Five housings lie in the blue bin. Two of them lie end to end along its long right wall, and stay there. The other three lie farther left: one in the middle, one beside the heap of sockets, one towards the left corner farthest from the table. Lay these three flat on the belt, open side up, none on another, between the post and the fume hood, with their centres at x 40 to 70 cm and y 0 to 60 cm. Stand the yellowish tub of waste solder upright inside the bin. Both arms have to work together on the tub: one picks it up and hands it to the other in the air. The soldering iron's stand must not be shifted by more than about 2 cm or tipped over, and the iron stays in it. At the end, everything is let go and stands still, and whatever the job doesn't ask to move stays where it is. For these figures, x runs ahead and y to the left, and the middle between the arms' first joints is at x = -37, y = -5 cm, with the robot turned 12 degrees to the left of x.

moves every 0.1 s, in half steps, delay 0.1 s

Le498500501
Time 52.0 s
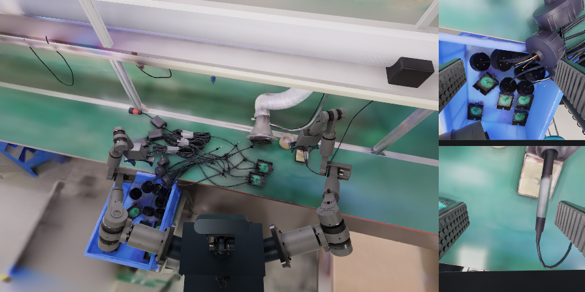C561 R598783391498600502600502498081e618761355 L390784377501600499600499493083e362764357

L499502496498508501500e493500498
L496506495499516503500e488498495
L496508493499522503500e483496493
L495510491497528503500e479494494
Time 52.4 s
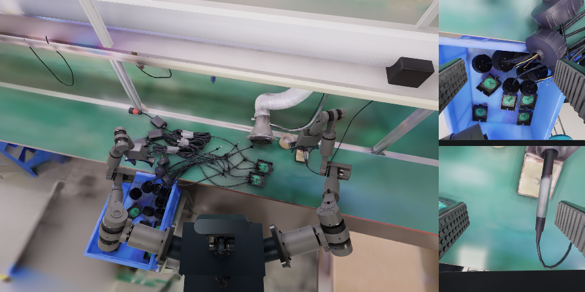C561 R598783391498600502600502498081e618761355 L390784377499600499599501485082e360763357

L492512488493532504500e477492493
L491514484491538505500e474490491
L488518483491542505500e469490489
L485520480491544505500e467488488
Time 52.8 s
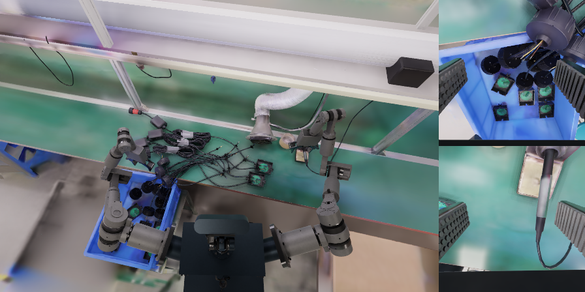C561 R598783391498600502600502498081e618761355 L388787374495600495591503458082e356761355

L486522475487548504500e466486486
L483524472485550505500e466484486
L479526469482550504500e463484484
L480528464480550502500e463484484
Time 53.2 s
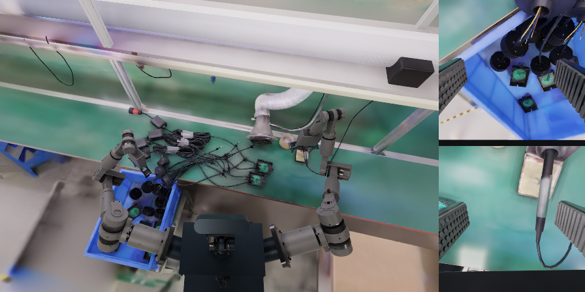C561 R598783391498600502600502498081e618761355 L386792369488599489568500427082e349758353

L477528461479548500500e463482483
L475530460477548499500e464482480
L474530458476548497500e467482481
L475528454475544495500e467482481
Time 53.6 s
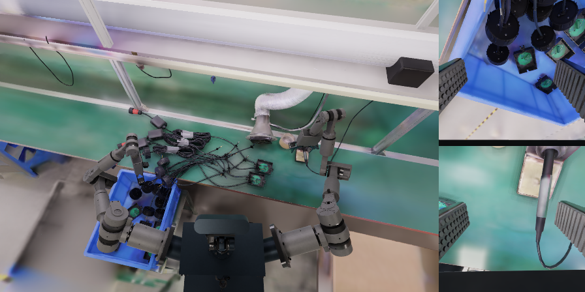C561 R598783391498600502600502498081e618761355 L381798362482596479535486407082e341754350

L474526452473540496500e469480483
L473524454475538493500e472480484
L475522455477534493500e473482481
L475518455477530493500e476482485
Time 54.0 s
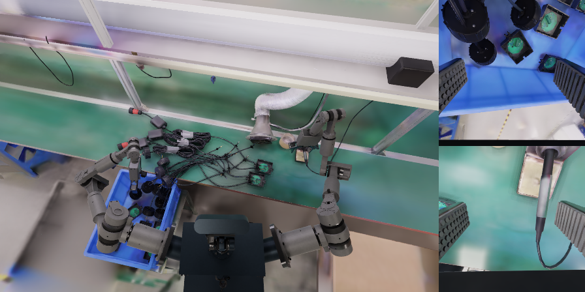C561 R598783391498600502600502498081e618761355 L376803352477592467504467406082e335750346

L478516459479528492500e479484486
L481514462480522492500e481488487
L483512466483518493500e484490488
L487508473486514494500e488490489
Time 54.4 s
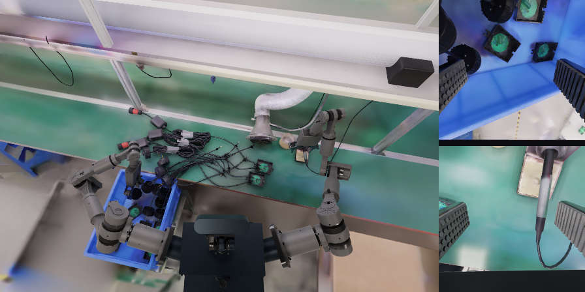C561 R598783391498600502600502498081e618761355 L372807344475587458483454413082e331746344

L491506480490510495500e491494492
L494504487495506497500e494496494
L498500492e497498497
hold
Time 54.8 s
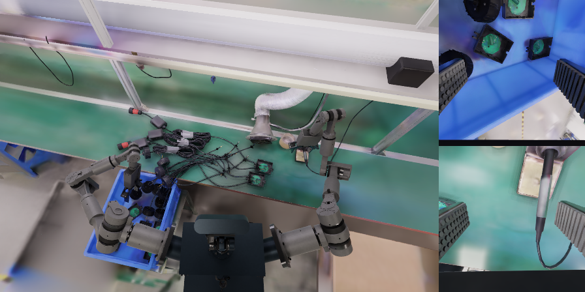C561 R598783391498600502600502498081e618761355 L370808341474585455476449417082e330745342

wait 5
L499502498e499500498
L499504496497504497500e497500497
L498508492494508494500e497498497
L498512488494512494500e496498495
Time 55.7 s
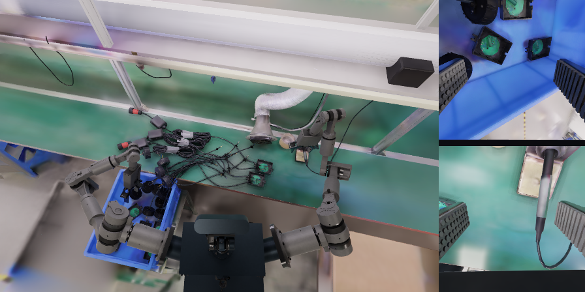C561 R598783391498600502600502498081e618761355 L370809340475585454472448419082e329745342

L495516485491516492500e496500495
L494520483487520487500e494498494
L493524479485522486500e493498492
L491524473485524486500e493498492
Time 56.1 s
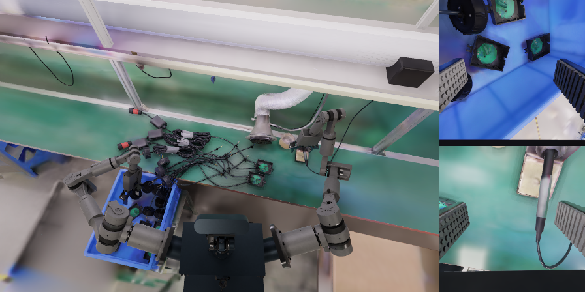C561 R598783391498600502600502498081e618761355 L369812337475583451457445429082e328744341

L491526471484526484500e493496490
L488528470483528480500e491496490
L487530466481530479500e490496489
L486530463481530479500e493498490
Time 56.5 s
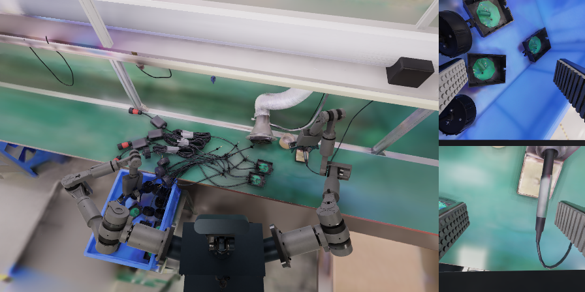C561 R598783391498600502600502498081e618761355 L367818330476580445435445448082e326744339

L483530461483530478500e490498489
L483532459482530476500e490496489
L482530457479530475500e493496490
L480528458480528477500e493496490
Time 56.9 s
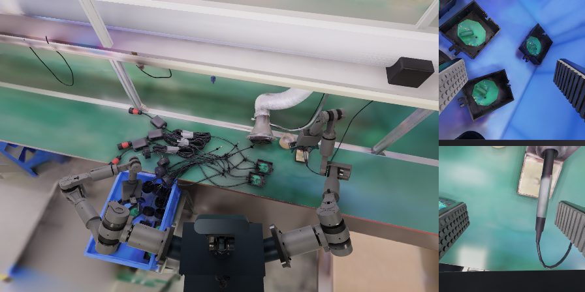C561 R598783391498600502600502498081e618761355 L364825322476576440416453474082e324743336

L480528458482528476500e493498490
L480526458481526474500e492496488
L480524458482524476500e492496488
L480524458484524476500e493496490
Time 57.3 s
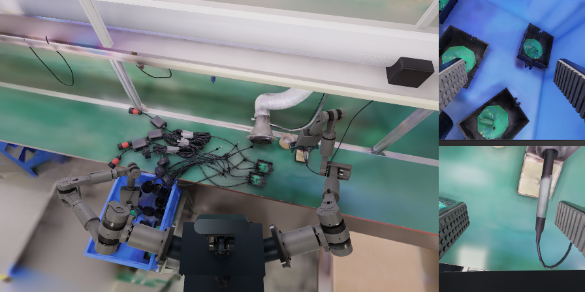C561 R598783391498600502600502498081e618761355 L360831313477572434405469499082e323742334

L481520460486522477500e493496490
L480518462487520479500e493496490
L483516466488518481500e495498491
L484512469489514485500e496498493
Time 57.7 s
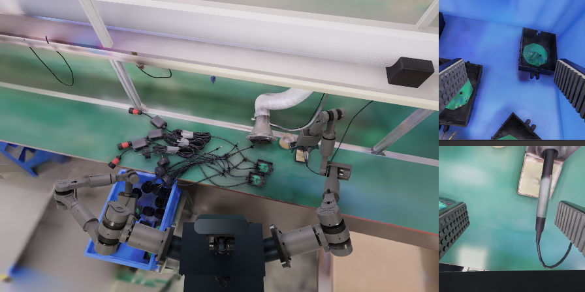C561 R598783391498600502600502498081e618761355 L357836305478568430402487518082e321742332

L488510475491512486500e496498495
L489508480494510489500e496498495
L491506486495508491500e497500497
L495504491496504495500e499500498
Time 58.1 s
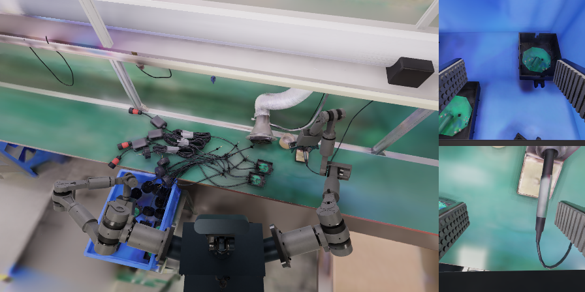C561 R598783391498600502600502498081e618761355 L354838300479566428404498527082e320741331

L499502496e500500500
hold
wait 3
L495506491500500500460
L489510485500500500460
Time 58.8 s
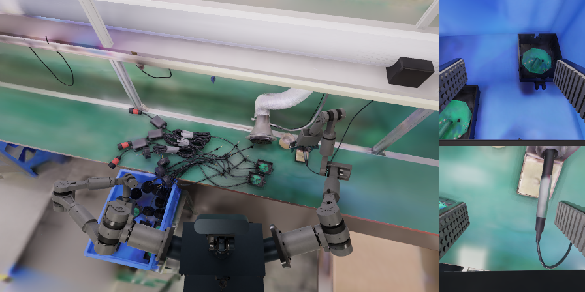C561 R598783391498600502600502498081e618761355 L354838299479566428404500528078e320741330

L486512482500500500460
L487512479500500500464
L487512479498498501484
L488512481
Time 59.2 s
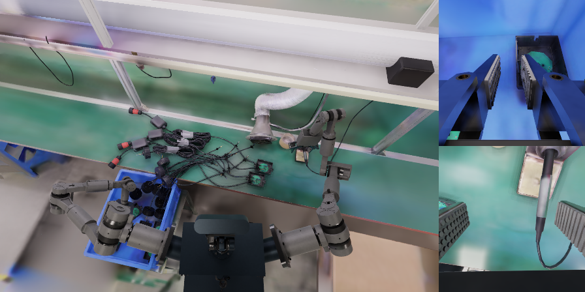C561 R598783391498600502600502498081e618761355 L351841295479566428404500528019e319741328

L488514481
L488514481e493512479
L490514482e493512479
L493514483
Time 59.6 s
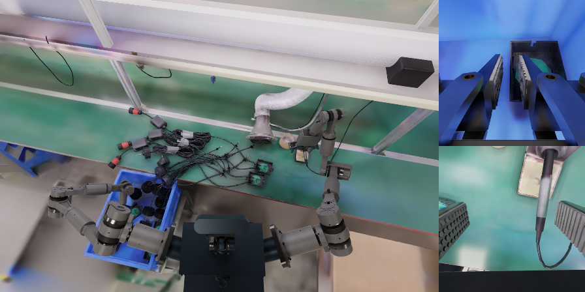C561 R598783391498600502600502498081e618761355 L348844291479565427404500528016e317742325

L494514487
L496516489
L497518490
L498516492
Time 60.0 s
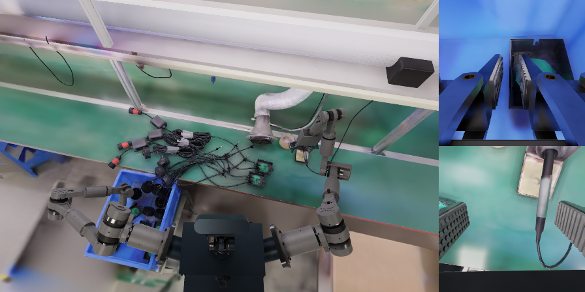C561 R598783391498600502600502498081e618761355 L347847289479566427404500527016e317744323

L499512496
L499508498
L500504500500500500483
L500500500500500500483e498506492
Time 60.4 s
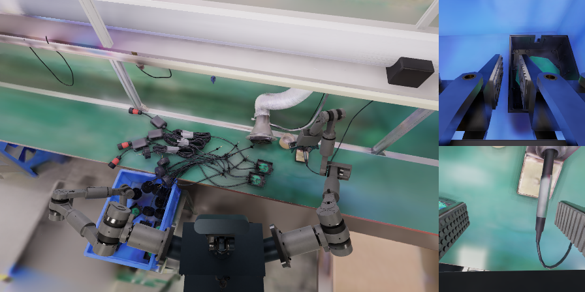C561 R598783391498600502600502498081e618761355 L347850289479566427404500527013e318746323

L500500500500500500491e497506490
hold
hold
hold
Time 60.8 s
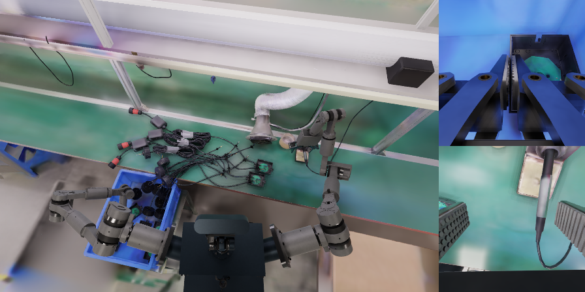C561 R598783391498600502600502498081e618761355 L346850288479565427404500527002e317746322

L502490499
L503480501
L504476505
L506476506
L508476506
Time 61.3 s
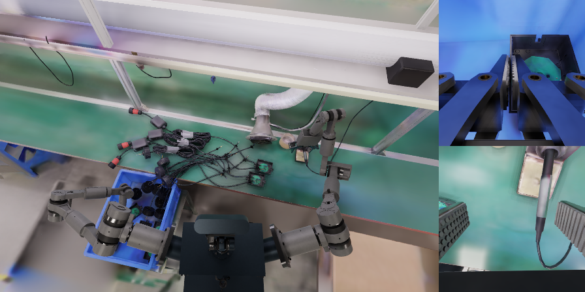C561 R598783391498600502600502498081e618761355 L347846288479565427404500528002e317744322

L508476506
L506476506
L506476506
L508476506e495498491
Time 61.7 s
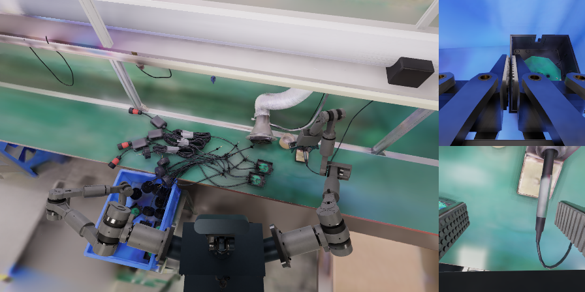C561 R598783391498600502600502498081e618761355 L349841289479565427404500528002e316742322

L508476506e494500489
L508478506
L508478506
L506476506
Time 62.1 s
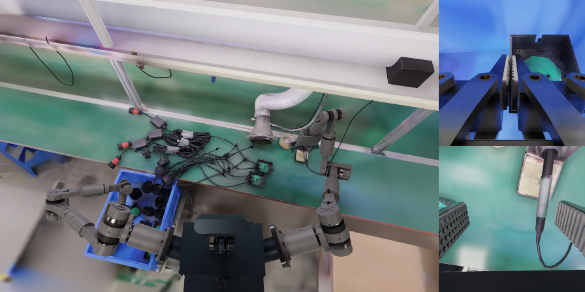C561 R598783391498600502600502498081e618761355 L350835290479565427404500528002e315741322

L506476506
L504476505
L501476502e494498487
L501486502e496502487
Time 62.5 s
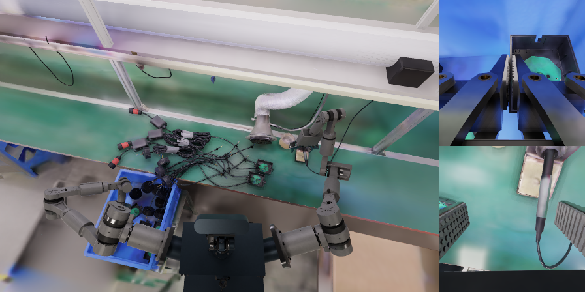C561 R598783391498600502600502498081e618761355 L351830292479566428404500528002e315739322

hold
hold
hold
L501500504503498501498e500498500
L508498518506494504498e503492510
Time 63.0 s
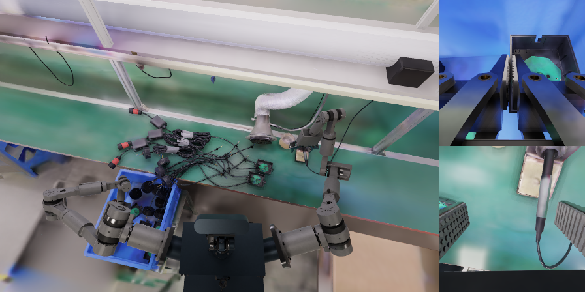C561 R598783391498600502600502498081e618761355 L352829292479566428404499527002e314738321

L514494537509490508498e507486523
L522490556513484513498e510480530
L531484570518476515498e512474538
L540478584519472515498e513464542
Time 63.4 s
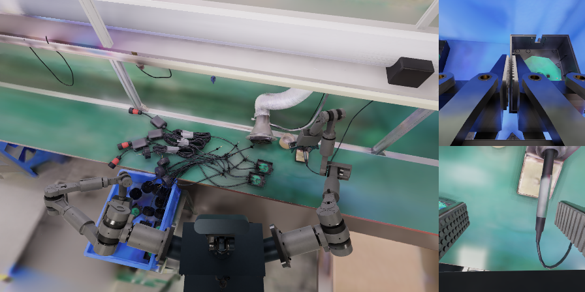C561 R598783391498600502600502498081e618761355 L356827300482570431402490516002e316735326

L545472595522468516498e517458547
L555464604524462517498e519450546
L560454609524458517498e520444544
L565444609526454515498e521438539
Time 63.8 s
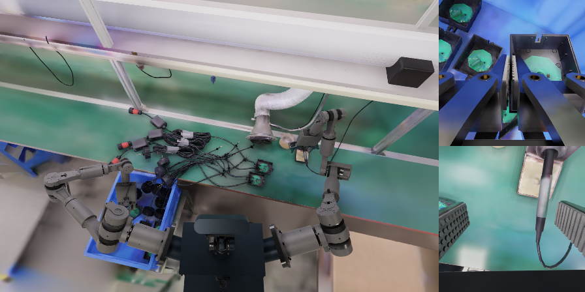C561 R598783391498600502600502498081e618761355 L367820320490579439404477486002e319726335

L571434610525452513498e519434532
L574426606522450510498e519434526
L577418601521448506498e516432518
L578410593520448502498e513434508
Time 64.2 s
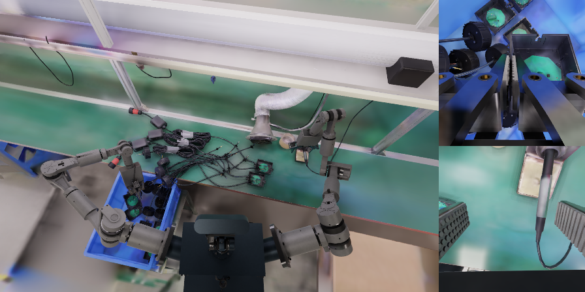C561 R598783391498600502600502498081e618761355 L383806342504587452420474446002e323712342

L575408583516450499498e511438503
L572406574513454496498e510444499
L566406563511458494498e506450494
L561412552508462493498e506456492
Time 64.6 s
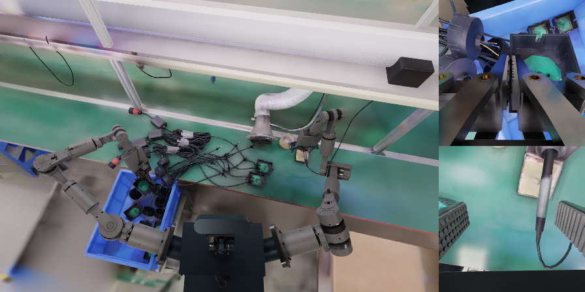C561 R598783391498600502600502498081e618761355 L399786359521592466446482418002e326699342

L553422542506468492498e503464491
L541436531504474492498e501472489
L528452521504482492498e499480490
L514472512503490495498e498488494
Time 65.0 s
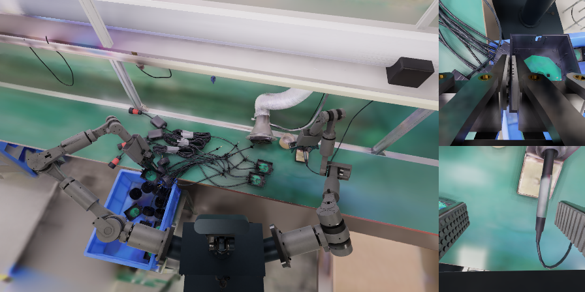C561 R598783391498600502600502498081e618761355 L409771367533591475466487407002e327692341

L506490504e500496500
hold
hold
hold
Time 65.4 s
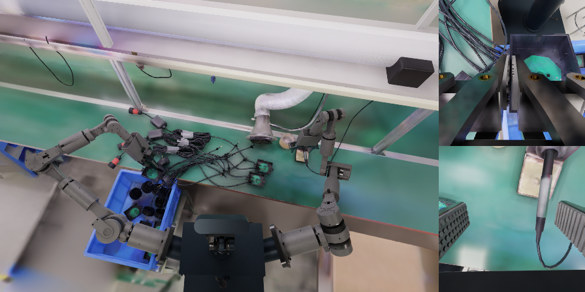C561 R598783391498600502600502498081e618761355 L411769368535591477469488406002e327691340

hold
L502500512501496502498e504500505
L510502549505486503498e512502517
L523506598511476501498e522506529
L530508639515464500498e532512540
L535510674518452498498e541518550
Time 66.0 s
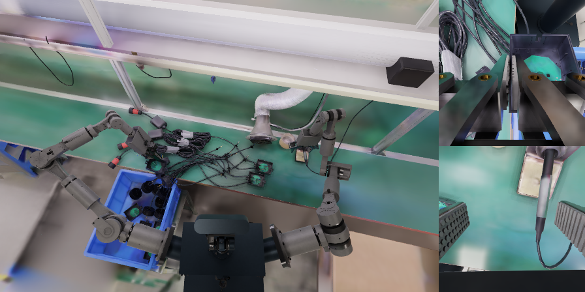C561 R598783391498600502600502498081e618761355 L414769383538592488484493401002e330692345

L536510698520446496498e550528557
L535512714521440493498e558538563
L532514723521436487498e564550563
L524520717520436483498e570562561
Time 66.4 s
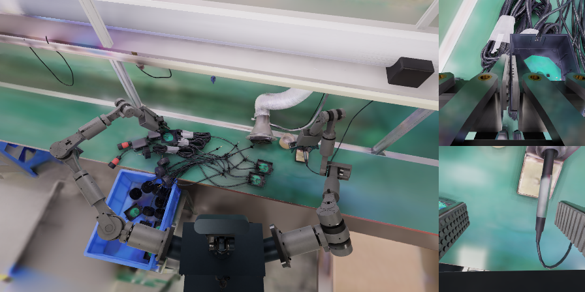C561 R598783391498600502600502498081e618761355 L421770429540589521529510405002e341699357

L511530704517436482498e573572556
L502540689516438478498e574580548
L492552664514442477498e574586539
L480564639512446479498e570588528
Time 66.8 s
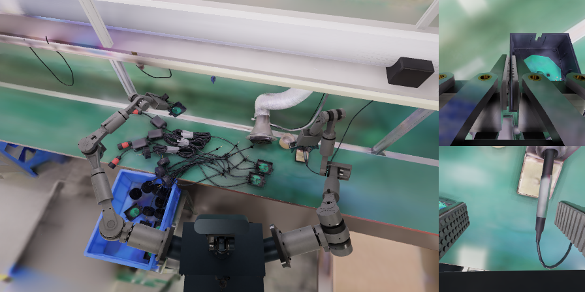C561 R598783391498600502600502498081e618761355 L422775475535578553573513433002e356714368

L474574609510450480498e562586518
L471582581508458480498e556582509
L471580553505466484498e547572502
L473572534503472489498e540560500
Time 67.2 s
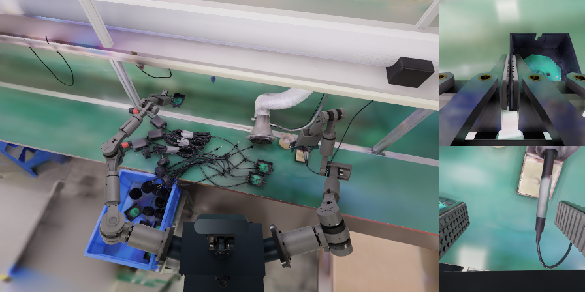C561 R598783391498600502600502498081e618761355 L416790498523568570593505464002e369731372

L481556521501482491498e530544497
L490536507501490496498e516526497
L496514501e506510498
hold
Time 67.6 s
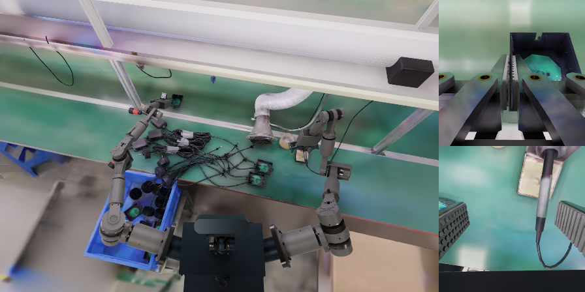C561 R598783391498600502600502498081e618761355 L411800502518566573597500476002e375740371

hold
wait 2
L501510504
L502520506
L500522506
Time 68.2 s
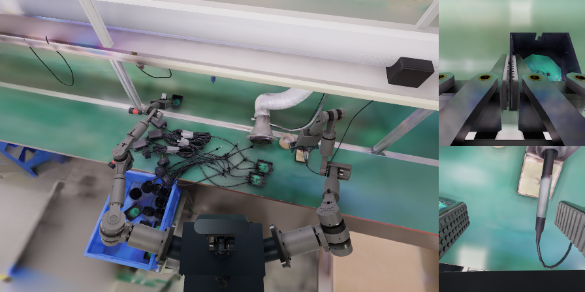C561 R598783391498600502600502498081e618761355 L411801502517566574597501476002e376741371

L502524506
L502518506
L503514503
L503512501
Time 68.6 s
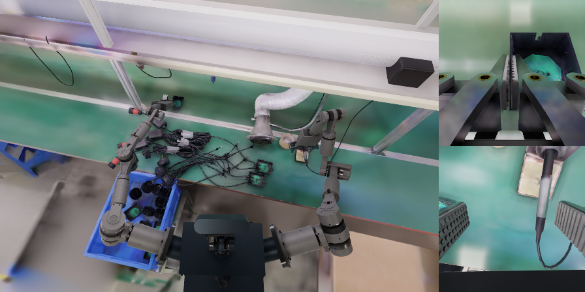C561 R598783391498600502600502498081e618761355 L412805504517566573597501476002e381743372

L503512501
L500508500
L500506500
L498504501500500500516
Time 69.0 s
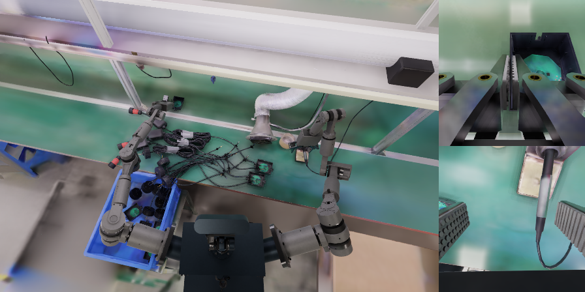C561 R598783391498600502600502498081e618761355 L412807504517566574597501476002e383744372

L502500499500500500516
L500498500500500500514
L500500500500500500505
hold
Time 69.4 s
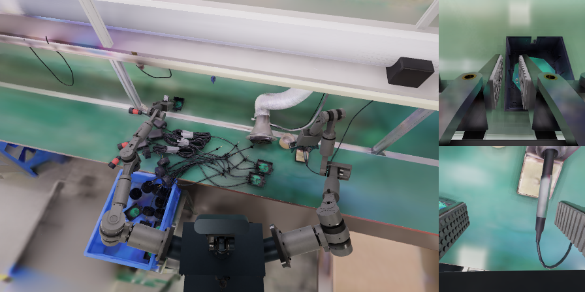C561 R598783391498600502600502498081e618761355 L413807504518565573597500476016e384744372

hold
hold
L500490500
L499478498
L499474498
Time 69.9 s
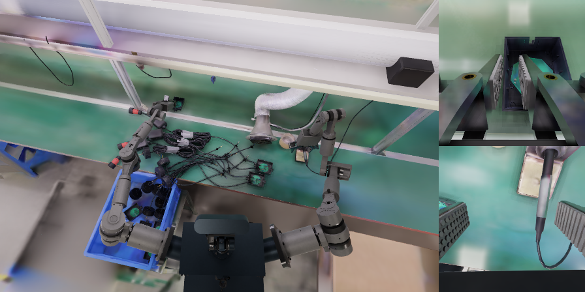C561 R598783391498600502600502498081e618761355 L413806503518566573597499476016e383743372

L497474499
L499474496500500500540
L497476497500500500540
L499476496500500500535
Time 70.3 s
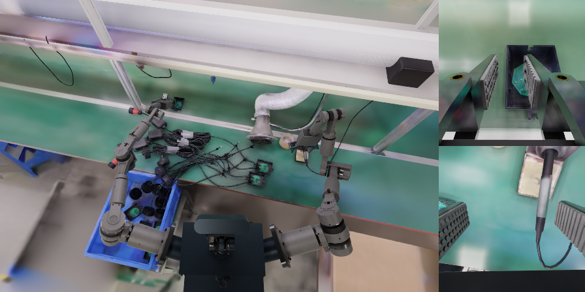C561 R598783391498600502600502498081e618761355 L413801503518566573597499476036e378741372

L499476496500500500516
L499476496500502500505
L497476497
L499486498
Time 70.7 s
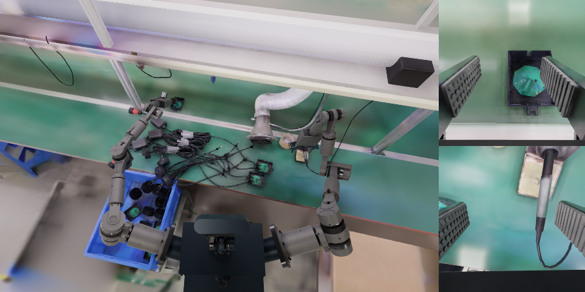C561 R598783391498600502600502498081e618761355 L412797502518566573597500476060e375738372

hold
hold
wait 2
L499498498e496500499
L504494494501504502500e491496499
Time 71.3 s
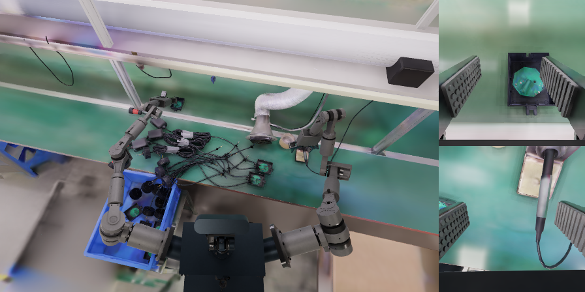C561 R598783391498600502600502498081e618761355 L412795502518566573597500476060e373737372

L511492488499510504500e487490500
L516486478498516507500e483484499
L522480470497520509500e476478497
L526478462497526511500e474474498
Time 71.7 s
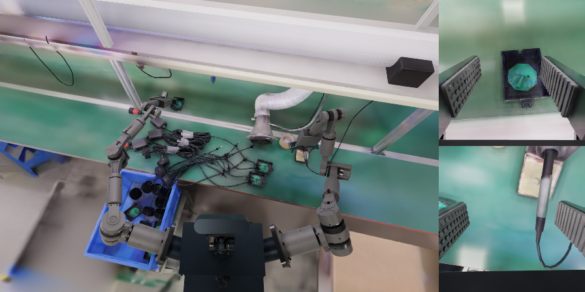C561 R598783391498600502600502498081e618761355 L415793498522568570594504467060e370735371

L530476455498530513500e469472495
L528476443496534514500e464468493
L532474429495540516500e459464490
L532474416497542516500e456462487
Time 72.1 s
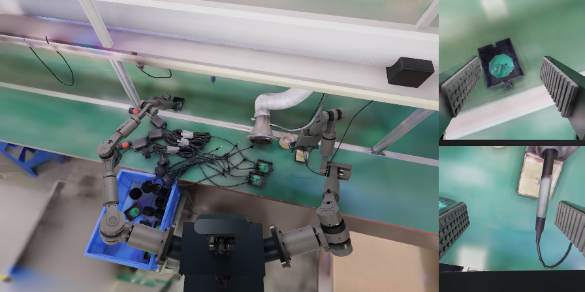C561 R598783391498600502600502498081e618761355 L422789486531573561582512444060e363728370

L530474404497546516500e453462484
L526478391495552518500e454460481
L525480376497556518500e451460478
L518482366497556518500e449462472
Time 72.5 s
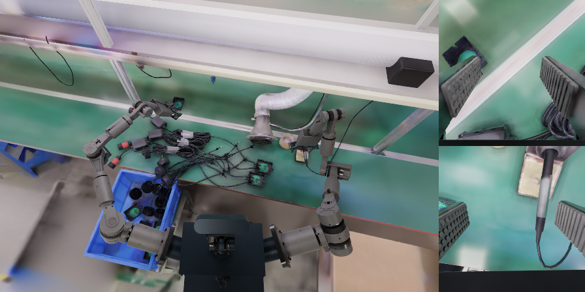C561 R598783391498600502600502498081e618761355 L429784463542579544552519417060e353720366

L510486356497558516500e450462470
L505488347498562513500e449462466
L495490336498562513500e450464463
L489490334497562511500e454466462
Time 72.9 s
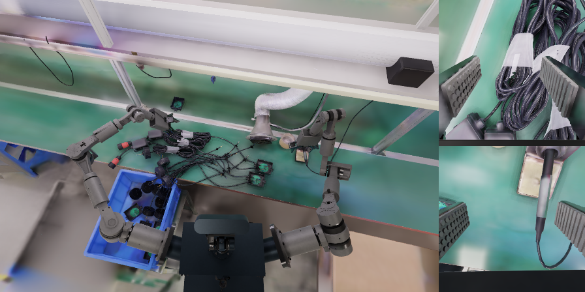C561 R598783391498600502600502498081e618761355 L432782430548585521506521402060e343712360

L480492332495562510500e456468462
L475494331494560508500e460472460
L468494336496558506500e459474458
L463492340494556502500e461478458
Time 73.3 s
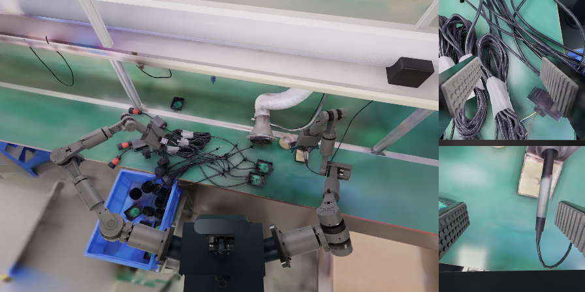C561 R598783391498600502600502498081e618761355 L428781392545589494458516410060e334706352

L462492350494552500500e466480460
L460492362494548500500e469482464
L460492374494542500500e474486466
L462492388495538497500e478490469
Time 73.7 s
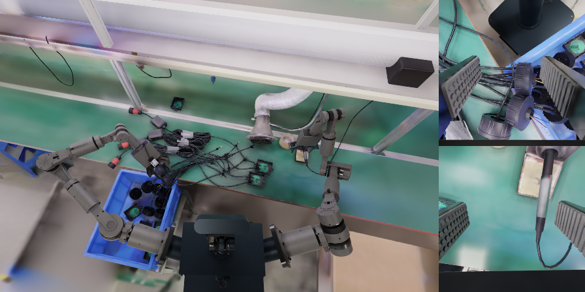C561 R598783391498600502600502498081e618761355 L420779359538588473426511433060e327702344

L468494405495532497500e481492473
L474494424496524499500e488492481
L480496450497518499500e491494486
L487498473497510499500e495498491
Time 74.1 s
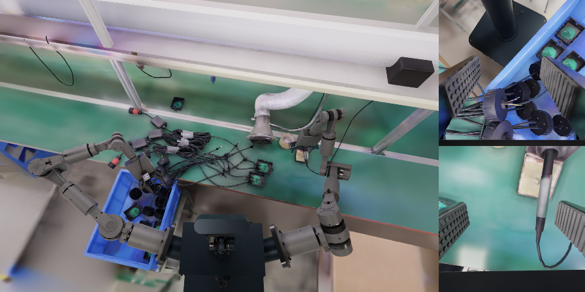C561 R598783391498600502600502498081e618761355 L413778341533586461414511451060e323700339

L495500491e499500496
hold
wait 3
L492514501501504502500e502504506
L472554503500516506500e511520520
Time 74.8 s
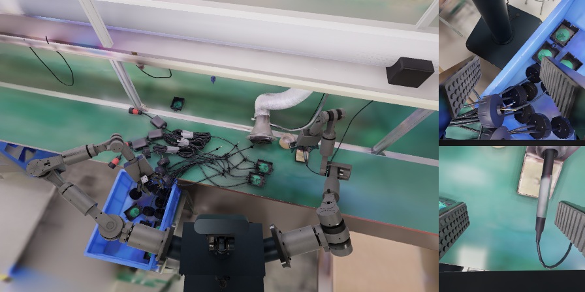C561 R598783391498600502600502498081e618761355 L412778338532586460412511454060e323701339

L446602501497532511500e520544536
L422640487492544515500e525570545
L409662466488552514500e526592542
L404666445485558511500e526608529
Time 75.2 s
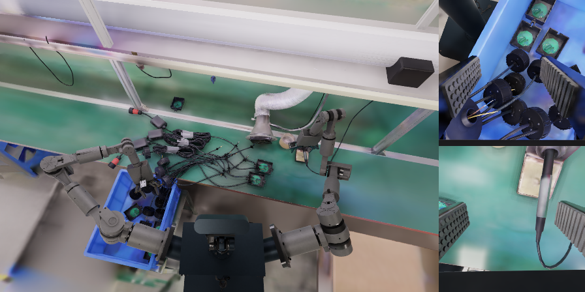C561 R598783391498600502600502498081e618761355 L399801338512587452402502480060e327711345

L406656423479558507500e521616514
L418634415478552503500e516610499
L438602423481540500500e511592490
L464558446487524498500e507556489
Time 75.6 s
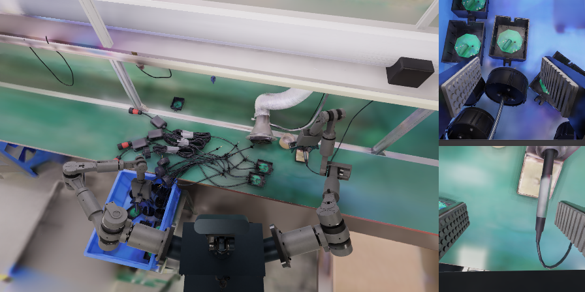C561 R598783391498600502600502498081e618761355 L379832324486580442402498521060e331732348

L488520476494508500500e503522495
L499504496
hold
hold
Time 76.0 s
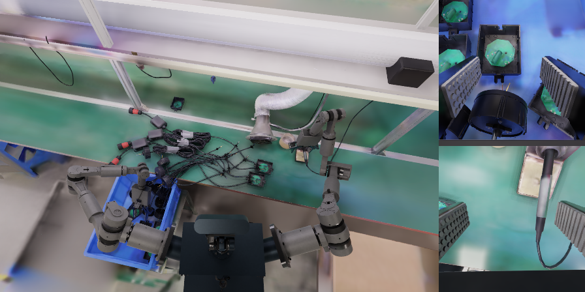C561 R598783391498600502600502498081e618761355 L376838319482577439404500528060e332739347

hold
L495506491500500500460
L489512485500500500460
L486514483500500500467
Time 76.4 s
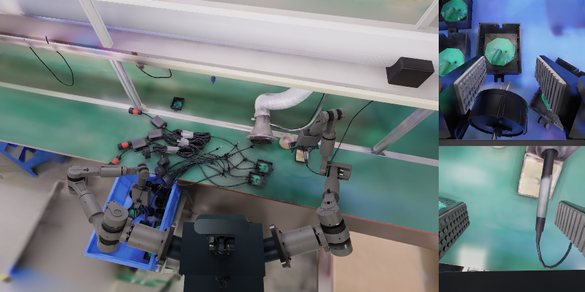C561 R598783391498600502600502498081e618761355 L376838319482578440404500529041e331739347

L486516482500500500487
L488514481500500500505
L487514479500500500505
L486516482e488518476
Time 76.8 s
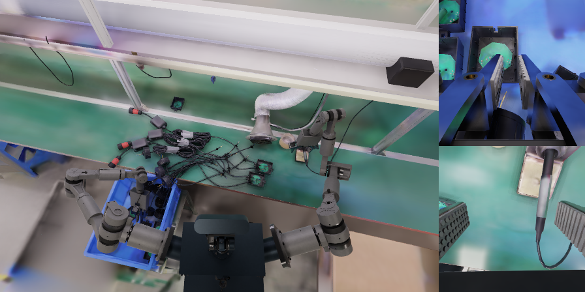C561 R598783391498600502600502498081e618761355 L373842315482578440404500529015e329740344

L486516482e488520476
L490516482
L491516484
L492516488
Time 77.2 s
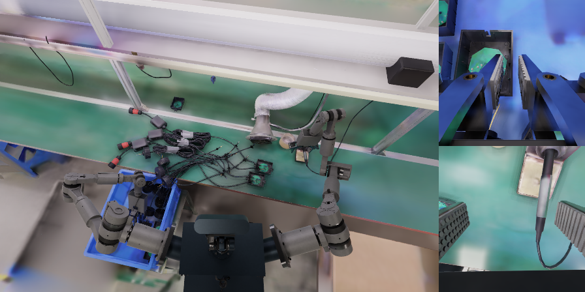C561 R598783391498600502600502498081e618761355 L370845312482578440404500528015e327743340

L494516489
L497516490
L497518490e500522487
L498512494e500522487
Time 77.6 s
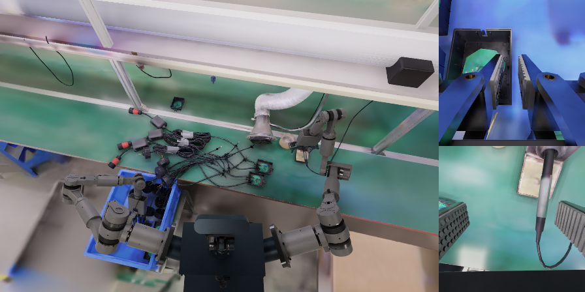C561 R598783391498600502600502498081e618761355 L369849309482578440404500529015e327744339

L503506495
L502504499500500500484
L500502500500500500484
L500500500500500500491
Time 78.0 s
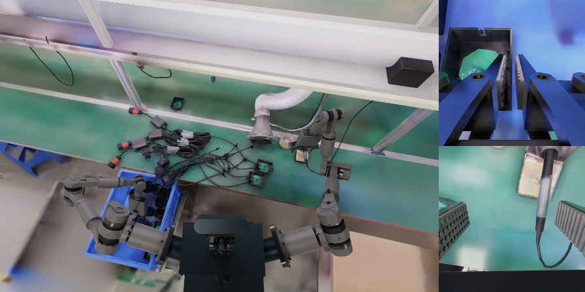C561 R598783391498600502600502498081e618761355 L369850309482578440404500529006e327747337

hold
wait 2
L501490502
L500480500
L500476500498500501498
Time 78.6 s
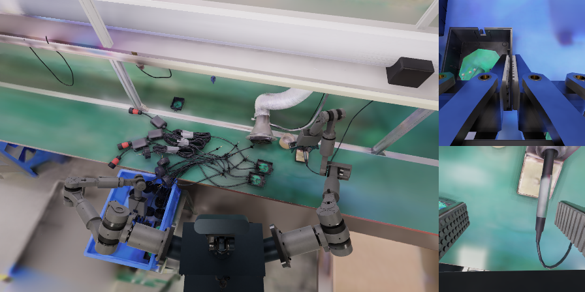C561 R598783391498600502600502498081e618761355 L369849309482578440404500529002e327747337

L501474502
L501484502498500501498e498504492
L499482503e498508492
L502476499496500501498
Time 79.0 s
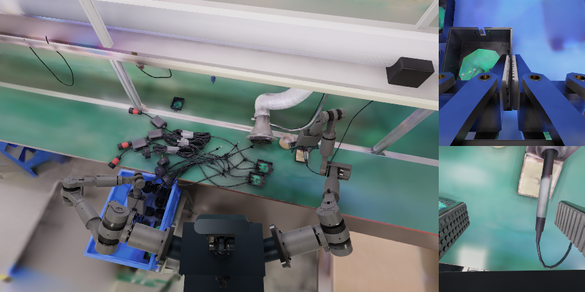C561 R598783391498600502600502498081e618761355 L369844309481577439404499529002e326745337

L500484500
L501484502498500501498
L500474500496500501498
L501482502
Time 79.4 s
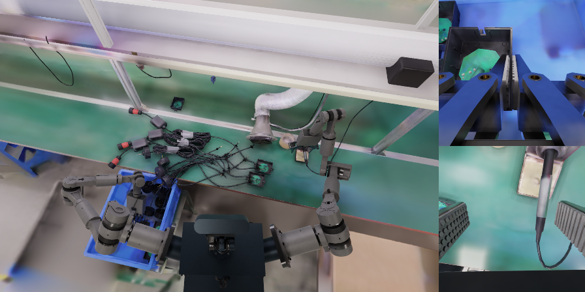C561 R598783391498600502600502498081e618761355 L369840308480575437404499529002e326745337

L501484502498500501498
L500476500e496504495
L501484502498500501498e497508490
L504484501
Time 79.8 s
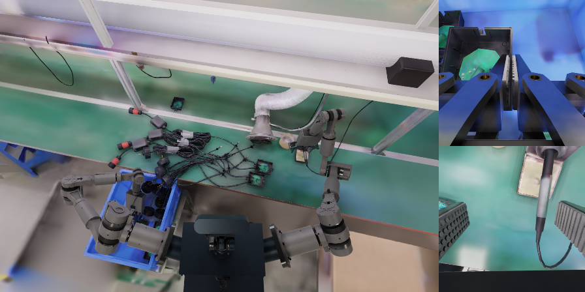C561 R598783391498600502600502498081e618761355 L369836309480574436404499529002e325744337

L502476499496500501498
L501482502
L501484502
L500478500
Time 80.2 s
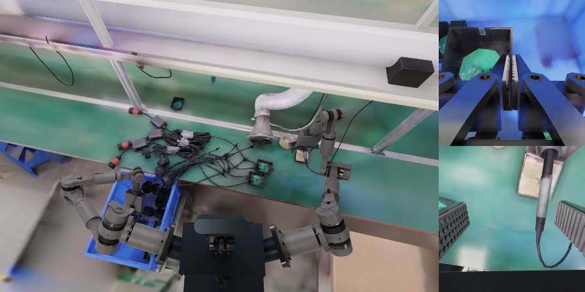C561 R598783391498600502600502498081e618761355 L369832308479572434404499530002e325744337

L499486503e495502491
Le498508492
hold
hold
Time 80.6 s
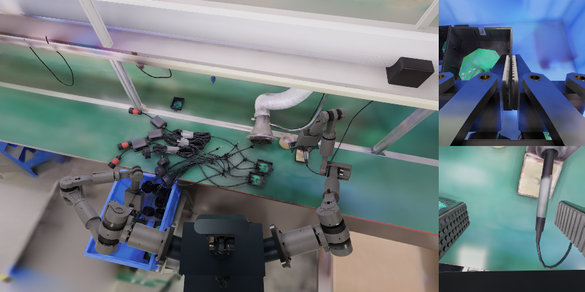C561 R598783391498600502600502498081e618761355 L369829309480572434404500529002e325743337

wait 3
L501498504500498500498e501498502
L506488517503494503498e501488508
L510476532509488510498e503478516
L515464548514484512498e505466522
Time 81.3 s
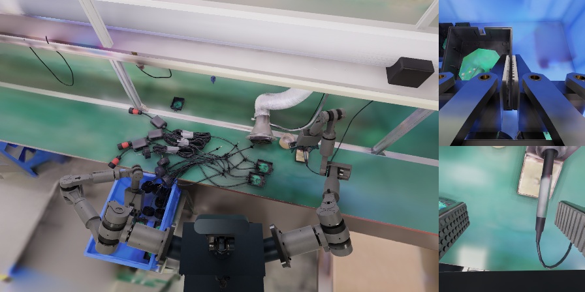C561 R598783391498600502600502498081e618761355 L370827311480573435403496526002e325741338

L519450559517480513498e504454524
L522438569519476515498e506444525
L526430569522472516498e506436525
L530420572526468517498e505430522
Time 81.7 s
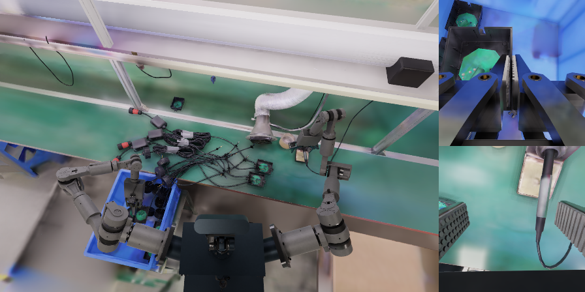C561 R598783391498600502600502498081e618761355 L374816323482579441402483507002e326731343

L530412568526466515498e503426516
L532406559526462515498e503426510
L534402552525462513498e501426504
L535400543524462509498e501428497
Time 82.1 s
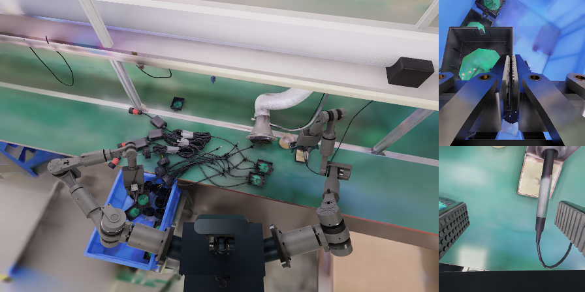C561 R598783391498600502600502498081e618761355 L381796336487587452407472475002e327716346

L532404534524462509498e499432490
L529408524523464507498e498438486
L526414515520464504498e494446481
L524422509517468501498e493454479
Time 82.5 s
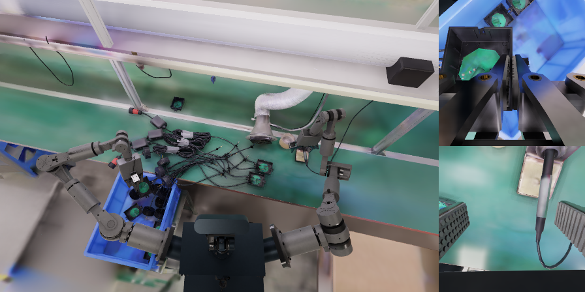C561 R598783391498600502600502498081e618761355 L388776341494593464422473444002e326702344

L520432502515472500498e493462479
L516442499513476500498e494470481
L512454498511480501498e495476485
L508468498506486500498e496484489
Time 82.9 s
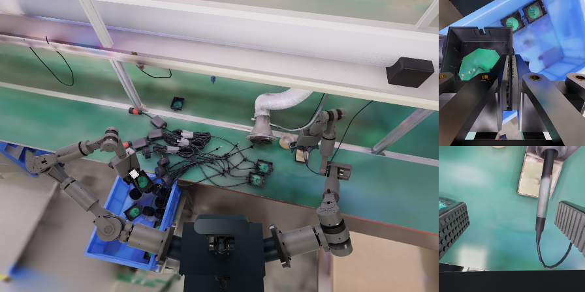C561 R598783391498600502600502498081e618761355 L392762341500596472436479426002e325694340

L504482499504494499498e498492492
L502494499e499498496
hold
hold
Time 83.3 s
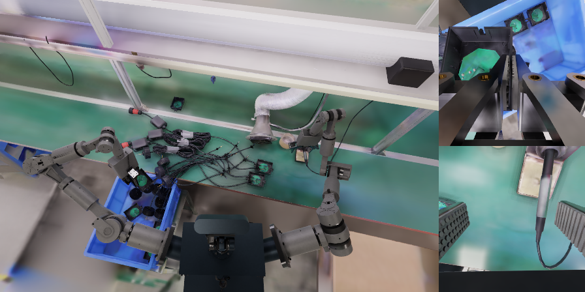C561 R598783391498600502600502498081e618761355 L392759341502597475439481423002e325692339

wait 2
L506500506502496499498e503500503
L522500529503488497498e508500512
L544498557504480494498e519500526
L563498585508468491498e529502537
L579502609510460491498e537506545
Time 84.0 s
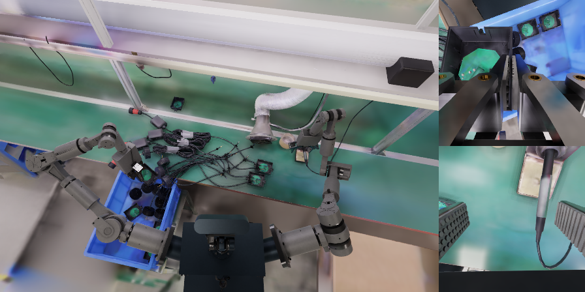C561 R598783391498600502600502498081e618761355 L400758350508597479449486415002e328693342

L591504633511452488498e549510556
L600508653512446486498e557516559
L603514671510440484498e566522563
L602520688510436484498e576528566
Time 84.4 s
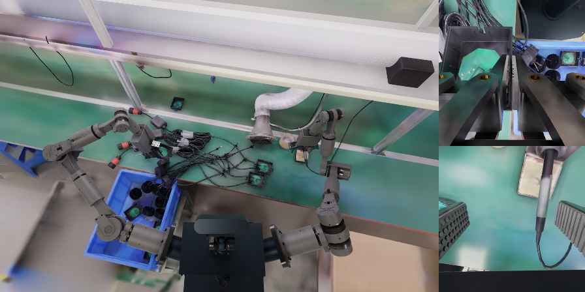C561 R598783391498600502600502498081e618761355 L420759382524597494486498401002e338695354

L596528694512434484498e582536564
L588538696512432484498e584544559
L575548694509432482498e589552553
L562556686511434482498e591558547
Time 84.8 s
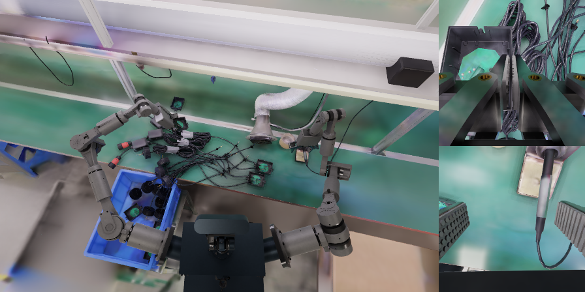C561 R598783391498600502600502498081e618761355 L440765426534592519539505408002e356703366

L552564675512436484498e593562540
L541570655512442484498e594566531
L534572638514448485498e591568523
L525572616513454487498e588566514
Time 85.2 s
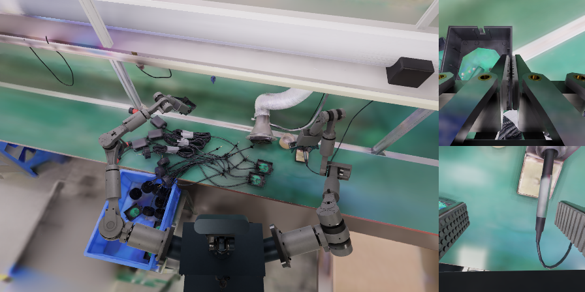C561 R598783391498600502600502498081e618761355 L450777464531584545578505438002e375717374

L514570596511458490498e582564507
L514566575511466490498e575560499
L514560556511472490498e564552496
L512552543508478493498e556546492
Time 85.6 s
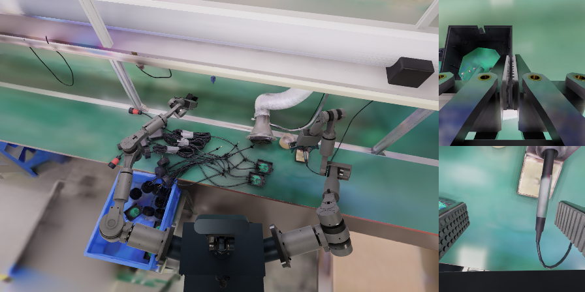C561 R598783391498600502600502498081e618761355 L453790485522576561594501465002e391729376

L509542529507484496498e548536491
L507530517505488496498e529526493
L502518508504494499498e518514496
L503508501e506506498
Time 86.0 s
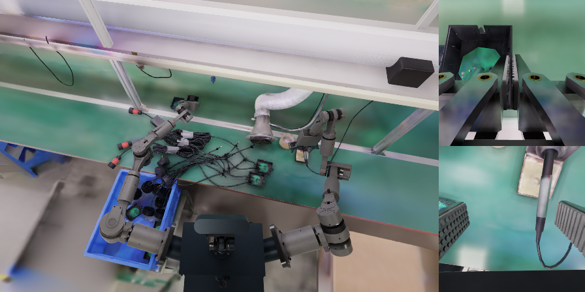C561 R598783391498600502600502498081e618761355 L455798491517572567597499476002e400736374

hold
hold
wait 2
L501510504
L502518506
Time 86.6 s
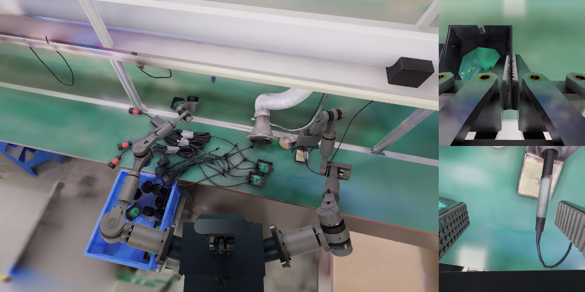C561 R598783391498600502600502498081e618761355 L455799491517572568597500476002e401737374

L502522506
L504524505
L503520503
L501514502
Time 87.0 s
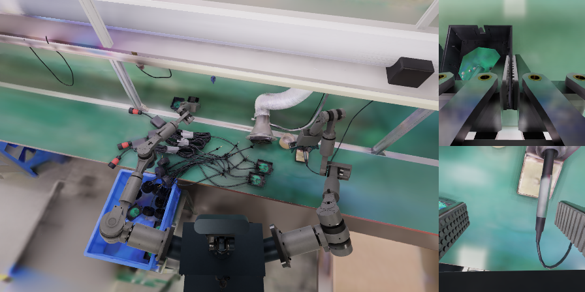C561 R598783391498600502600502498081e618761355 L455803493517571568597500476002e405739373

L501512502
L500512500
L502512499
L500512500
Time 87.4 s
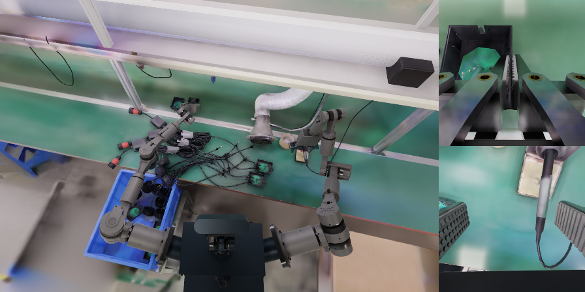C561 R598783391498600502600502498081e618761355 L455805493517571568597500476002e407741372

L500510500
L500506500
L500502500500500500516
L500500500500500500516
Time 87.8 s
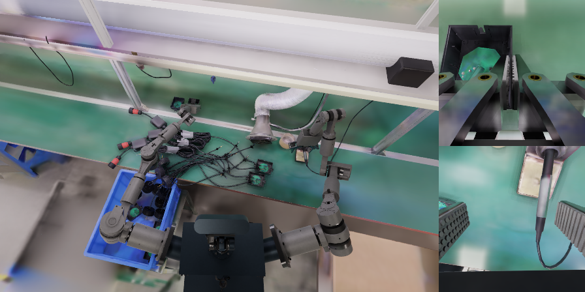C561 R598783391498600502600502498081e618761355 L455807493517571568597500476003e408742372

L500502500500500500514
hold
hold
hold
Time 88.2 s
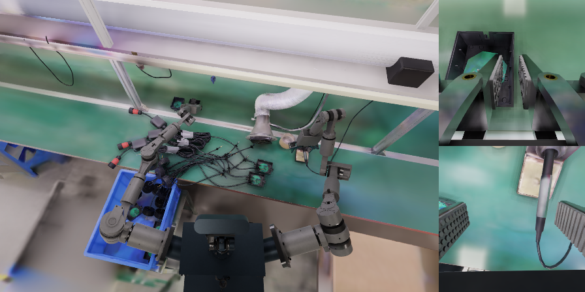C561 R598783391498600502600502498081e618761355 L455807493517571568597500476016e408742372

hold
L500488500
L499478498
L499474498
L497472499
L499474498500500500540
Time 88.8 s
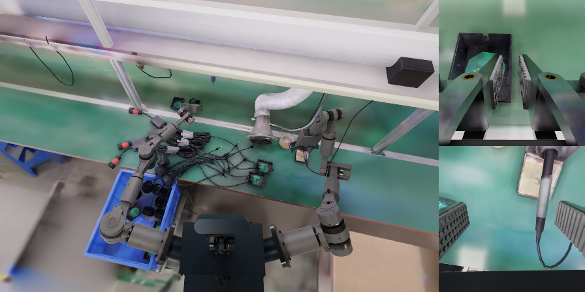C561 R598783391498600502600502498081e618761355 L456804492517572567597500476016e405740373

L497476499500500500540
L499476496500500500535
L499476496500500500515
L499476498500500500505
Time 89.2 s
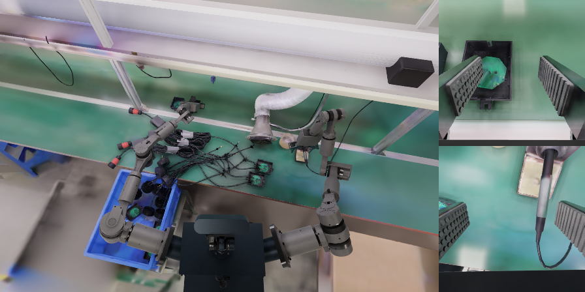C561 R598783391498600502600502498081e618761355 L455799491517572567597500476058e402737374

L499474498
L499484498
L500496500
hold
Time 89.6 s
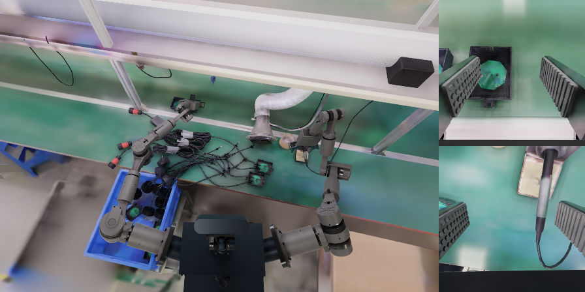C561 R598783391498600502600502498081e618761355 L455795491517572567597500476060e400735374

hold
hold
hold
hold
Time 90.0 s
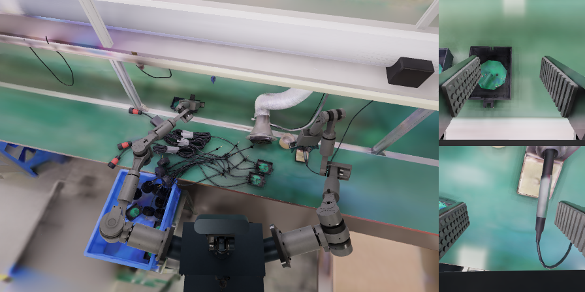C561 R598783391498600502600502498081e618761355 L455795491517572567597500476060e400735374

L499498498e496498501
L493494492499506504500e486492502
L484486484497512509500e474482504
L477480474493514511500e462474506
L470472466492520515500e451466505
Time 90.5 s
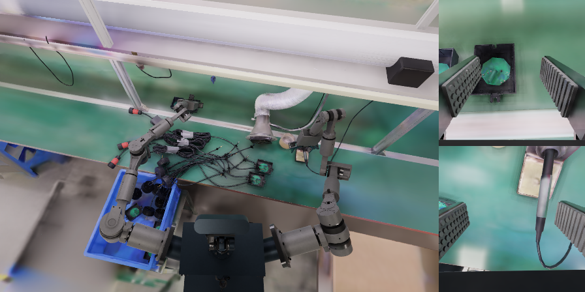C561 R598783391498600502600502498081e618761355 L453794488517574565595504470060e395733375

L463470451491526518500e438460503
L455468437488530521500e429454500
L448468422487536525500e423450495
L438468406487540525500e412446488
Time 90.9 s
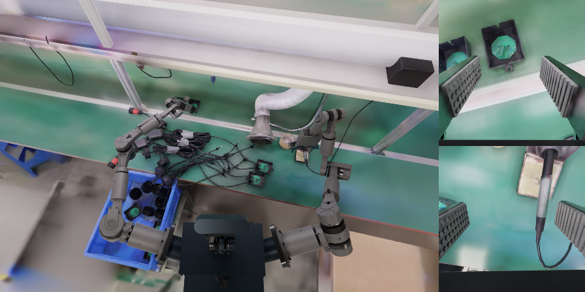C561 R598783391498600502600502498081e618761355 L444788475518582554585515449060e382724375

L430472388483544526500e407446479
L419472373482548529500e407446473
L413474360482552529500e404448464
L407480343479554528500e406450457
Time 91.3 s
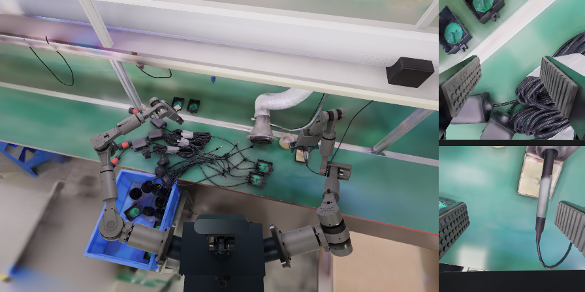C561 R598783391498600502600502498081e618761355 L429783449516592536556522420060e363713370

L397484336478554528500e408452448
L394486334477556526500e415458445
L391488329474556525500e418464440
L392488335476552523500e425470438
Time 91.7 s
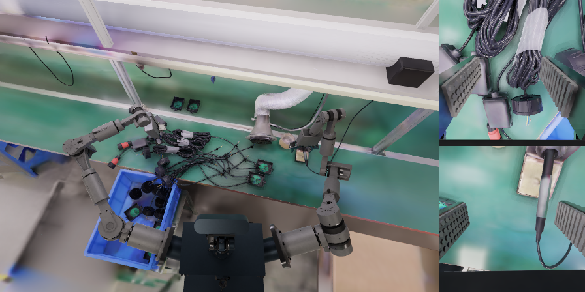C561 R598783391498600502600502498081e618761355 L407780412506599513512512401060e344703360

L398488339477548520500e434474437
L401490349476546518500e441480439
L412492369478540516500e451484444
L426492387481534512500e461488452
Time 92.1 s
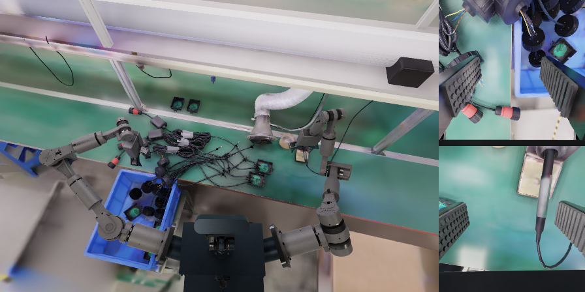C561 R598783391498600502600502498081e618761355 L386778378492600494474493404060e330698347

L441494408484528509500e468492460
L455496432487518506500e478496471
L475498462493510504500e488498483
L492498488e496498495
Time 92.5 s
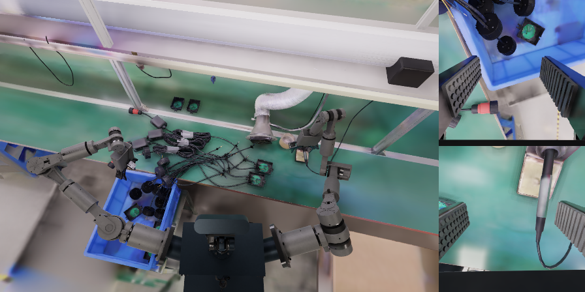C561 R598783391498600502600502498081e618761355 L374776361484598486457480412060e324696339

hold
hold
L497502497
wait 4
L500502500e500500500
L498508501498508501500e501504504
L494516500494516502500e505508509
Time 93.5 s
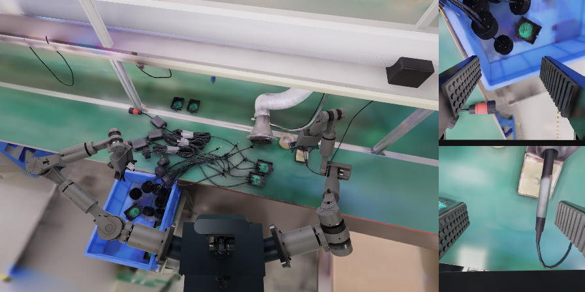C561 R598783391498600502600502498081e618761355 L374776360483597485456479413060e324697339

L491526499492522502500e506512513
L489534497490528503500e507516517
L487540494486534502500e511522520
L487546492482540502500e512526524
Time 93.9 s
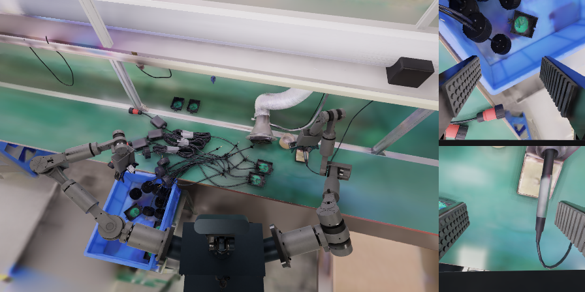C561 R598783391498600502600502498081e618761355 L371782359478596483440473425060e325699342

L486554490480544502500e514532525
L487558485480548502500e514538523
L485562480477550499500e513542521
L486566477474552498500e512546519
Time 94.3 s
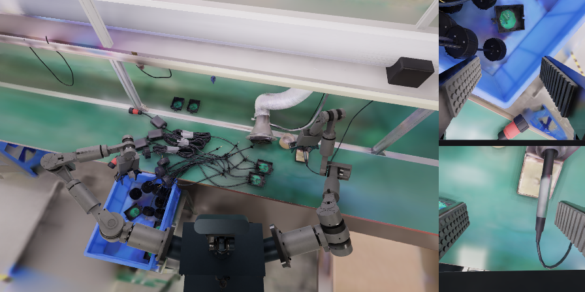C561 R598783391498600502600502498081e618761355 L368794357470593478418463456060e328707347

L487570473472554497500e514552518
L489570466469554495500e513556515
L490570463470552493500e512560511
L493570460470552491500e510562505
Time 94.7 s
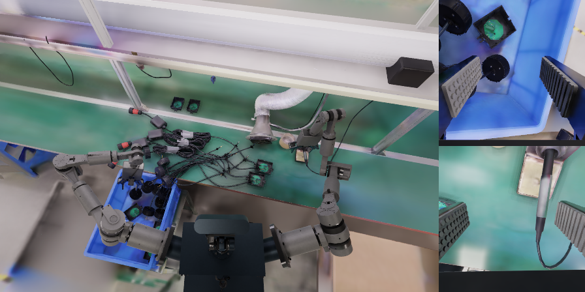C561 R598783391498600502600502498081e618761355 L366808352463589473408461502060e331718350

L494568456470552491500e511562503
L495564453469548489500e510560499
L497560453469544489500e509558495
L500556454473542488500e508556493
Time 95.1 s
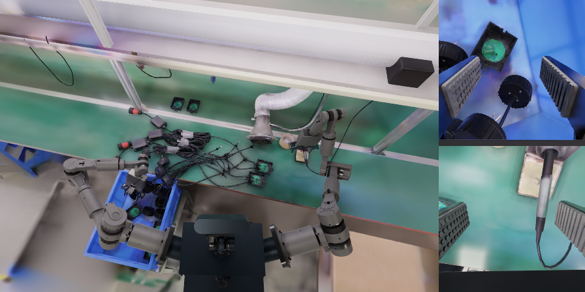C561 R598783391498600502600502498081e618761355 L364822343458585468414474545060e333730351

L502550453475538487500e506550492
L500544456478532490500e508544491
L500538462480528492500e506540492
L503528470485522492500e503532491
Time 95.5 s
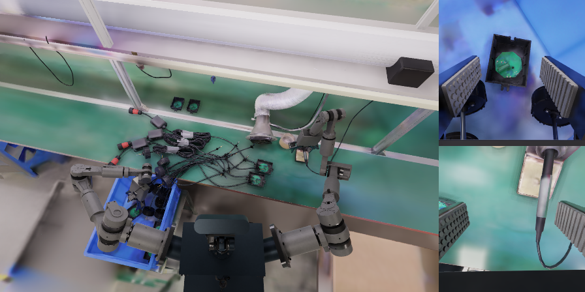C561 R598783391498600502600502498081e618761355 L365833335456583466429492570060e334740349

L503520476487514494500e502522493
L501512485492508496500e501512496
L501504496e501506497
hold
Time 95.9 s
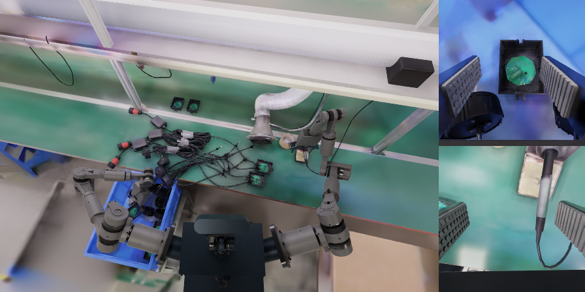C561 R598783391498600502600502498081e618761355 L365836330455582464436499577060e335744348

hold
hold
hold
L498510492500500500460
L498518486500500500460
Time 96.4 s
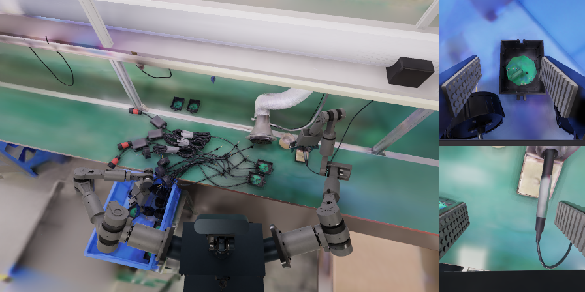C561 R598783391498600502600502498081e618761355 L365837330456582464436500577055e335745347

L496520482500500500467
L494522483500500500487
L494522483500500500505e495530478
L494520483500500500505e495532477
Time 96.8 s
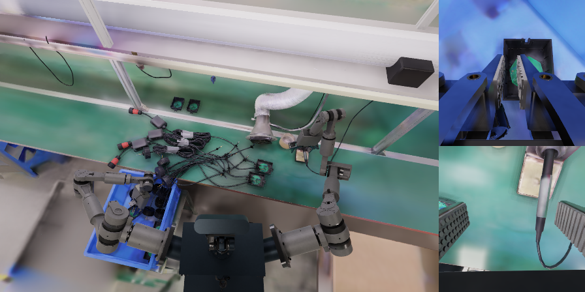C561 R598783391498600502600502498081e618761355 L364841327456582464437499577014e334748345

L498522480
L495520485
L494518487
L495518491e499522484
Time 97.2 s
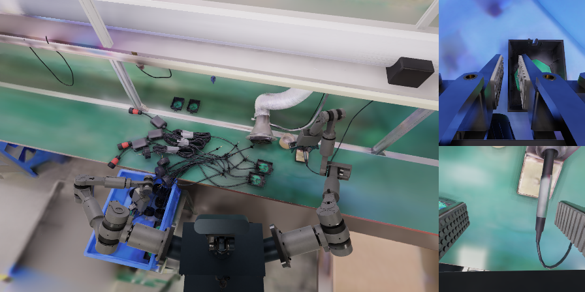C561 R598783391498600502600502498081e618761355 L363846324456582464437500577015e333752342

L496518493e498524482
L495520491
L496514495
L499508498
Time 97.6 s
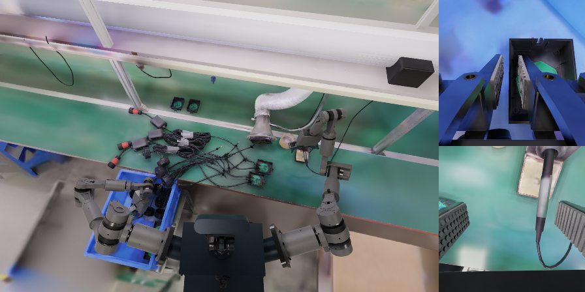C561 R598783391498600502600502498081e618761355 L362849323456582464436499577015e333755339

L500502500500500500484
L500500500500502500484
L500500500500500500492
hold
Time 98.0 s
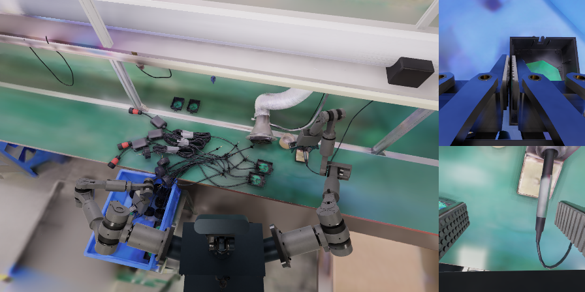C561 R598783391498600502600502498081e618761355 L362850323456582464437499577002e333756339

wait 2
L491496497
L481494493
L477492493e483500478
L477492493e482500476
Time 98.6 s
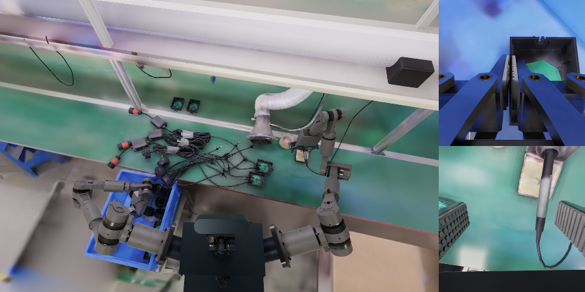C561 R598783391498600502600502498081e618761355 L360849322456582464437500578002e331755338

L492484496497500503498
L503476501496500506498
L508476504496500506498
L508474504496500506498
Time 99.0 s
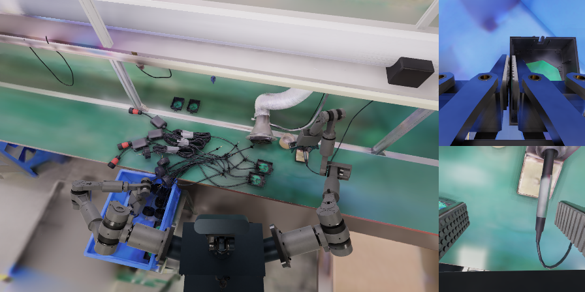C561 R598783391498600502600502498081e618761355 L357846321453580462437499578002e330755336

L510474505496500506498
L510476505496500506498e514516506
L509476503497500505498e513518502
L511476503497500503498
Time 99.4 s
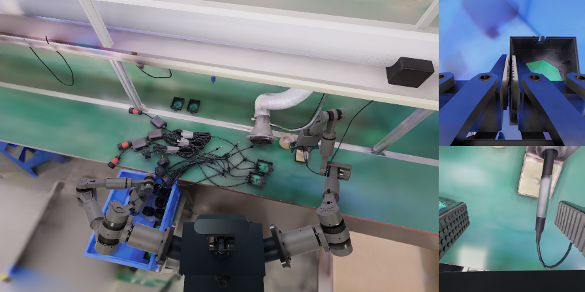C561 R598783391498600502600502498081e618761355 L359840322449576460437499578002e334756340

L509474503496500506498
L508474504496500506498
L509476503495500504498
L508476504496500506498e516514505
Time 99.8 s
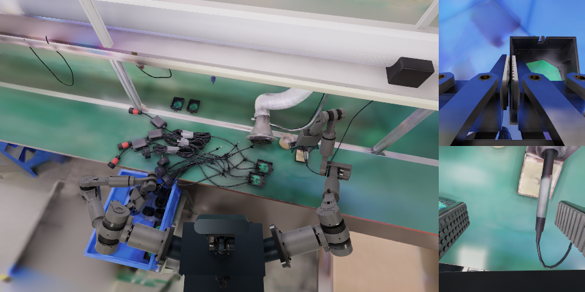C561 R598783391498600502600502498081e618761355 L361834322446572457437500578002e337757342

L506476504e508512499
L506476500
L500486500
hold
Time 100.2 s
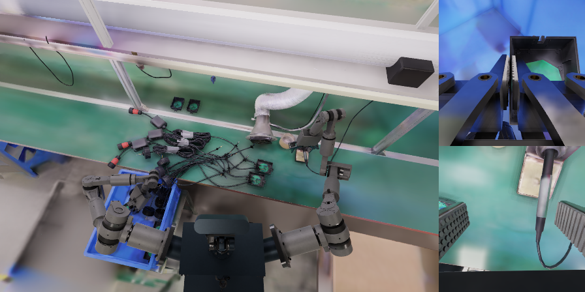C561 R598783391498600502600502498081e618761355 L362829322445571456438500578002e339759343

hold
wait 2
L501500502502498499498e501498502
L504496505504496501498e500492506
L506492513508492504498e502486514
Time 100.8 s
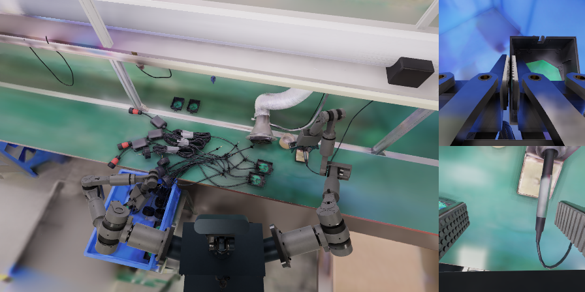C561 R598783391498600502600502498081e618761355 L362829323445571456437499577002e338758343

L508490518510488505498e504476520
L510486524514484506498e504468524
L511482528520480508498e502460527
L512478532520476510498e503452528
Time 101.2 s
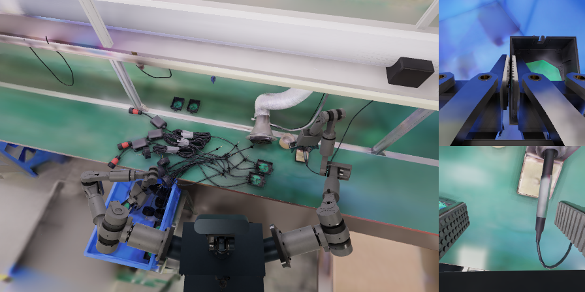C561 R598783391498600502600502498081e618761355 L364826327447573457429489569002e339752348

L515474535522470510498e503444530
L520470538526466509498e503438528
L520466538526464510498e502434527
L523464539527460512498e504430526
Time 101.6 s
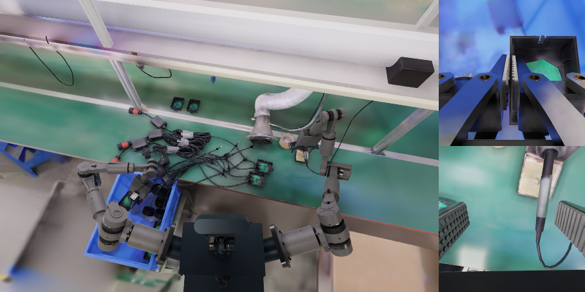C561 R598783391498600502600502498081e618761355 L368821333452576457416473547002e340740354

L527462540529456512498e505424522
L529458539530452509498e501420516
L533456538530448509498e499420509
L537454536528446508498e500420506
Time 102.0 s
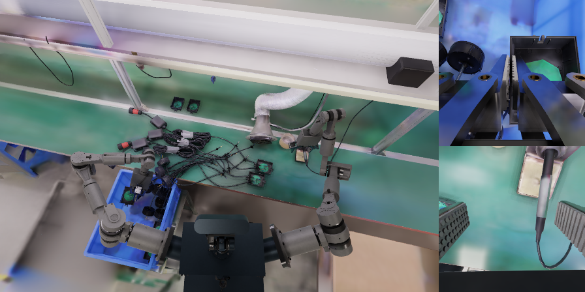C561 R598783391498600502600502498081e618761355 L374812341460582458409459507002e340724358

L543452535527444506498e497420499
L547448535527440504498e496422493
L549448535526438502498e494424487
L553446533523438501498e493428483
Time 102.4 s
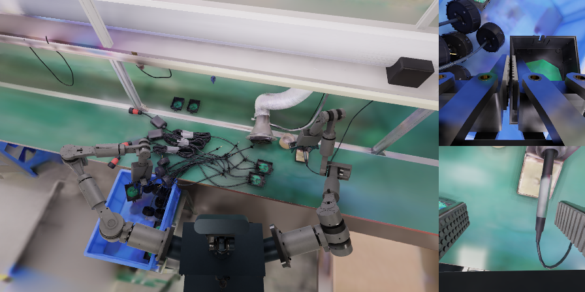C561 R598783391498600502600502498081e618761355 L384802347475588460419459458002e339708357

L557444532518438498498e494436481
L558444532516438497498e490440476
L560444529515440495498e490444474
L560442529512442492498e486450469
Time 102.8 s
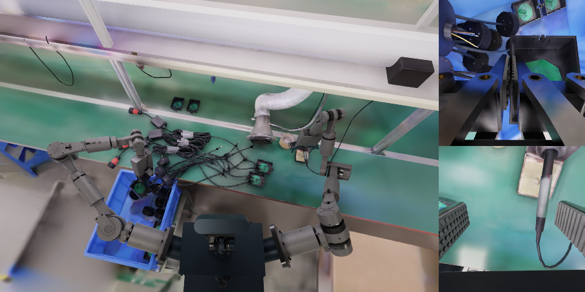C561 R598783391498600502600502498081e618761355 L397790353495594465449467420002e338694353

L559440527509444489498e486458469
L557442526507446489498e486464469
L554444525503450489498e487470473
L551446521500456487498e487474473
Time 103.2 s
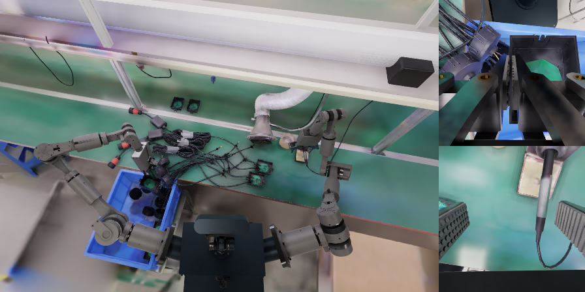C561 R598783391498600502600502498081e618761355 L409778358515595472486474404002e335685346

L544448519500460487498e488478475
L538452515501466489498e486484477
L533460512499472490498e490488482
L526468510499478490498e493490485
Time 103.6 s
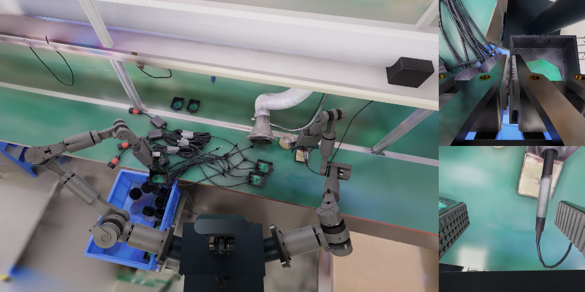C561 R598783391498600502600502498081e618761355 L419768362531593478512474404002e332681342

L518476509500484494498e494494489
L510486505499492496498e499498496
L504494501e500498500
hold
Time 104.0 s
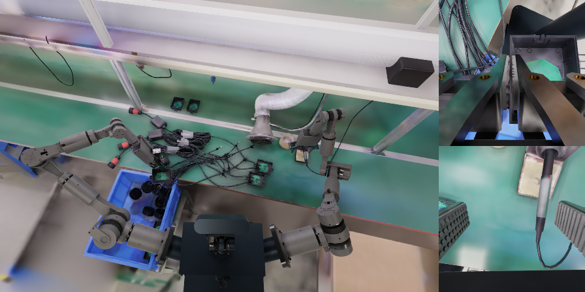C561 R598783391498600502600502498081e618761355 L422763363537591481520472406002e331680340

hold
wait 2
L502502512503496501498e503498503
L506506544506490504498e515496514
L510510585508480506498e528496529
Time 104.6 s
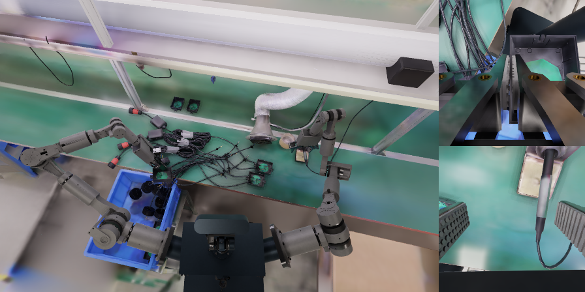C561 R598783391498600502600502498081e618761355 L423763365537591483523473407002e332679341

L516514621513472508498e540496540
L520518653518466511498e552500551
L524522679521460508498e565506559
L529524694525456507498e573516565
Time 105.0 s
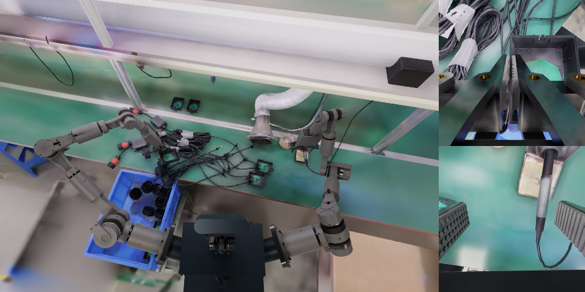C561 R598783391498600502600502498081e618761355 L426766395533594503546486413002e342679350

L534524703527456506498e586528571
L544528702528456502498e592542571
L547532699528456497498e597556567
L555538684529462493498e599568561
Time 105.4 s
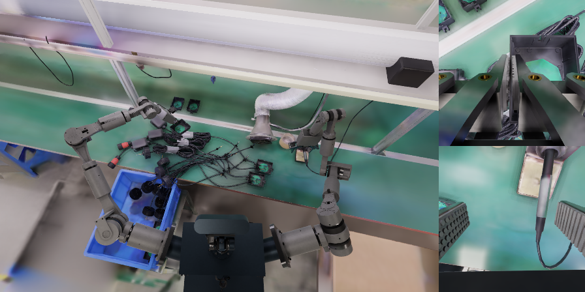C561 R598783391498600502600502498081e618761355 L434770441525591534575505434002e360686364

L561544663529464491498e599580552
L566550639526468490498e598590544
L571554616523474486498e595596533
L566560588520478485498e586596519
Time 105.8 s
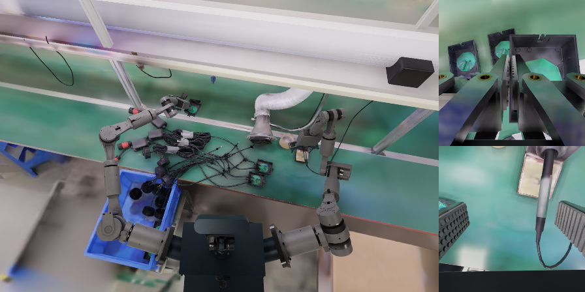C561 R598783391498600502600502498081e618761355 L447778476519578559590510458002e381703374

L563562566518482486498e576592509
L557562547515484487498e570586501
L548556531511488488498e560576496
L541548516507492489498e546562492
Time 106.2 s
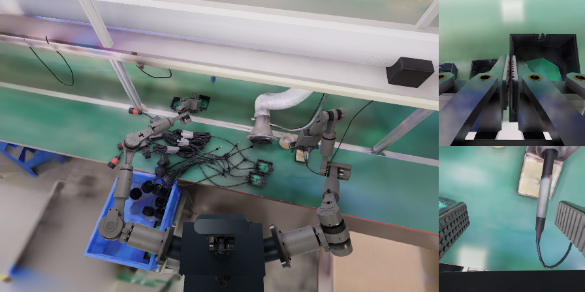C561 R598783391498600502600502498081e618761355 L459789491518567572596504472002e397721376

L530538509504494492498e535546491
L518524503503498495498e519526494
L506510500e504508499
hold
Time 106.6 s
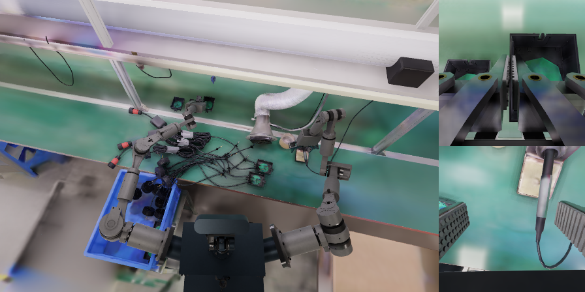C561 R598783391498600502600502498081e618761355 L465796493519564575597500476002e403730375

hold
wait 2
L501510504
L502522506
L502526506
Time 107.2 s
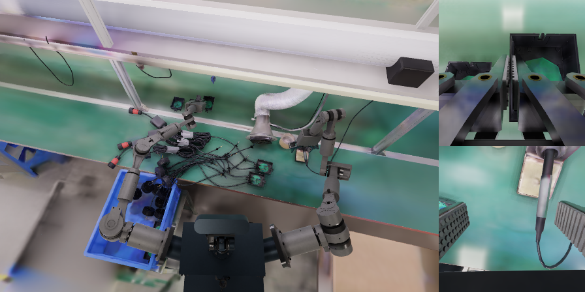C561 R598783391498600502600502498081e618761355 L465797494519563575597500476002e404731375

L504526505
L501520504
L501516502
L500514500
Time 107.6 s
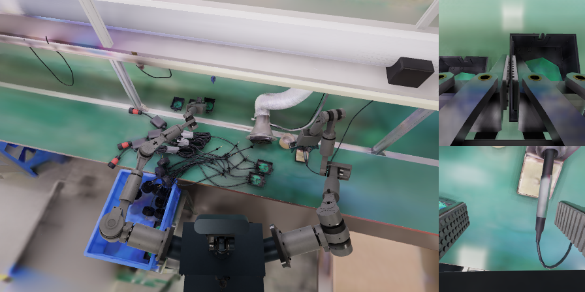C561 R598783391498600502600502498081e618761355 L465801495519563575597500476002e408735374

L502514499
L500514500
L500514500
L500516500
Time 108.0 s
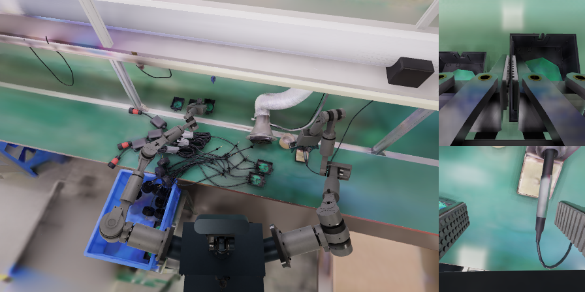C561 R598783391498600502600502498081e618761355 L465804495519563575597500476002e410737373

L502516499
L502512499
L500508500
L499506498501500502516
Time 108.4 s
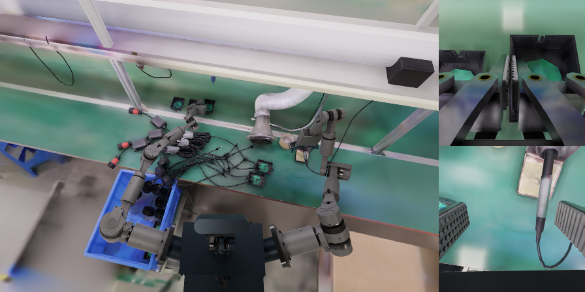C561 R598783391498600502600502498081e618761355 L465806496519562576597499476002e412739372

L499504498501500502516
L499504498498500501514
hold
hold
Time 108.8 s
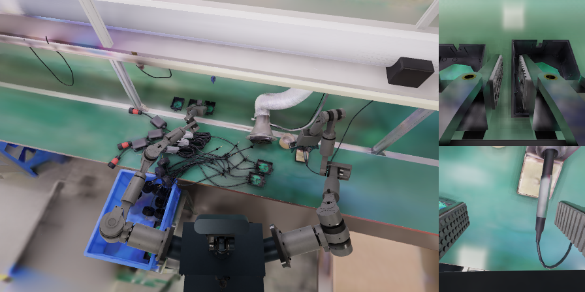C561 R598783391498600502600502498081e618761355 L465808495518563575597500476016e412740372

hold
hold
L499488498
L499478498
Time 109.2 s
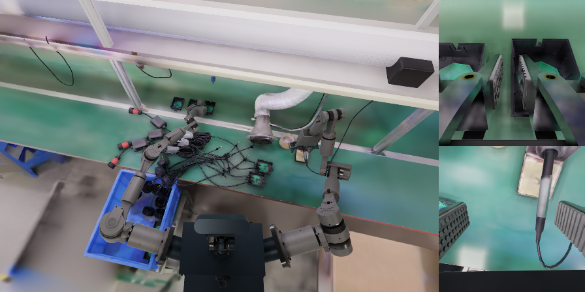C561 R598783391498600502600502498081e618761355 L465808495518564575597500476016e412739372

L500474500
L499472498
L499474496500500500540
L497476497500500500540
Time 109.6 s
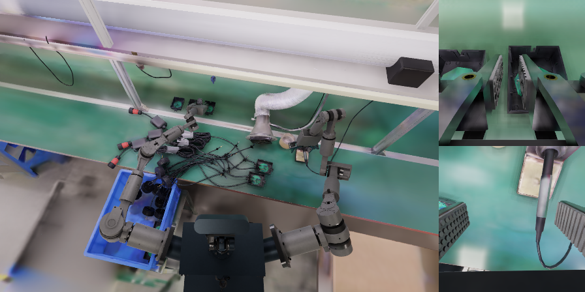C561 R598783391498600502600502498081e618761355 L465803494518564575597500476021e408735373

L499476498500500500535
L499474498500500500515
L499474496500500500505
L497476497
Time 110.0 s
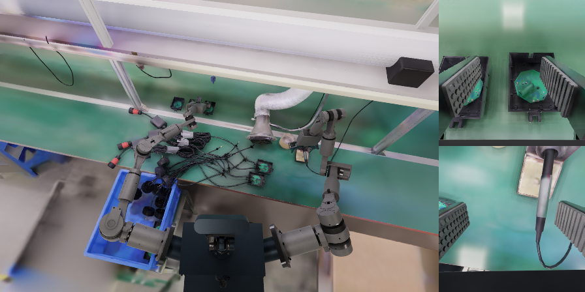C561 R598783391498600502600502498081e618761355 L465798493518564575597500476060e405732375

L499486498
L500496500
hold
hold
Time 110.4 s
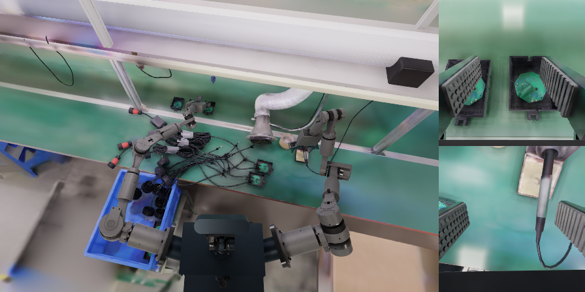C561 R598783391498600502600502498081e619761355 L465795493518564575597500476060e404730375

R501500508504496499500e506496500
R503496530511486494500e523486499
R504492551518472490500e541472497
R496490560522462491500e555464495
R488494554522460491500e564456490
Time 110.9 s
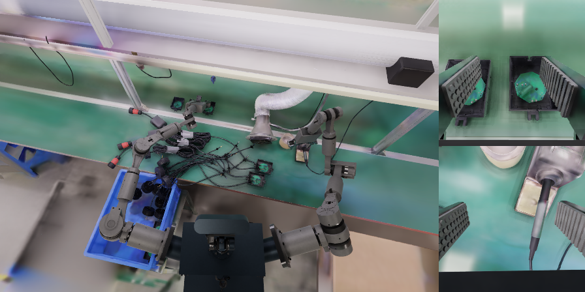C561 R597783400501599512599497514081e625757355 L465795493518564575597500476060e404730375

R482500542517460493500e565452487
R481504525511466496500e556454486
R480508511506474498500e544464488
R490506503502486499500e527476491
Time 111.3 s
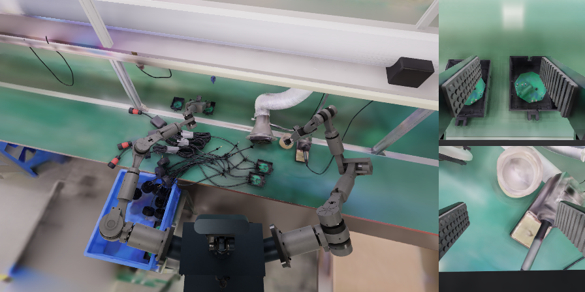C561 R592783408499597524591491540081e636748352 L465795493518564575597500476060e404730375

Re511492496
hold
hold
hold
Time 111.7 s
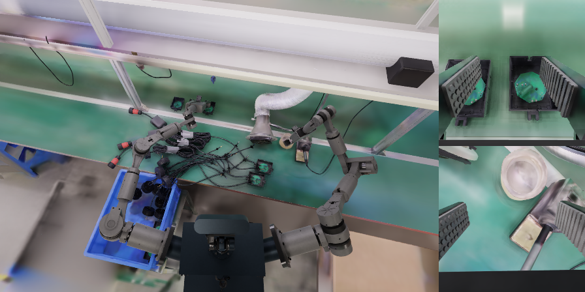C561 R591783408498597525590491544081e640746351 L465795493518564575597500476060e404730375

hold
R496512506502498506500e508510491
R485536519507498517500e522528472
R485550524509500522500e533538458
R492540515506502517500e526530464
R501520504502502506500e510514484
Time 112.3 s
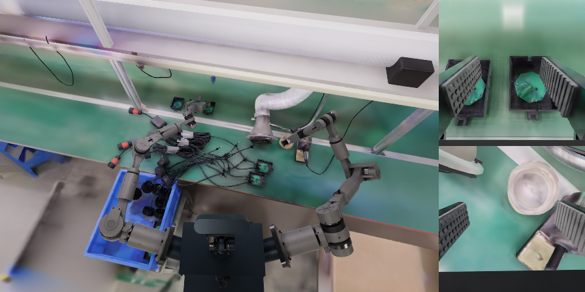C561 R588790412486594530590499544081e643751346 L465795493518564575597500476060e404730375

R502506499
hold
hold
hold
R496510508500492500460
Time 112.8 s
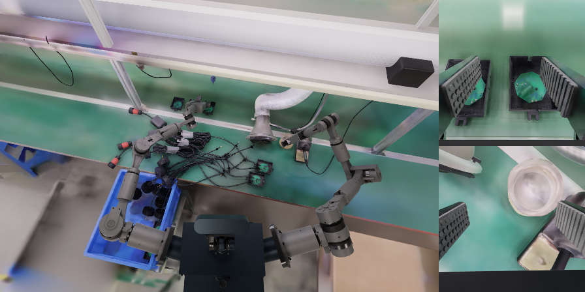C561 R588792412485594530590500544081e645753344 L465795493518564575597500476060e404730375

R494518514500484500460
R494522513498482501460
R494522513500484500478
R494522513500488500500
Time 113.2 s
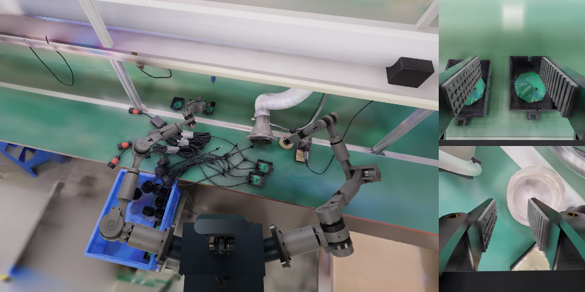C561 R587795415482594529584500554029e644753344 L465795493518564575597500476060e404730375

R495522510500490500500
R494520508
R496520508
R496522506
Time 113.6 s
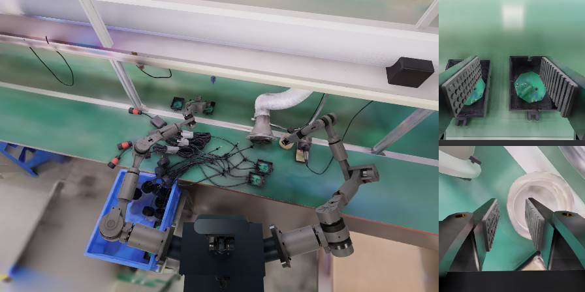C561 R586799418480594528581500559027e643755344 L465795493518564575597500476060e404730375

R494522506
R495516504
R498510501
R500504500498500501473
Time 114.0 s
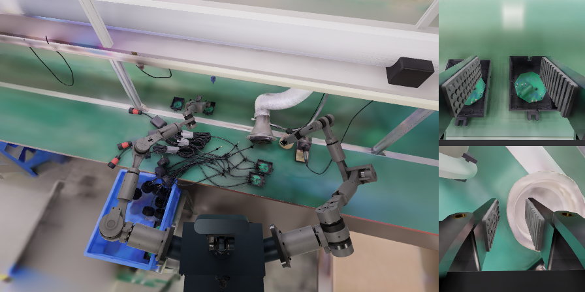C561 R585803419480594528581500559027e642757344 L465795493518564575597500476060e404730375

R500500500498500501473
R500500500500500500483
R500502500500498500490
R500500500500500500490
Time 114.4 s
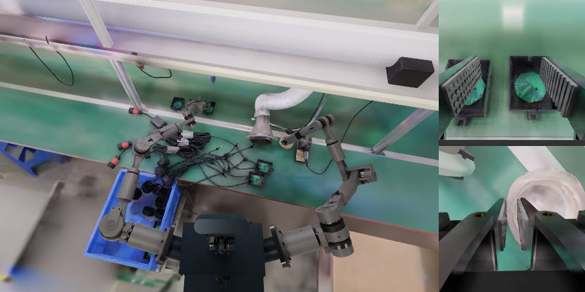C561 R585804419480594528581500559010e642757344 L465795493518564575597500476060e404730375

R500500500500500500490
R496494493
R493488485
R493486485
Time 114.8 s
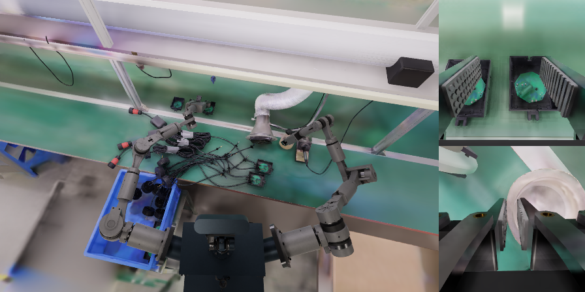C561 R585803417480594527581501559010e642757344 L465795493518564575597500476060e404730375

R493486485
R495482485
R496478487
R498486492
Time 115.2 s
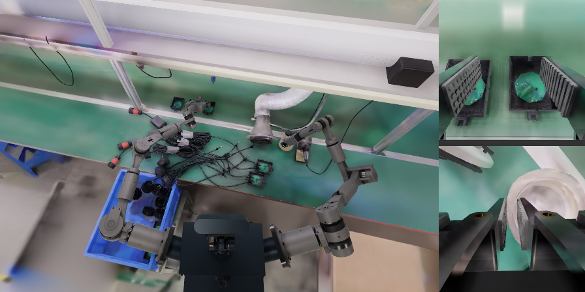C561 R583800413480594527581501559010e643756344 L465795493518564575597500476060e404730375

R498486492
R498480486
R499484492
R498484492
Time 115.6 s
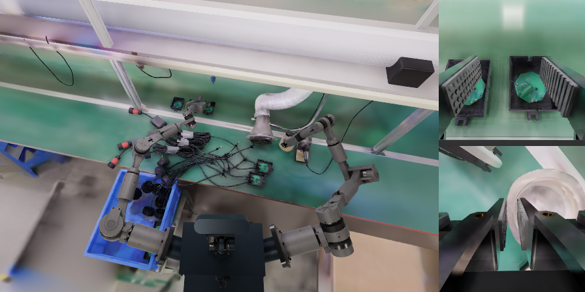C561 R583797411479594526581501559010e643755344 L465795493518564575597500476060e404730375

R496480487
R498486492
R498486492
R498480486
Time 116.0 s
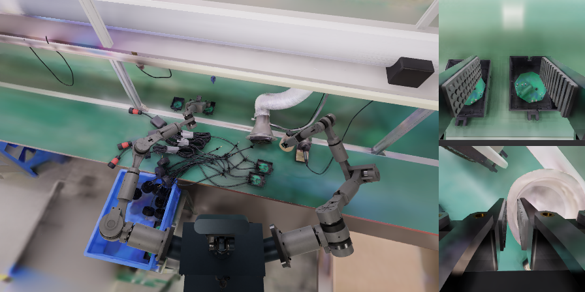C561 R582793409479594527581501559010e644753344 L465795493518564575597500476060e404730375

R497486490
R498486492
R498478486
R497484490
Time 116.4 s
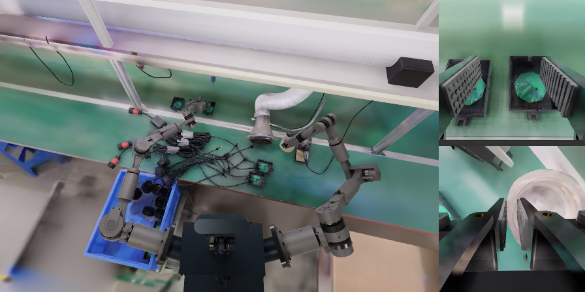C561 R581790406480594527581501559010e644752345 L465795493518564575597500476060e404730375

R498486492
R496480487
R498484492
R500484500
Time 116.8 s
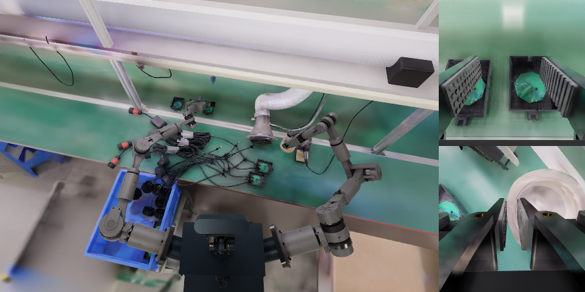C561 R581786404479594526581501559010e644750346 L465795493518564575597500476060e404730375

R500478500
R501484502
R499496503e506490500
hold
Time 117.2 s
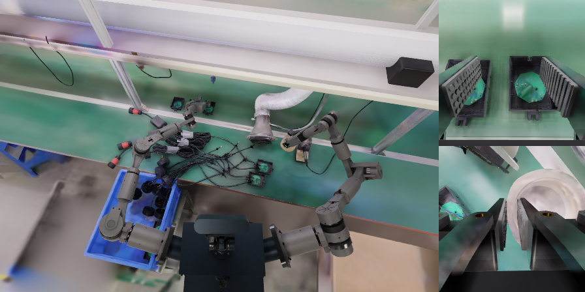C561 R581783404480594527581501559010e644748347 L465795493518564575597500476060e404730375

hold
hold
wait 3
R498456501504496499490e500472513
R493362498513486496490e497410537
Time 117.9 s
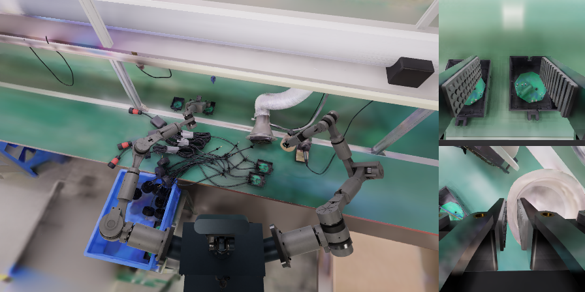C561 R581782404480594527580500560010e645745347 L465795493518564575597500476060e404730375

R494298487521480493490e495364544
R499332484519484494490e497384528
R502424493510494497490e499446509
R500486500
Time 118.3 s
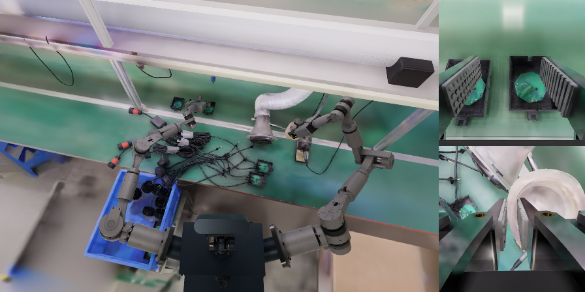C561 R580749401480591536573490567010e644725353 L465795493518564575597500476060e404730375

hold
hold
hold
hold
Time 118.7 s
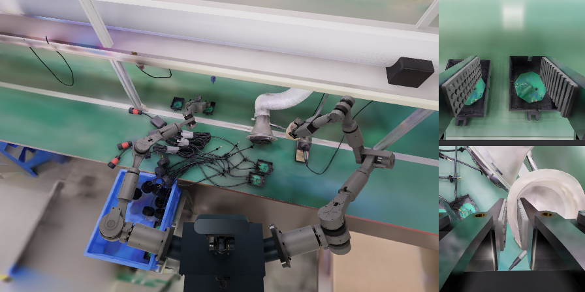C561 R580749401480592535573490568010e644724354 L465795493518564575597500476060e404730375

R484502503499498503490e491502505
R441506506496490508490e467506521
R382510506492482513490e435510540
R330514500487476517490e401508553
R290514488486470515490e372502558
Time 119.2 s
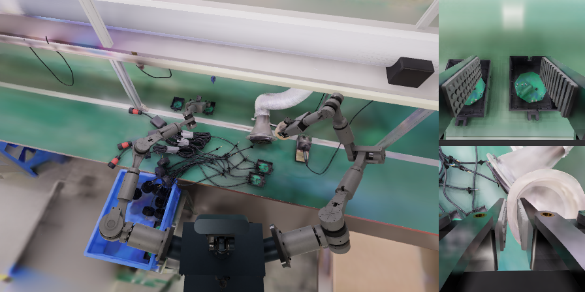C561 R562751402470591529567499574010e634726359 L465795493518564575597500476060e404730375

R263516467489464510490e348492555
R255520442491462505490e334478545
R265524422493464498490e328466528
R286530409499466492490e329458511
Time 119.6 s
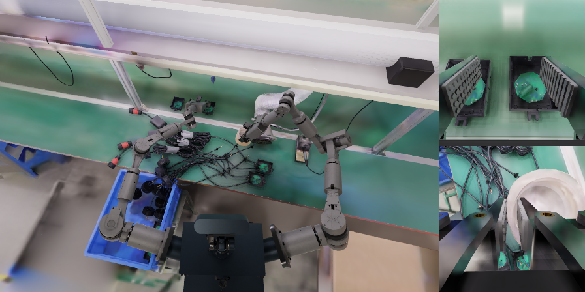C561 R512755394459591512546509588010e603723369 L465795493518564575597500476060e404730375

R315532408506468487490e343454496
R358534417508474487490e369458483
R400528436509480489490e402468481
R443516461506488494490e443480487
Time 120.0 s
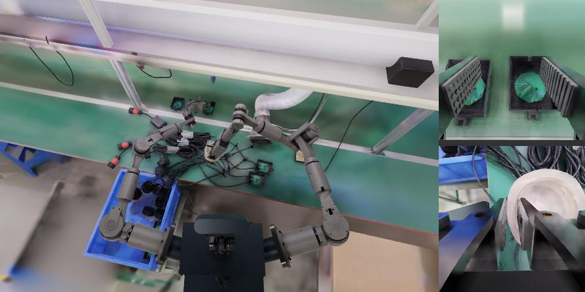C561 R476763376465593507527503596010e573715369 L465795493518564575597500476060e404730375

R480506483e479492494
hold
hold
hold
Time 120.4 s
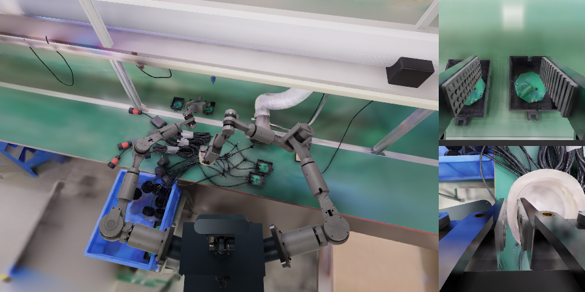C561 R472764373467594507524501597010e567713368 L465795493518564575597500476060e404729375

hold
L499500498e496500501
L498500494498502501500e492496501
L494500489495504504500e488492502
L490498482493506504500e484488503
L492496475491508505500e478482503
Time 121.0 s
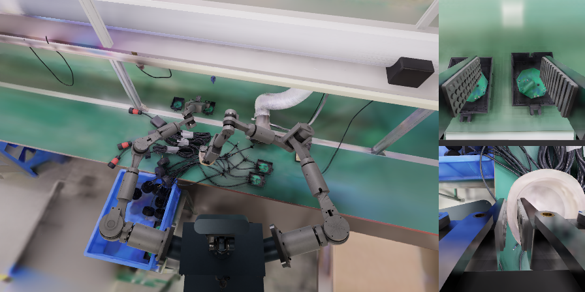C561 R472764373467594507524501597010e567713368 L464795491519566573596502474060e402728375

L492496469487510506500e476480504
L496492461487516506500e472476503
L497488453485520507500e465474503
L501486443483522507500e465472501
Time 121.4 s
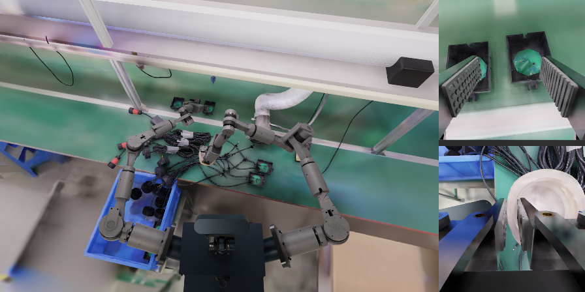C561 R472764373467594507524501597010e567713368 L463795483522574564593504463060e396724376

L506478435485526507500e462470500
L510472427485532507500e458470499
L515466417485536505500e457470497
L517458410488540502500e453468496
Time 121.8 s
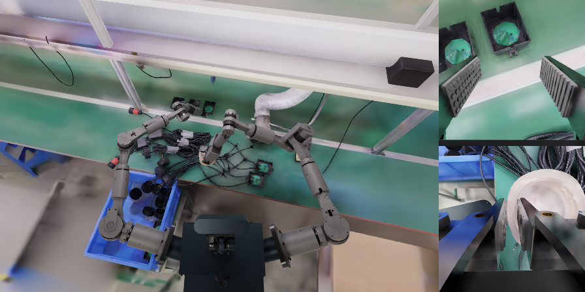C561 R472764373467594507524501597010e567713368 L464791467530583548582504443060e388718376

L517452402490544501500e451468493
L515446396490546501500e453470492
L516440394493548498500e457472491
L513436391497550497500e455472489
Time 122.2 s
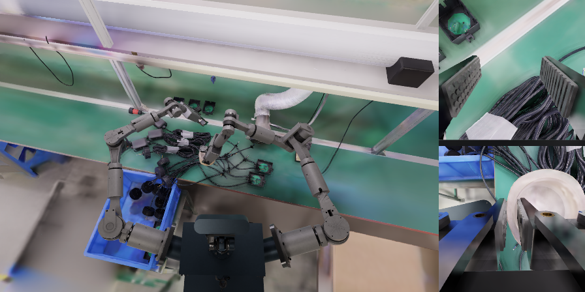C561 R472764373467594507524501597010e567713368 L468781445542587527557499418060e378711375

L508436388497552497500e456472489
L506436389498550494500e462476487
L501438392502548493500e460478486
L496442396503546495500e464480486
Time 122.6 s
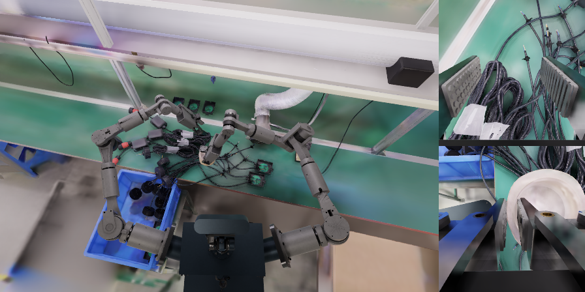C561 R472764373467594507524501597010e567713368 L470768420552585507520495402060e369706372

L492446408504542494500e470482486
L489454420504538494500e471486488
L488462430504532494500e477488488
L490468444505526496500e480490492
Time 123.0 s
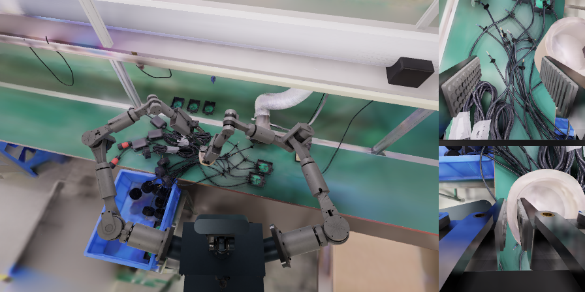C561 R472764373467594507524501597010e567713368 L469757400555583492488498401060e363702370

L490478461503518497500e487494494
L495488478501510497500e491496497
L496496493e497498499
hold
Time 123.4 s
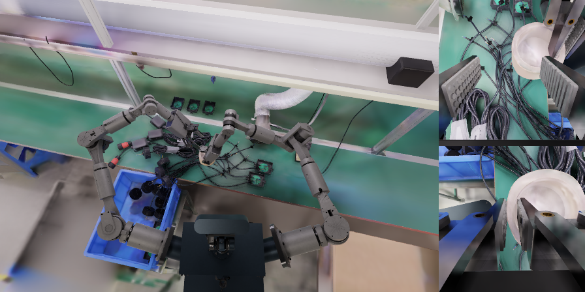C561 R472764373467594507524501597010e567713368 L468753392556582486476500403060e360701369

hold
hold
hold
L507508496500500500470
L517514493500500500470
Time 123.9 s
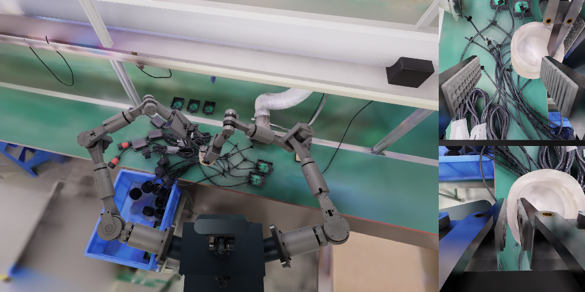C561 R472764373467594507524501597010e567713368 L468753392556582486476500403056e360701369

L518516492501500502478
L517518493
L517516493500500500506
L517518493
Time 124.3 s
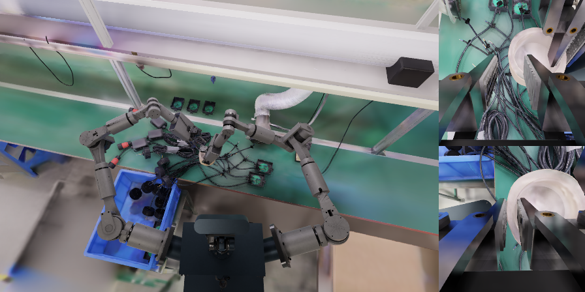C561 R472764373467594507524501597010e567713368 L472756390556582486476500403027e362701369

L517518493
L515518493
L511516494
L511518496
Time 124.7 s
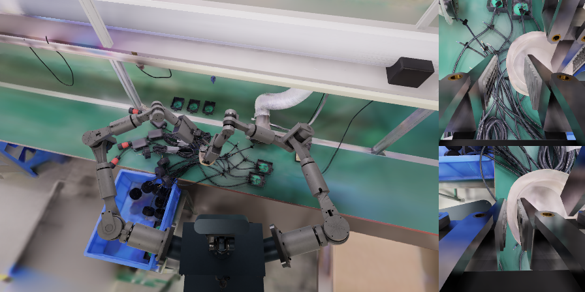C561 R472764373467594507524501597010e567713368 L475759389556582486476500403028e364703370

L511518496
L511518494
L508512498
L504508499
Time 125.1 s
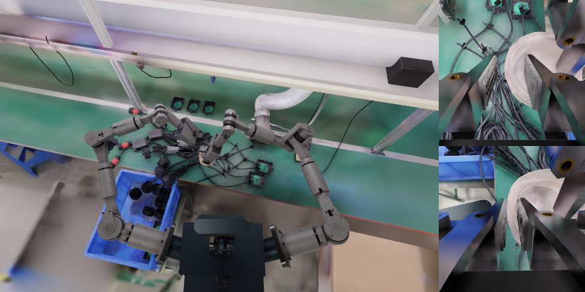C561 R472764373467594507524501597010e567713368 L477763388556582486476500403028e365704371

L502504499500500500472
L500502500500500500472
L500500500500500500482
L500500500500500500488
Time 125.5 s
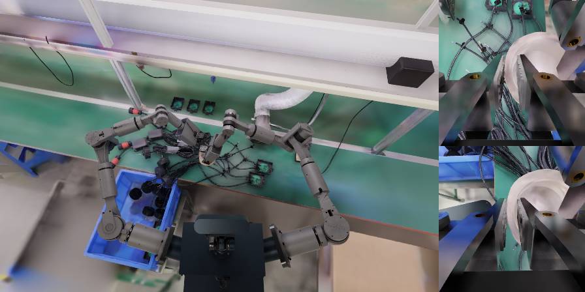C561 R472764373467594507524501597010e567713368 L478764388556582486477500403012e365705371

L500500500500500500489
L500500500500500500489
R500500500500500500516
R500500500500500500516
R500500500500500500515
R500500500500500500506
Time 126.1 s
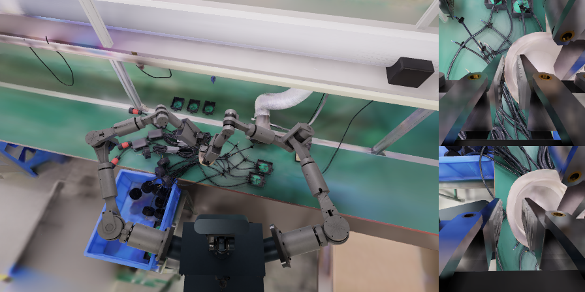C561 R472764373467594507524501597022e567713368 L477764388555582486476500403012e365705371

hold
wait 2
R504490499
R508480498
R506484498
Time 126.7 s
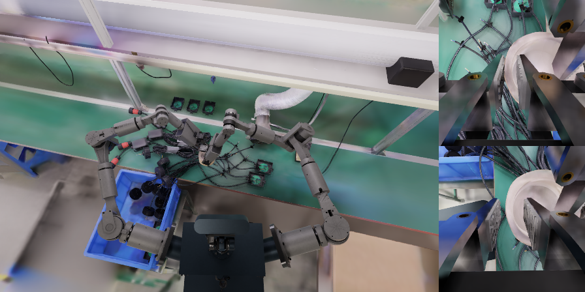C561 R472763373466594508524501597024e567713368 L477765388555582486476500403012e365705371

R504486501
R506482500
R506482498
R506486498
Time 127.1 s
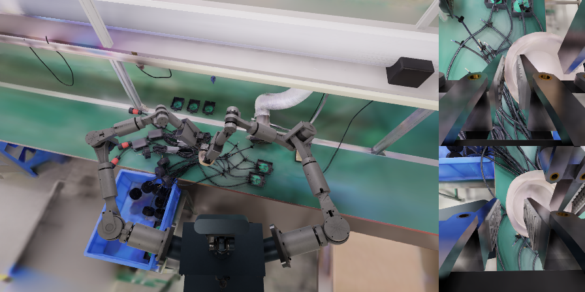C561 R473759373466594508524501597024e568710368 L477765388555582486476500403012e365705371

R508488499
R508488499
R506488498
R506490498
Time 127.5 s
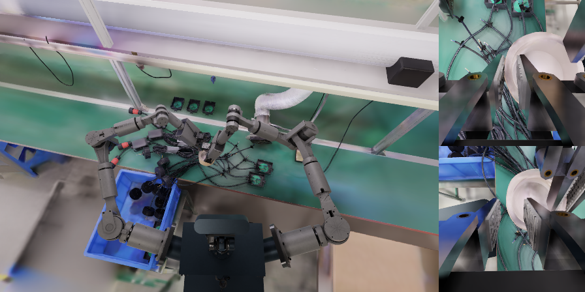C561 R475757372466594508524501597024e569709368 L477764388555582486476500403012e365705371

R506492500
R506492500
R504492499
R504492499
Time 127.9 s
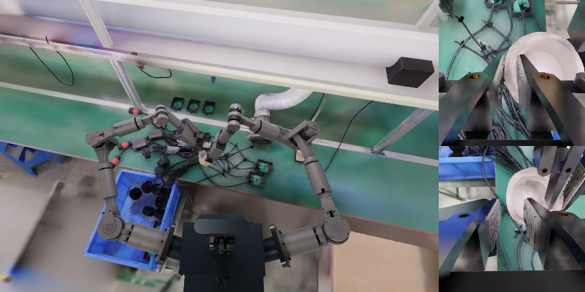C561 R476755372466594508524501597024e570708368 L477764388555582486476500403012e365705371

R504494499
R504496499
R504486499500500500516 L500492500
R504476501500500500516 L500484500
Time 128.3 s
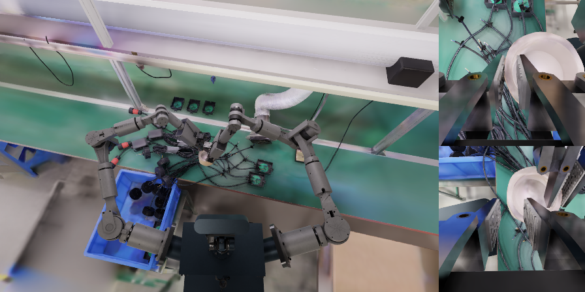C561 R477753372466594508524500597026e570707368 L477764388555582486476500403012e365705371

R500484500500500500512 L502488499
R500496500 L500496500
hold
hold
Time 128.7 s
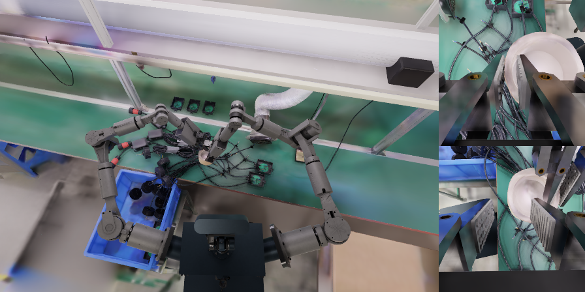C561 R477750372466594508524501597038e570705368 L477763388555583487476500403012e365704371

L490504495500504500490e491506499
L459518477500512500490e465518490
L418534455498520501490e434534477
L380544434497526499490e406546461
L354548412497534499490e386548440
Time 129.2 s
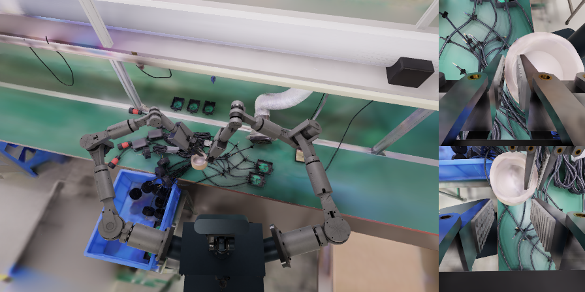C561 R477750372466594508524501597038e570705368 L465767381553582480464500407012e356709367

L337550393500538500490e381544423
L331546378500540500490e380534406
L333538371500542500490e389518397
L343528370500540500490e403504393
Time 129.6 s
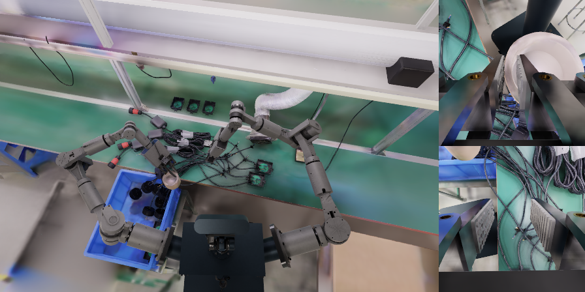C561 R477750372466594508524501597038e570705368 L430777356544582464437500423012e332716351

L360518373501538502490e421492397
L384512388499532503490e440484412
L414506414497524503490e460482433
L450502449499514503490e480486462
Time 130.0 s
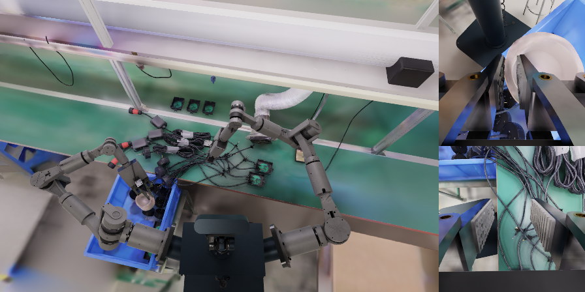C561 R477750372466594508524501597038e570705368 L403780331532582453418500443012e316716332

L482500483e493494485
L497500497
hold
hold
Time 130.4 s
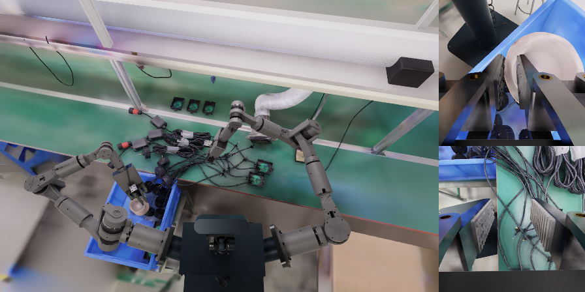C561 R477750372466594508524501597038e570705368 L398780326529583452415499447012e314714327

hold
L496512501e500504500
L485544507499504498490e496514495
L466586507499508498490e493524485
L444624497500510500490e490532474
L424648474500514500490e486538463
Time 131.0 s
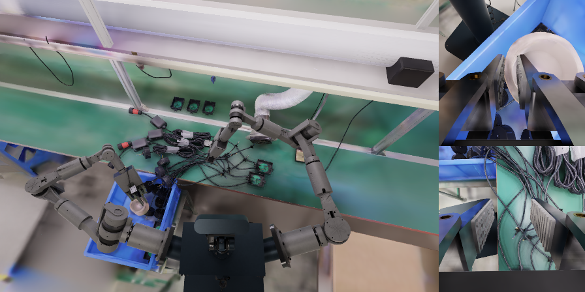C561 R477750372466594508524501597039e570705368 L393794328529583452413502451012e312718324

L408654448498518501490e483538455
L397644428497520503490e485534454
L398624411495522504490e487528454
L419590419494520502490e490520463
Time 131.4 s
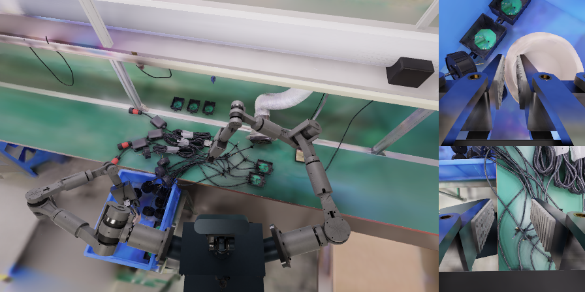C561 R477750372466594508524501597039e570705368 L373826319520584449406501465012e309725316

L450552443494512502490e495512477
L481518474e497504490
L498502494
hold
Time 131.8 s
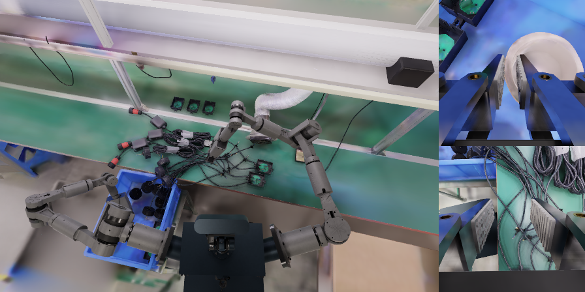C561 R477750372466594508524501597039e570705368 L364835309515582445404499473012e308727312

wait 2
L501510496
L501522491
L501524489
L503524491
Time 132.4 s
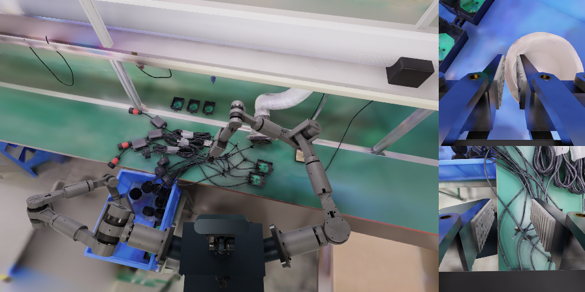C561 R477750372466594508524501597039e570705368 L365838308516582445404500472012e309729312

L502520493
L502516493
L501514496
L501512497
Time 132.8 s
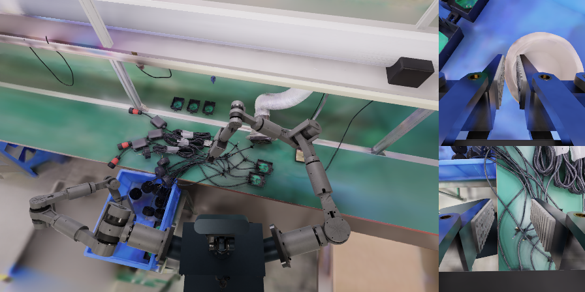C561 R477750372466594508524501597039e570705368 L365842307516582445404500472012e309732311

L500508500e501516491
L500506500e499514490
L501504497500500500517
L501500497500500500517
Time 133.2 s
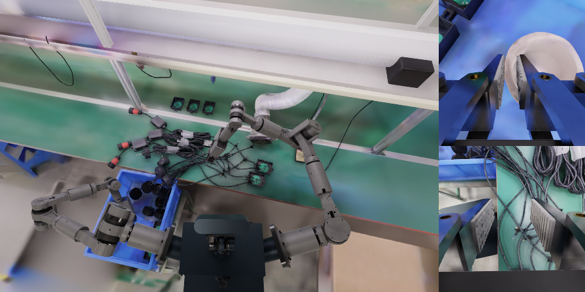C561 R477750372466594508524501597039e570705368 L365844306515582445404500473012e309734311

L500500500500500500515
L500500500500500500506
hold
hold
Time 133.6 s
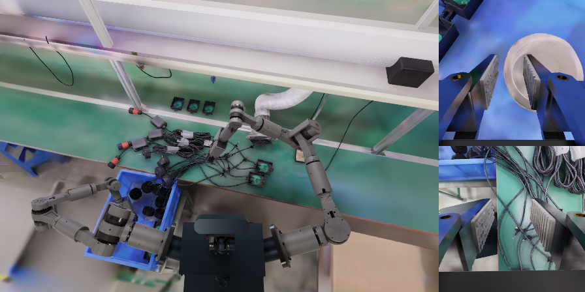C561 R477750372466594508524501597039e570705368 L365844306515582445404499473026e309734310

hold
L498490507
L496480514
L495478516
L495478516
L497478511500500500535
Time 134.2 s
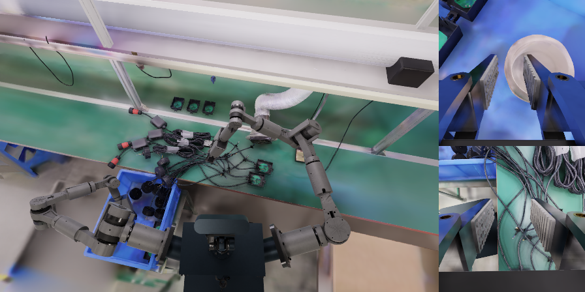C561 R477750372466594508524501597039e570705368 L364840308515582445404499472026e309732311

L499476509500500500535
L498476507500500500526
L498478507502500499507
L499476504
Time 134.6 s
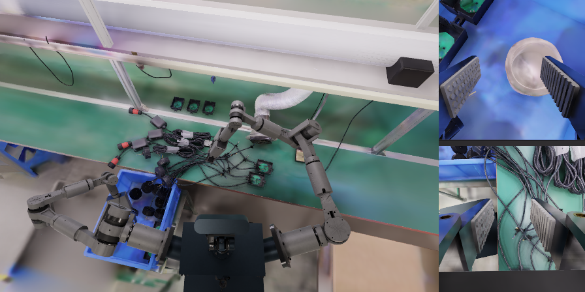C561 R477750372466594508524501597039e570705368 L364835310515582445404499472061e308729311

L499476504
L498476507e498498492
L497476505e498498492
L499486504
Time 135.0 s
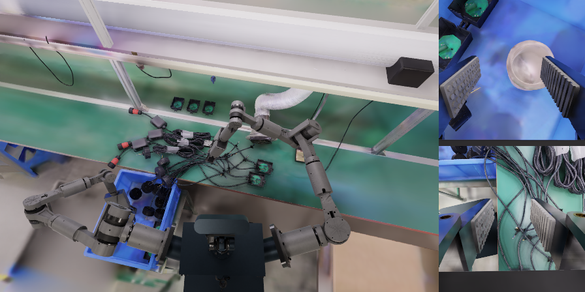C561 R477750372466594508524501597039e570705368 L364829312515583446404500473061e308727310

L501498502
hold
hold
hold
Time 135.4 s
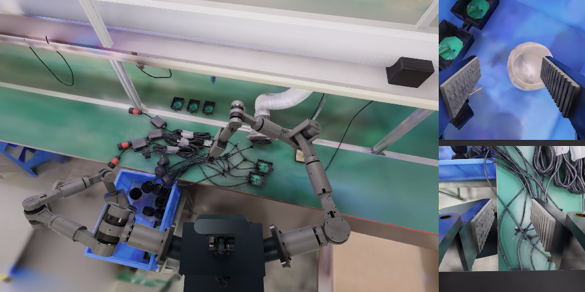C561 R477750372466594508524501597039e570705368 L364829312516582446404500473061e308726310

hold
hold
hold
hold
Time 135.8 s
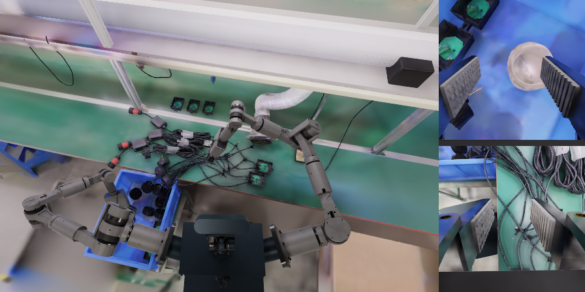C561 R477750372466594508524501597039e570705368 L364829312516582446404500473061e308726310

hold
hold
hold
hold
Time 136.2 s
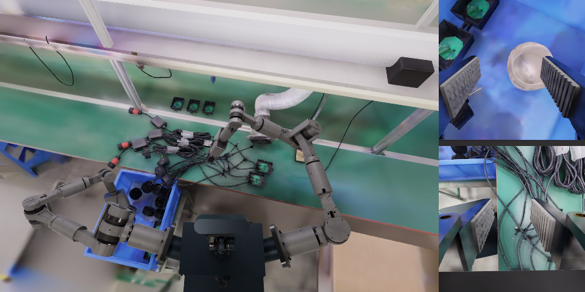C561 R477750372466594508524501597039e570705368 L364829312516582446404500473061e308726310

hold
hold
hold
hold
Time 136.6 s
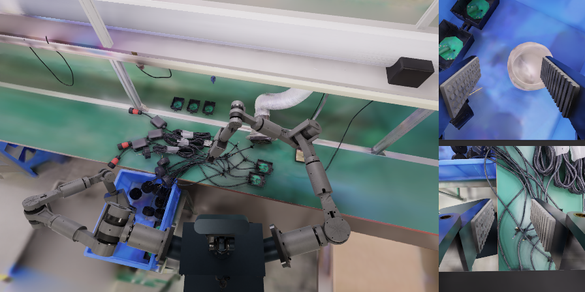C561 R477750372466594508524501597039e570705368 L364829312516582446404500473061e308726310

done
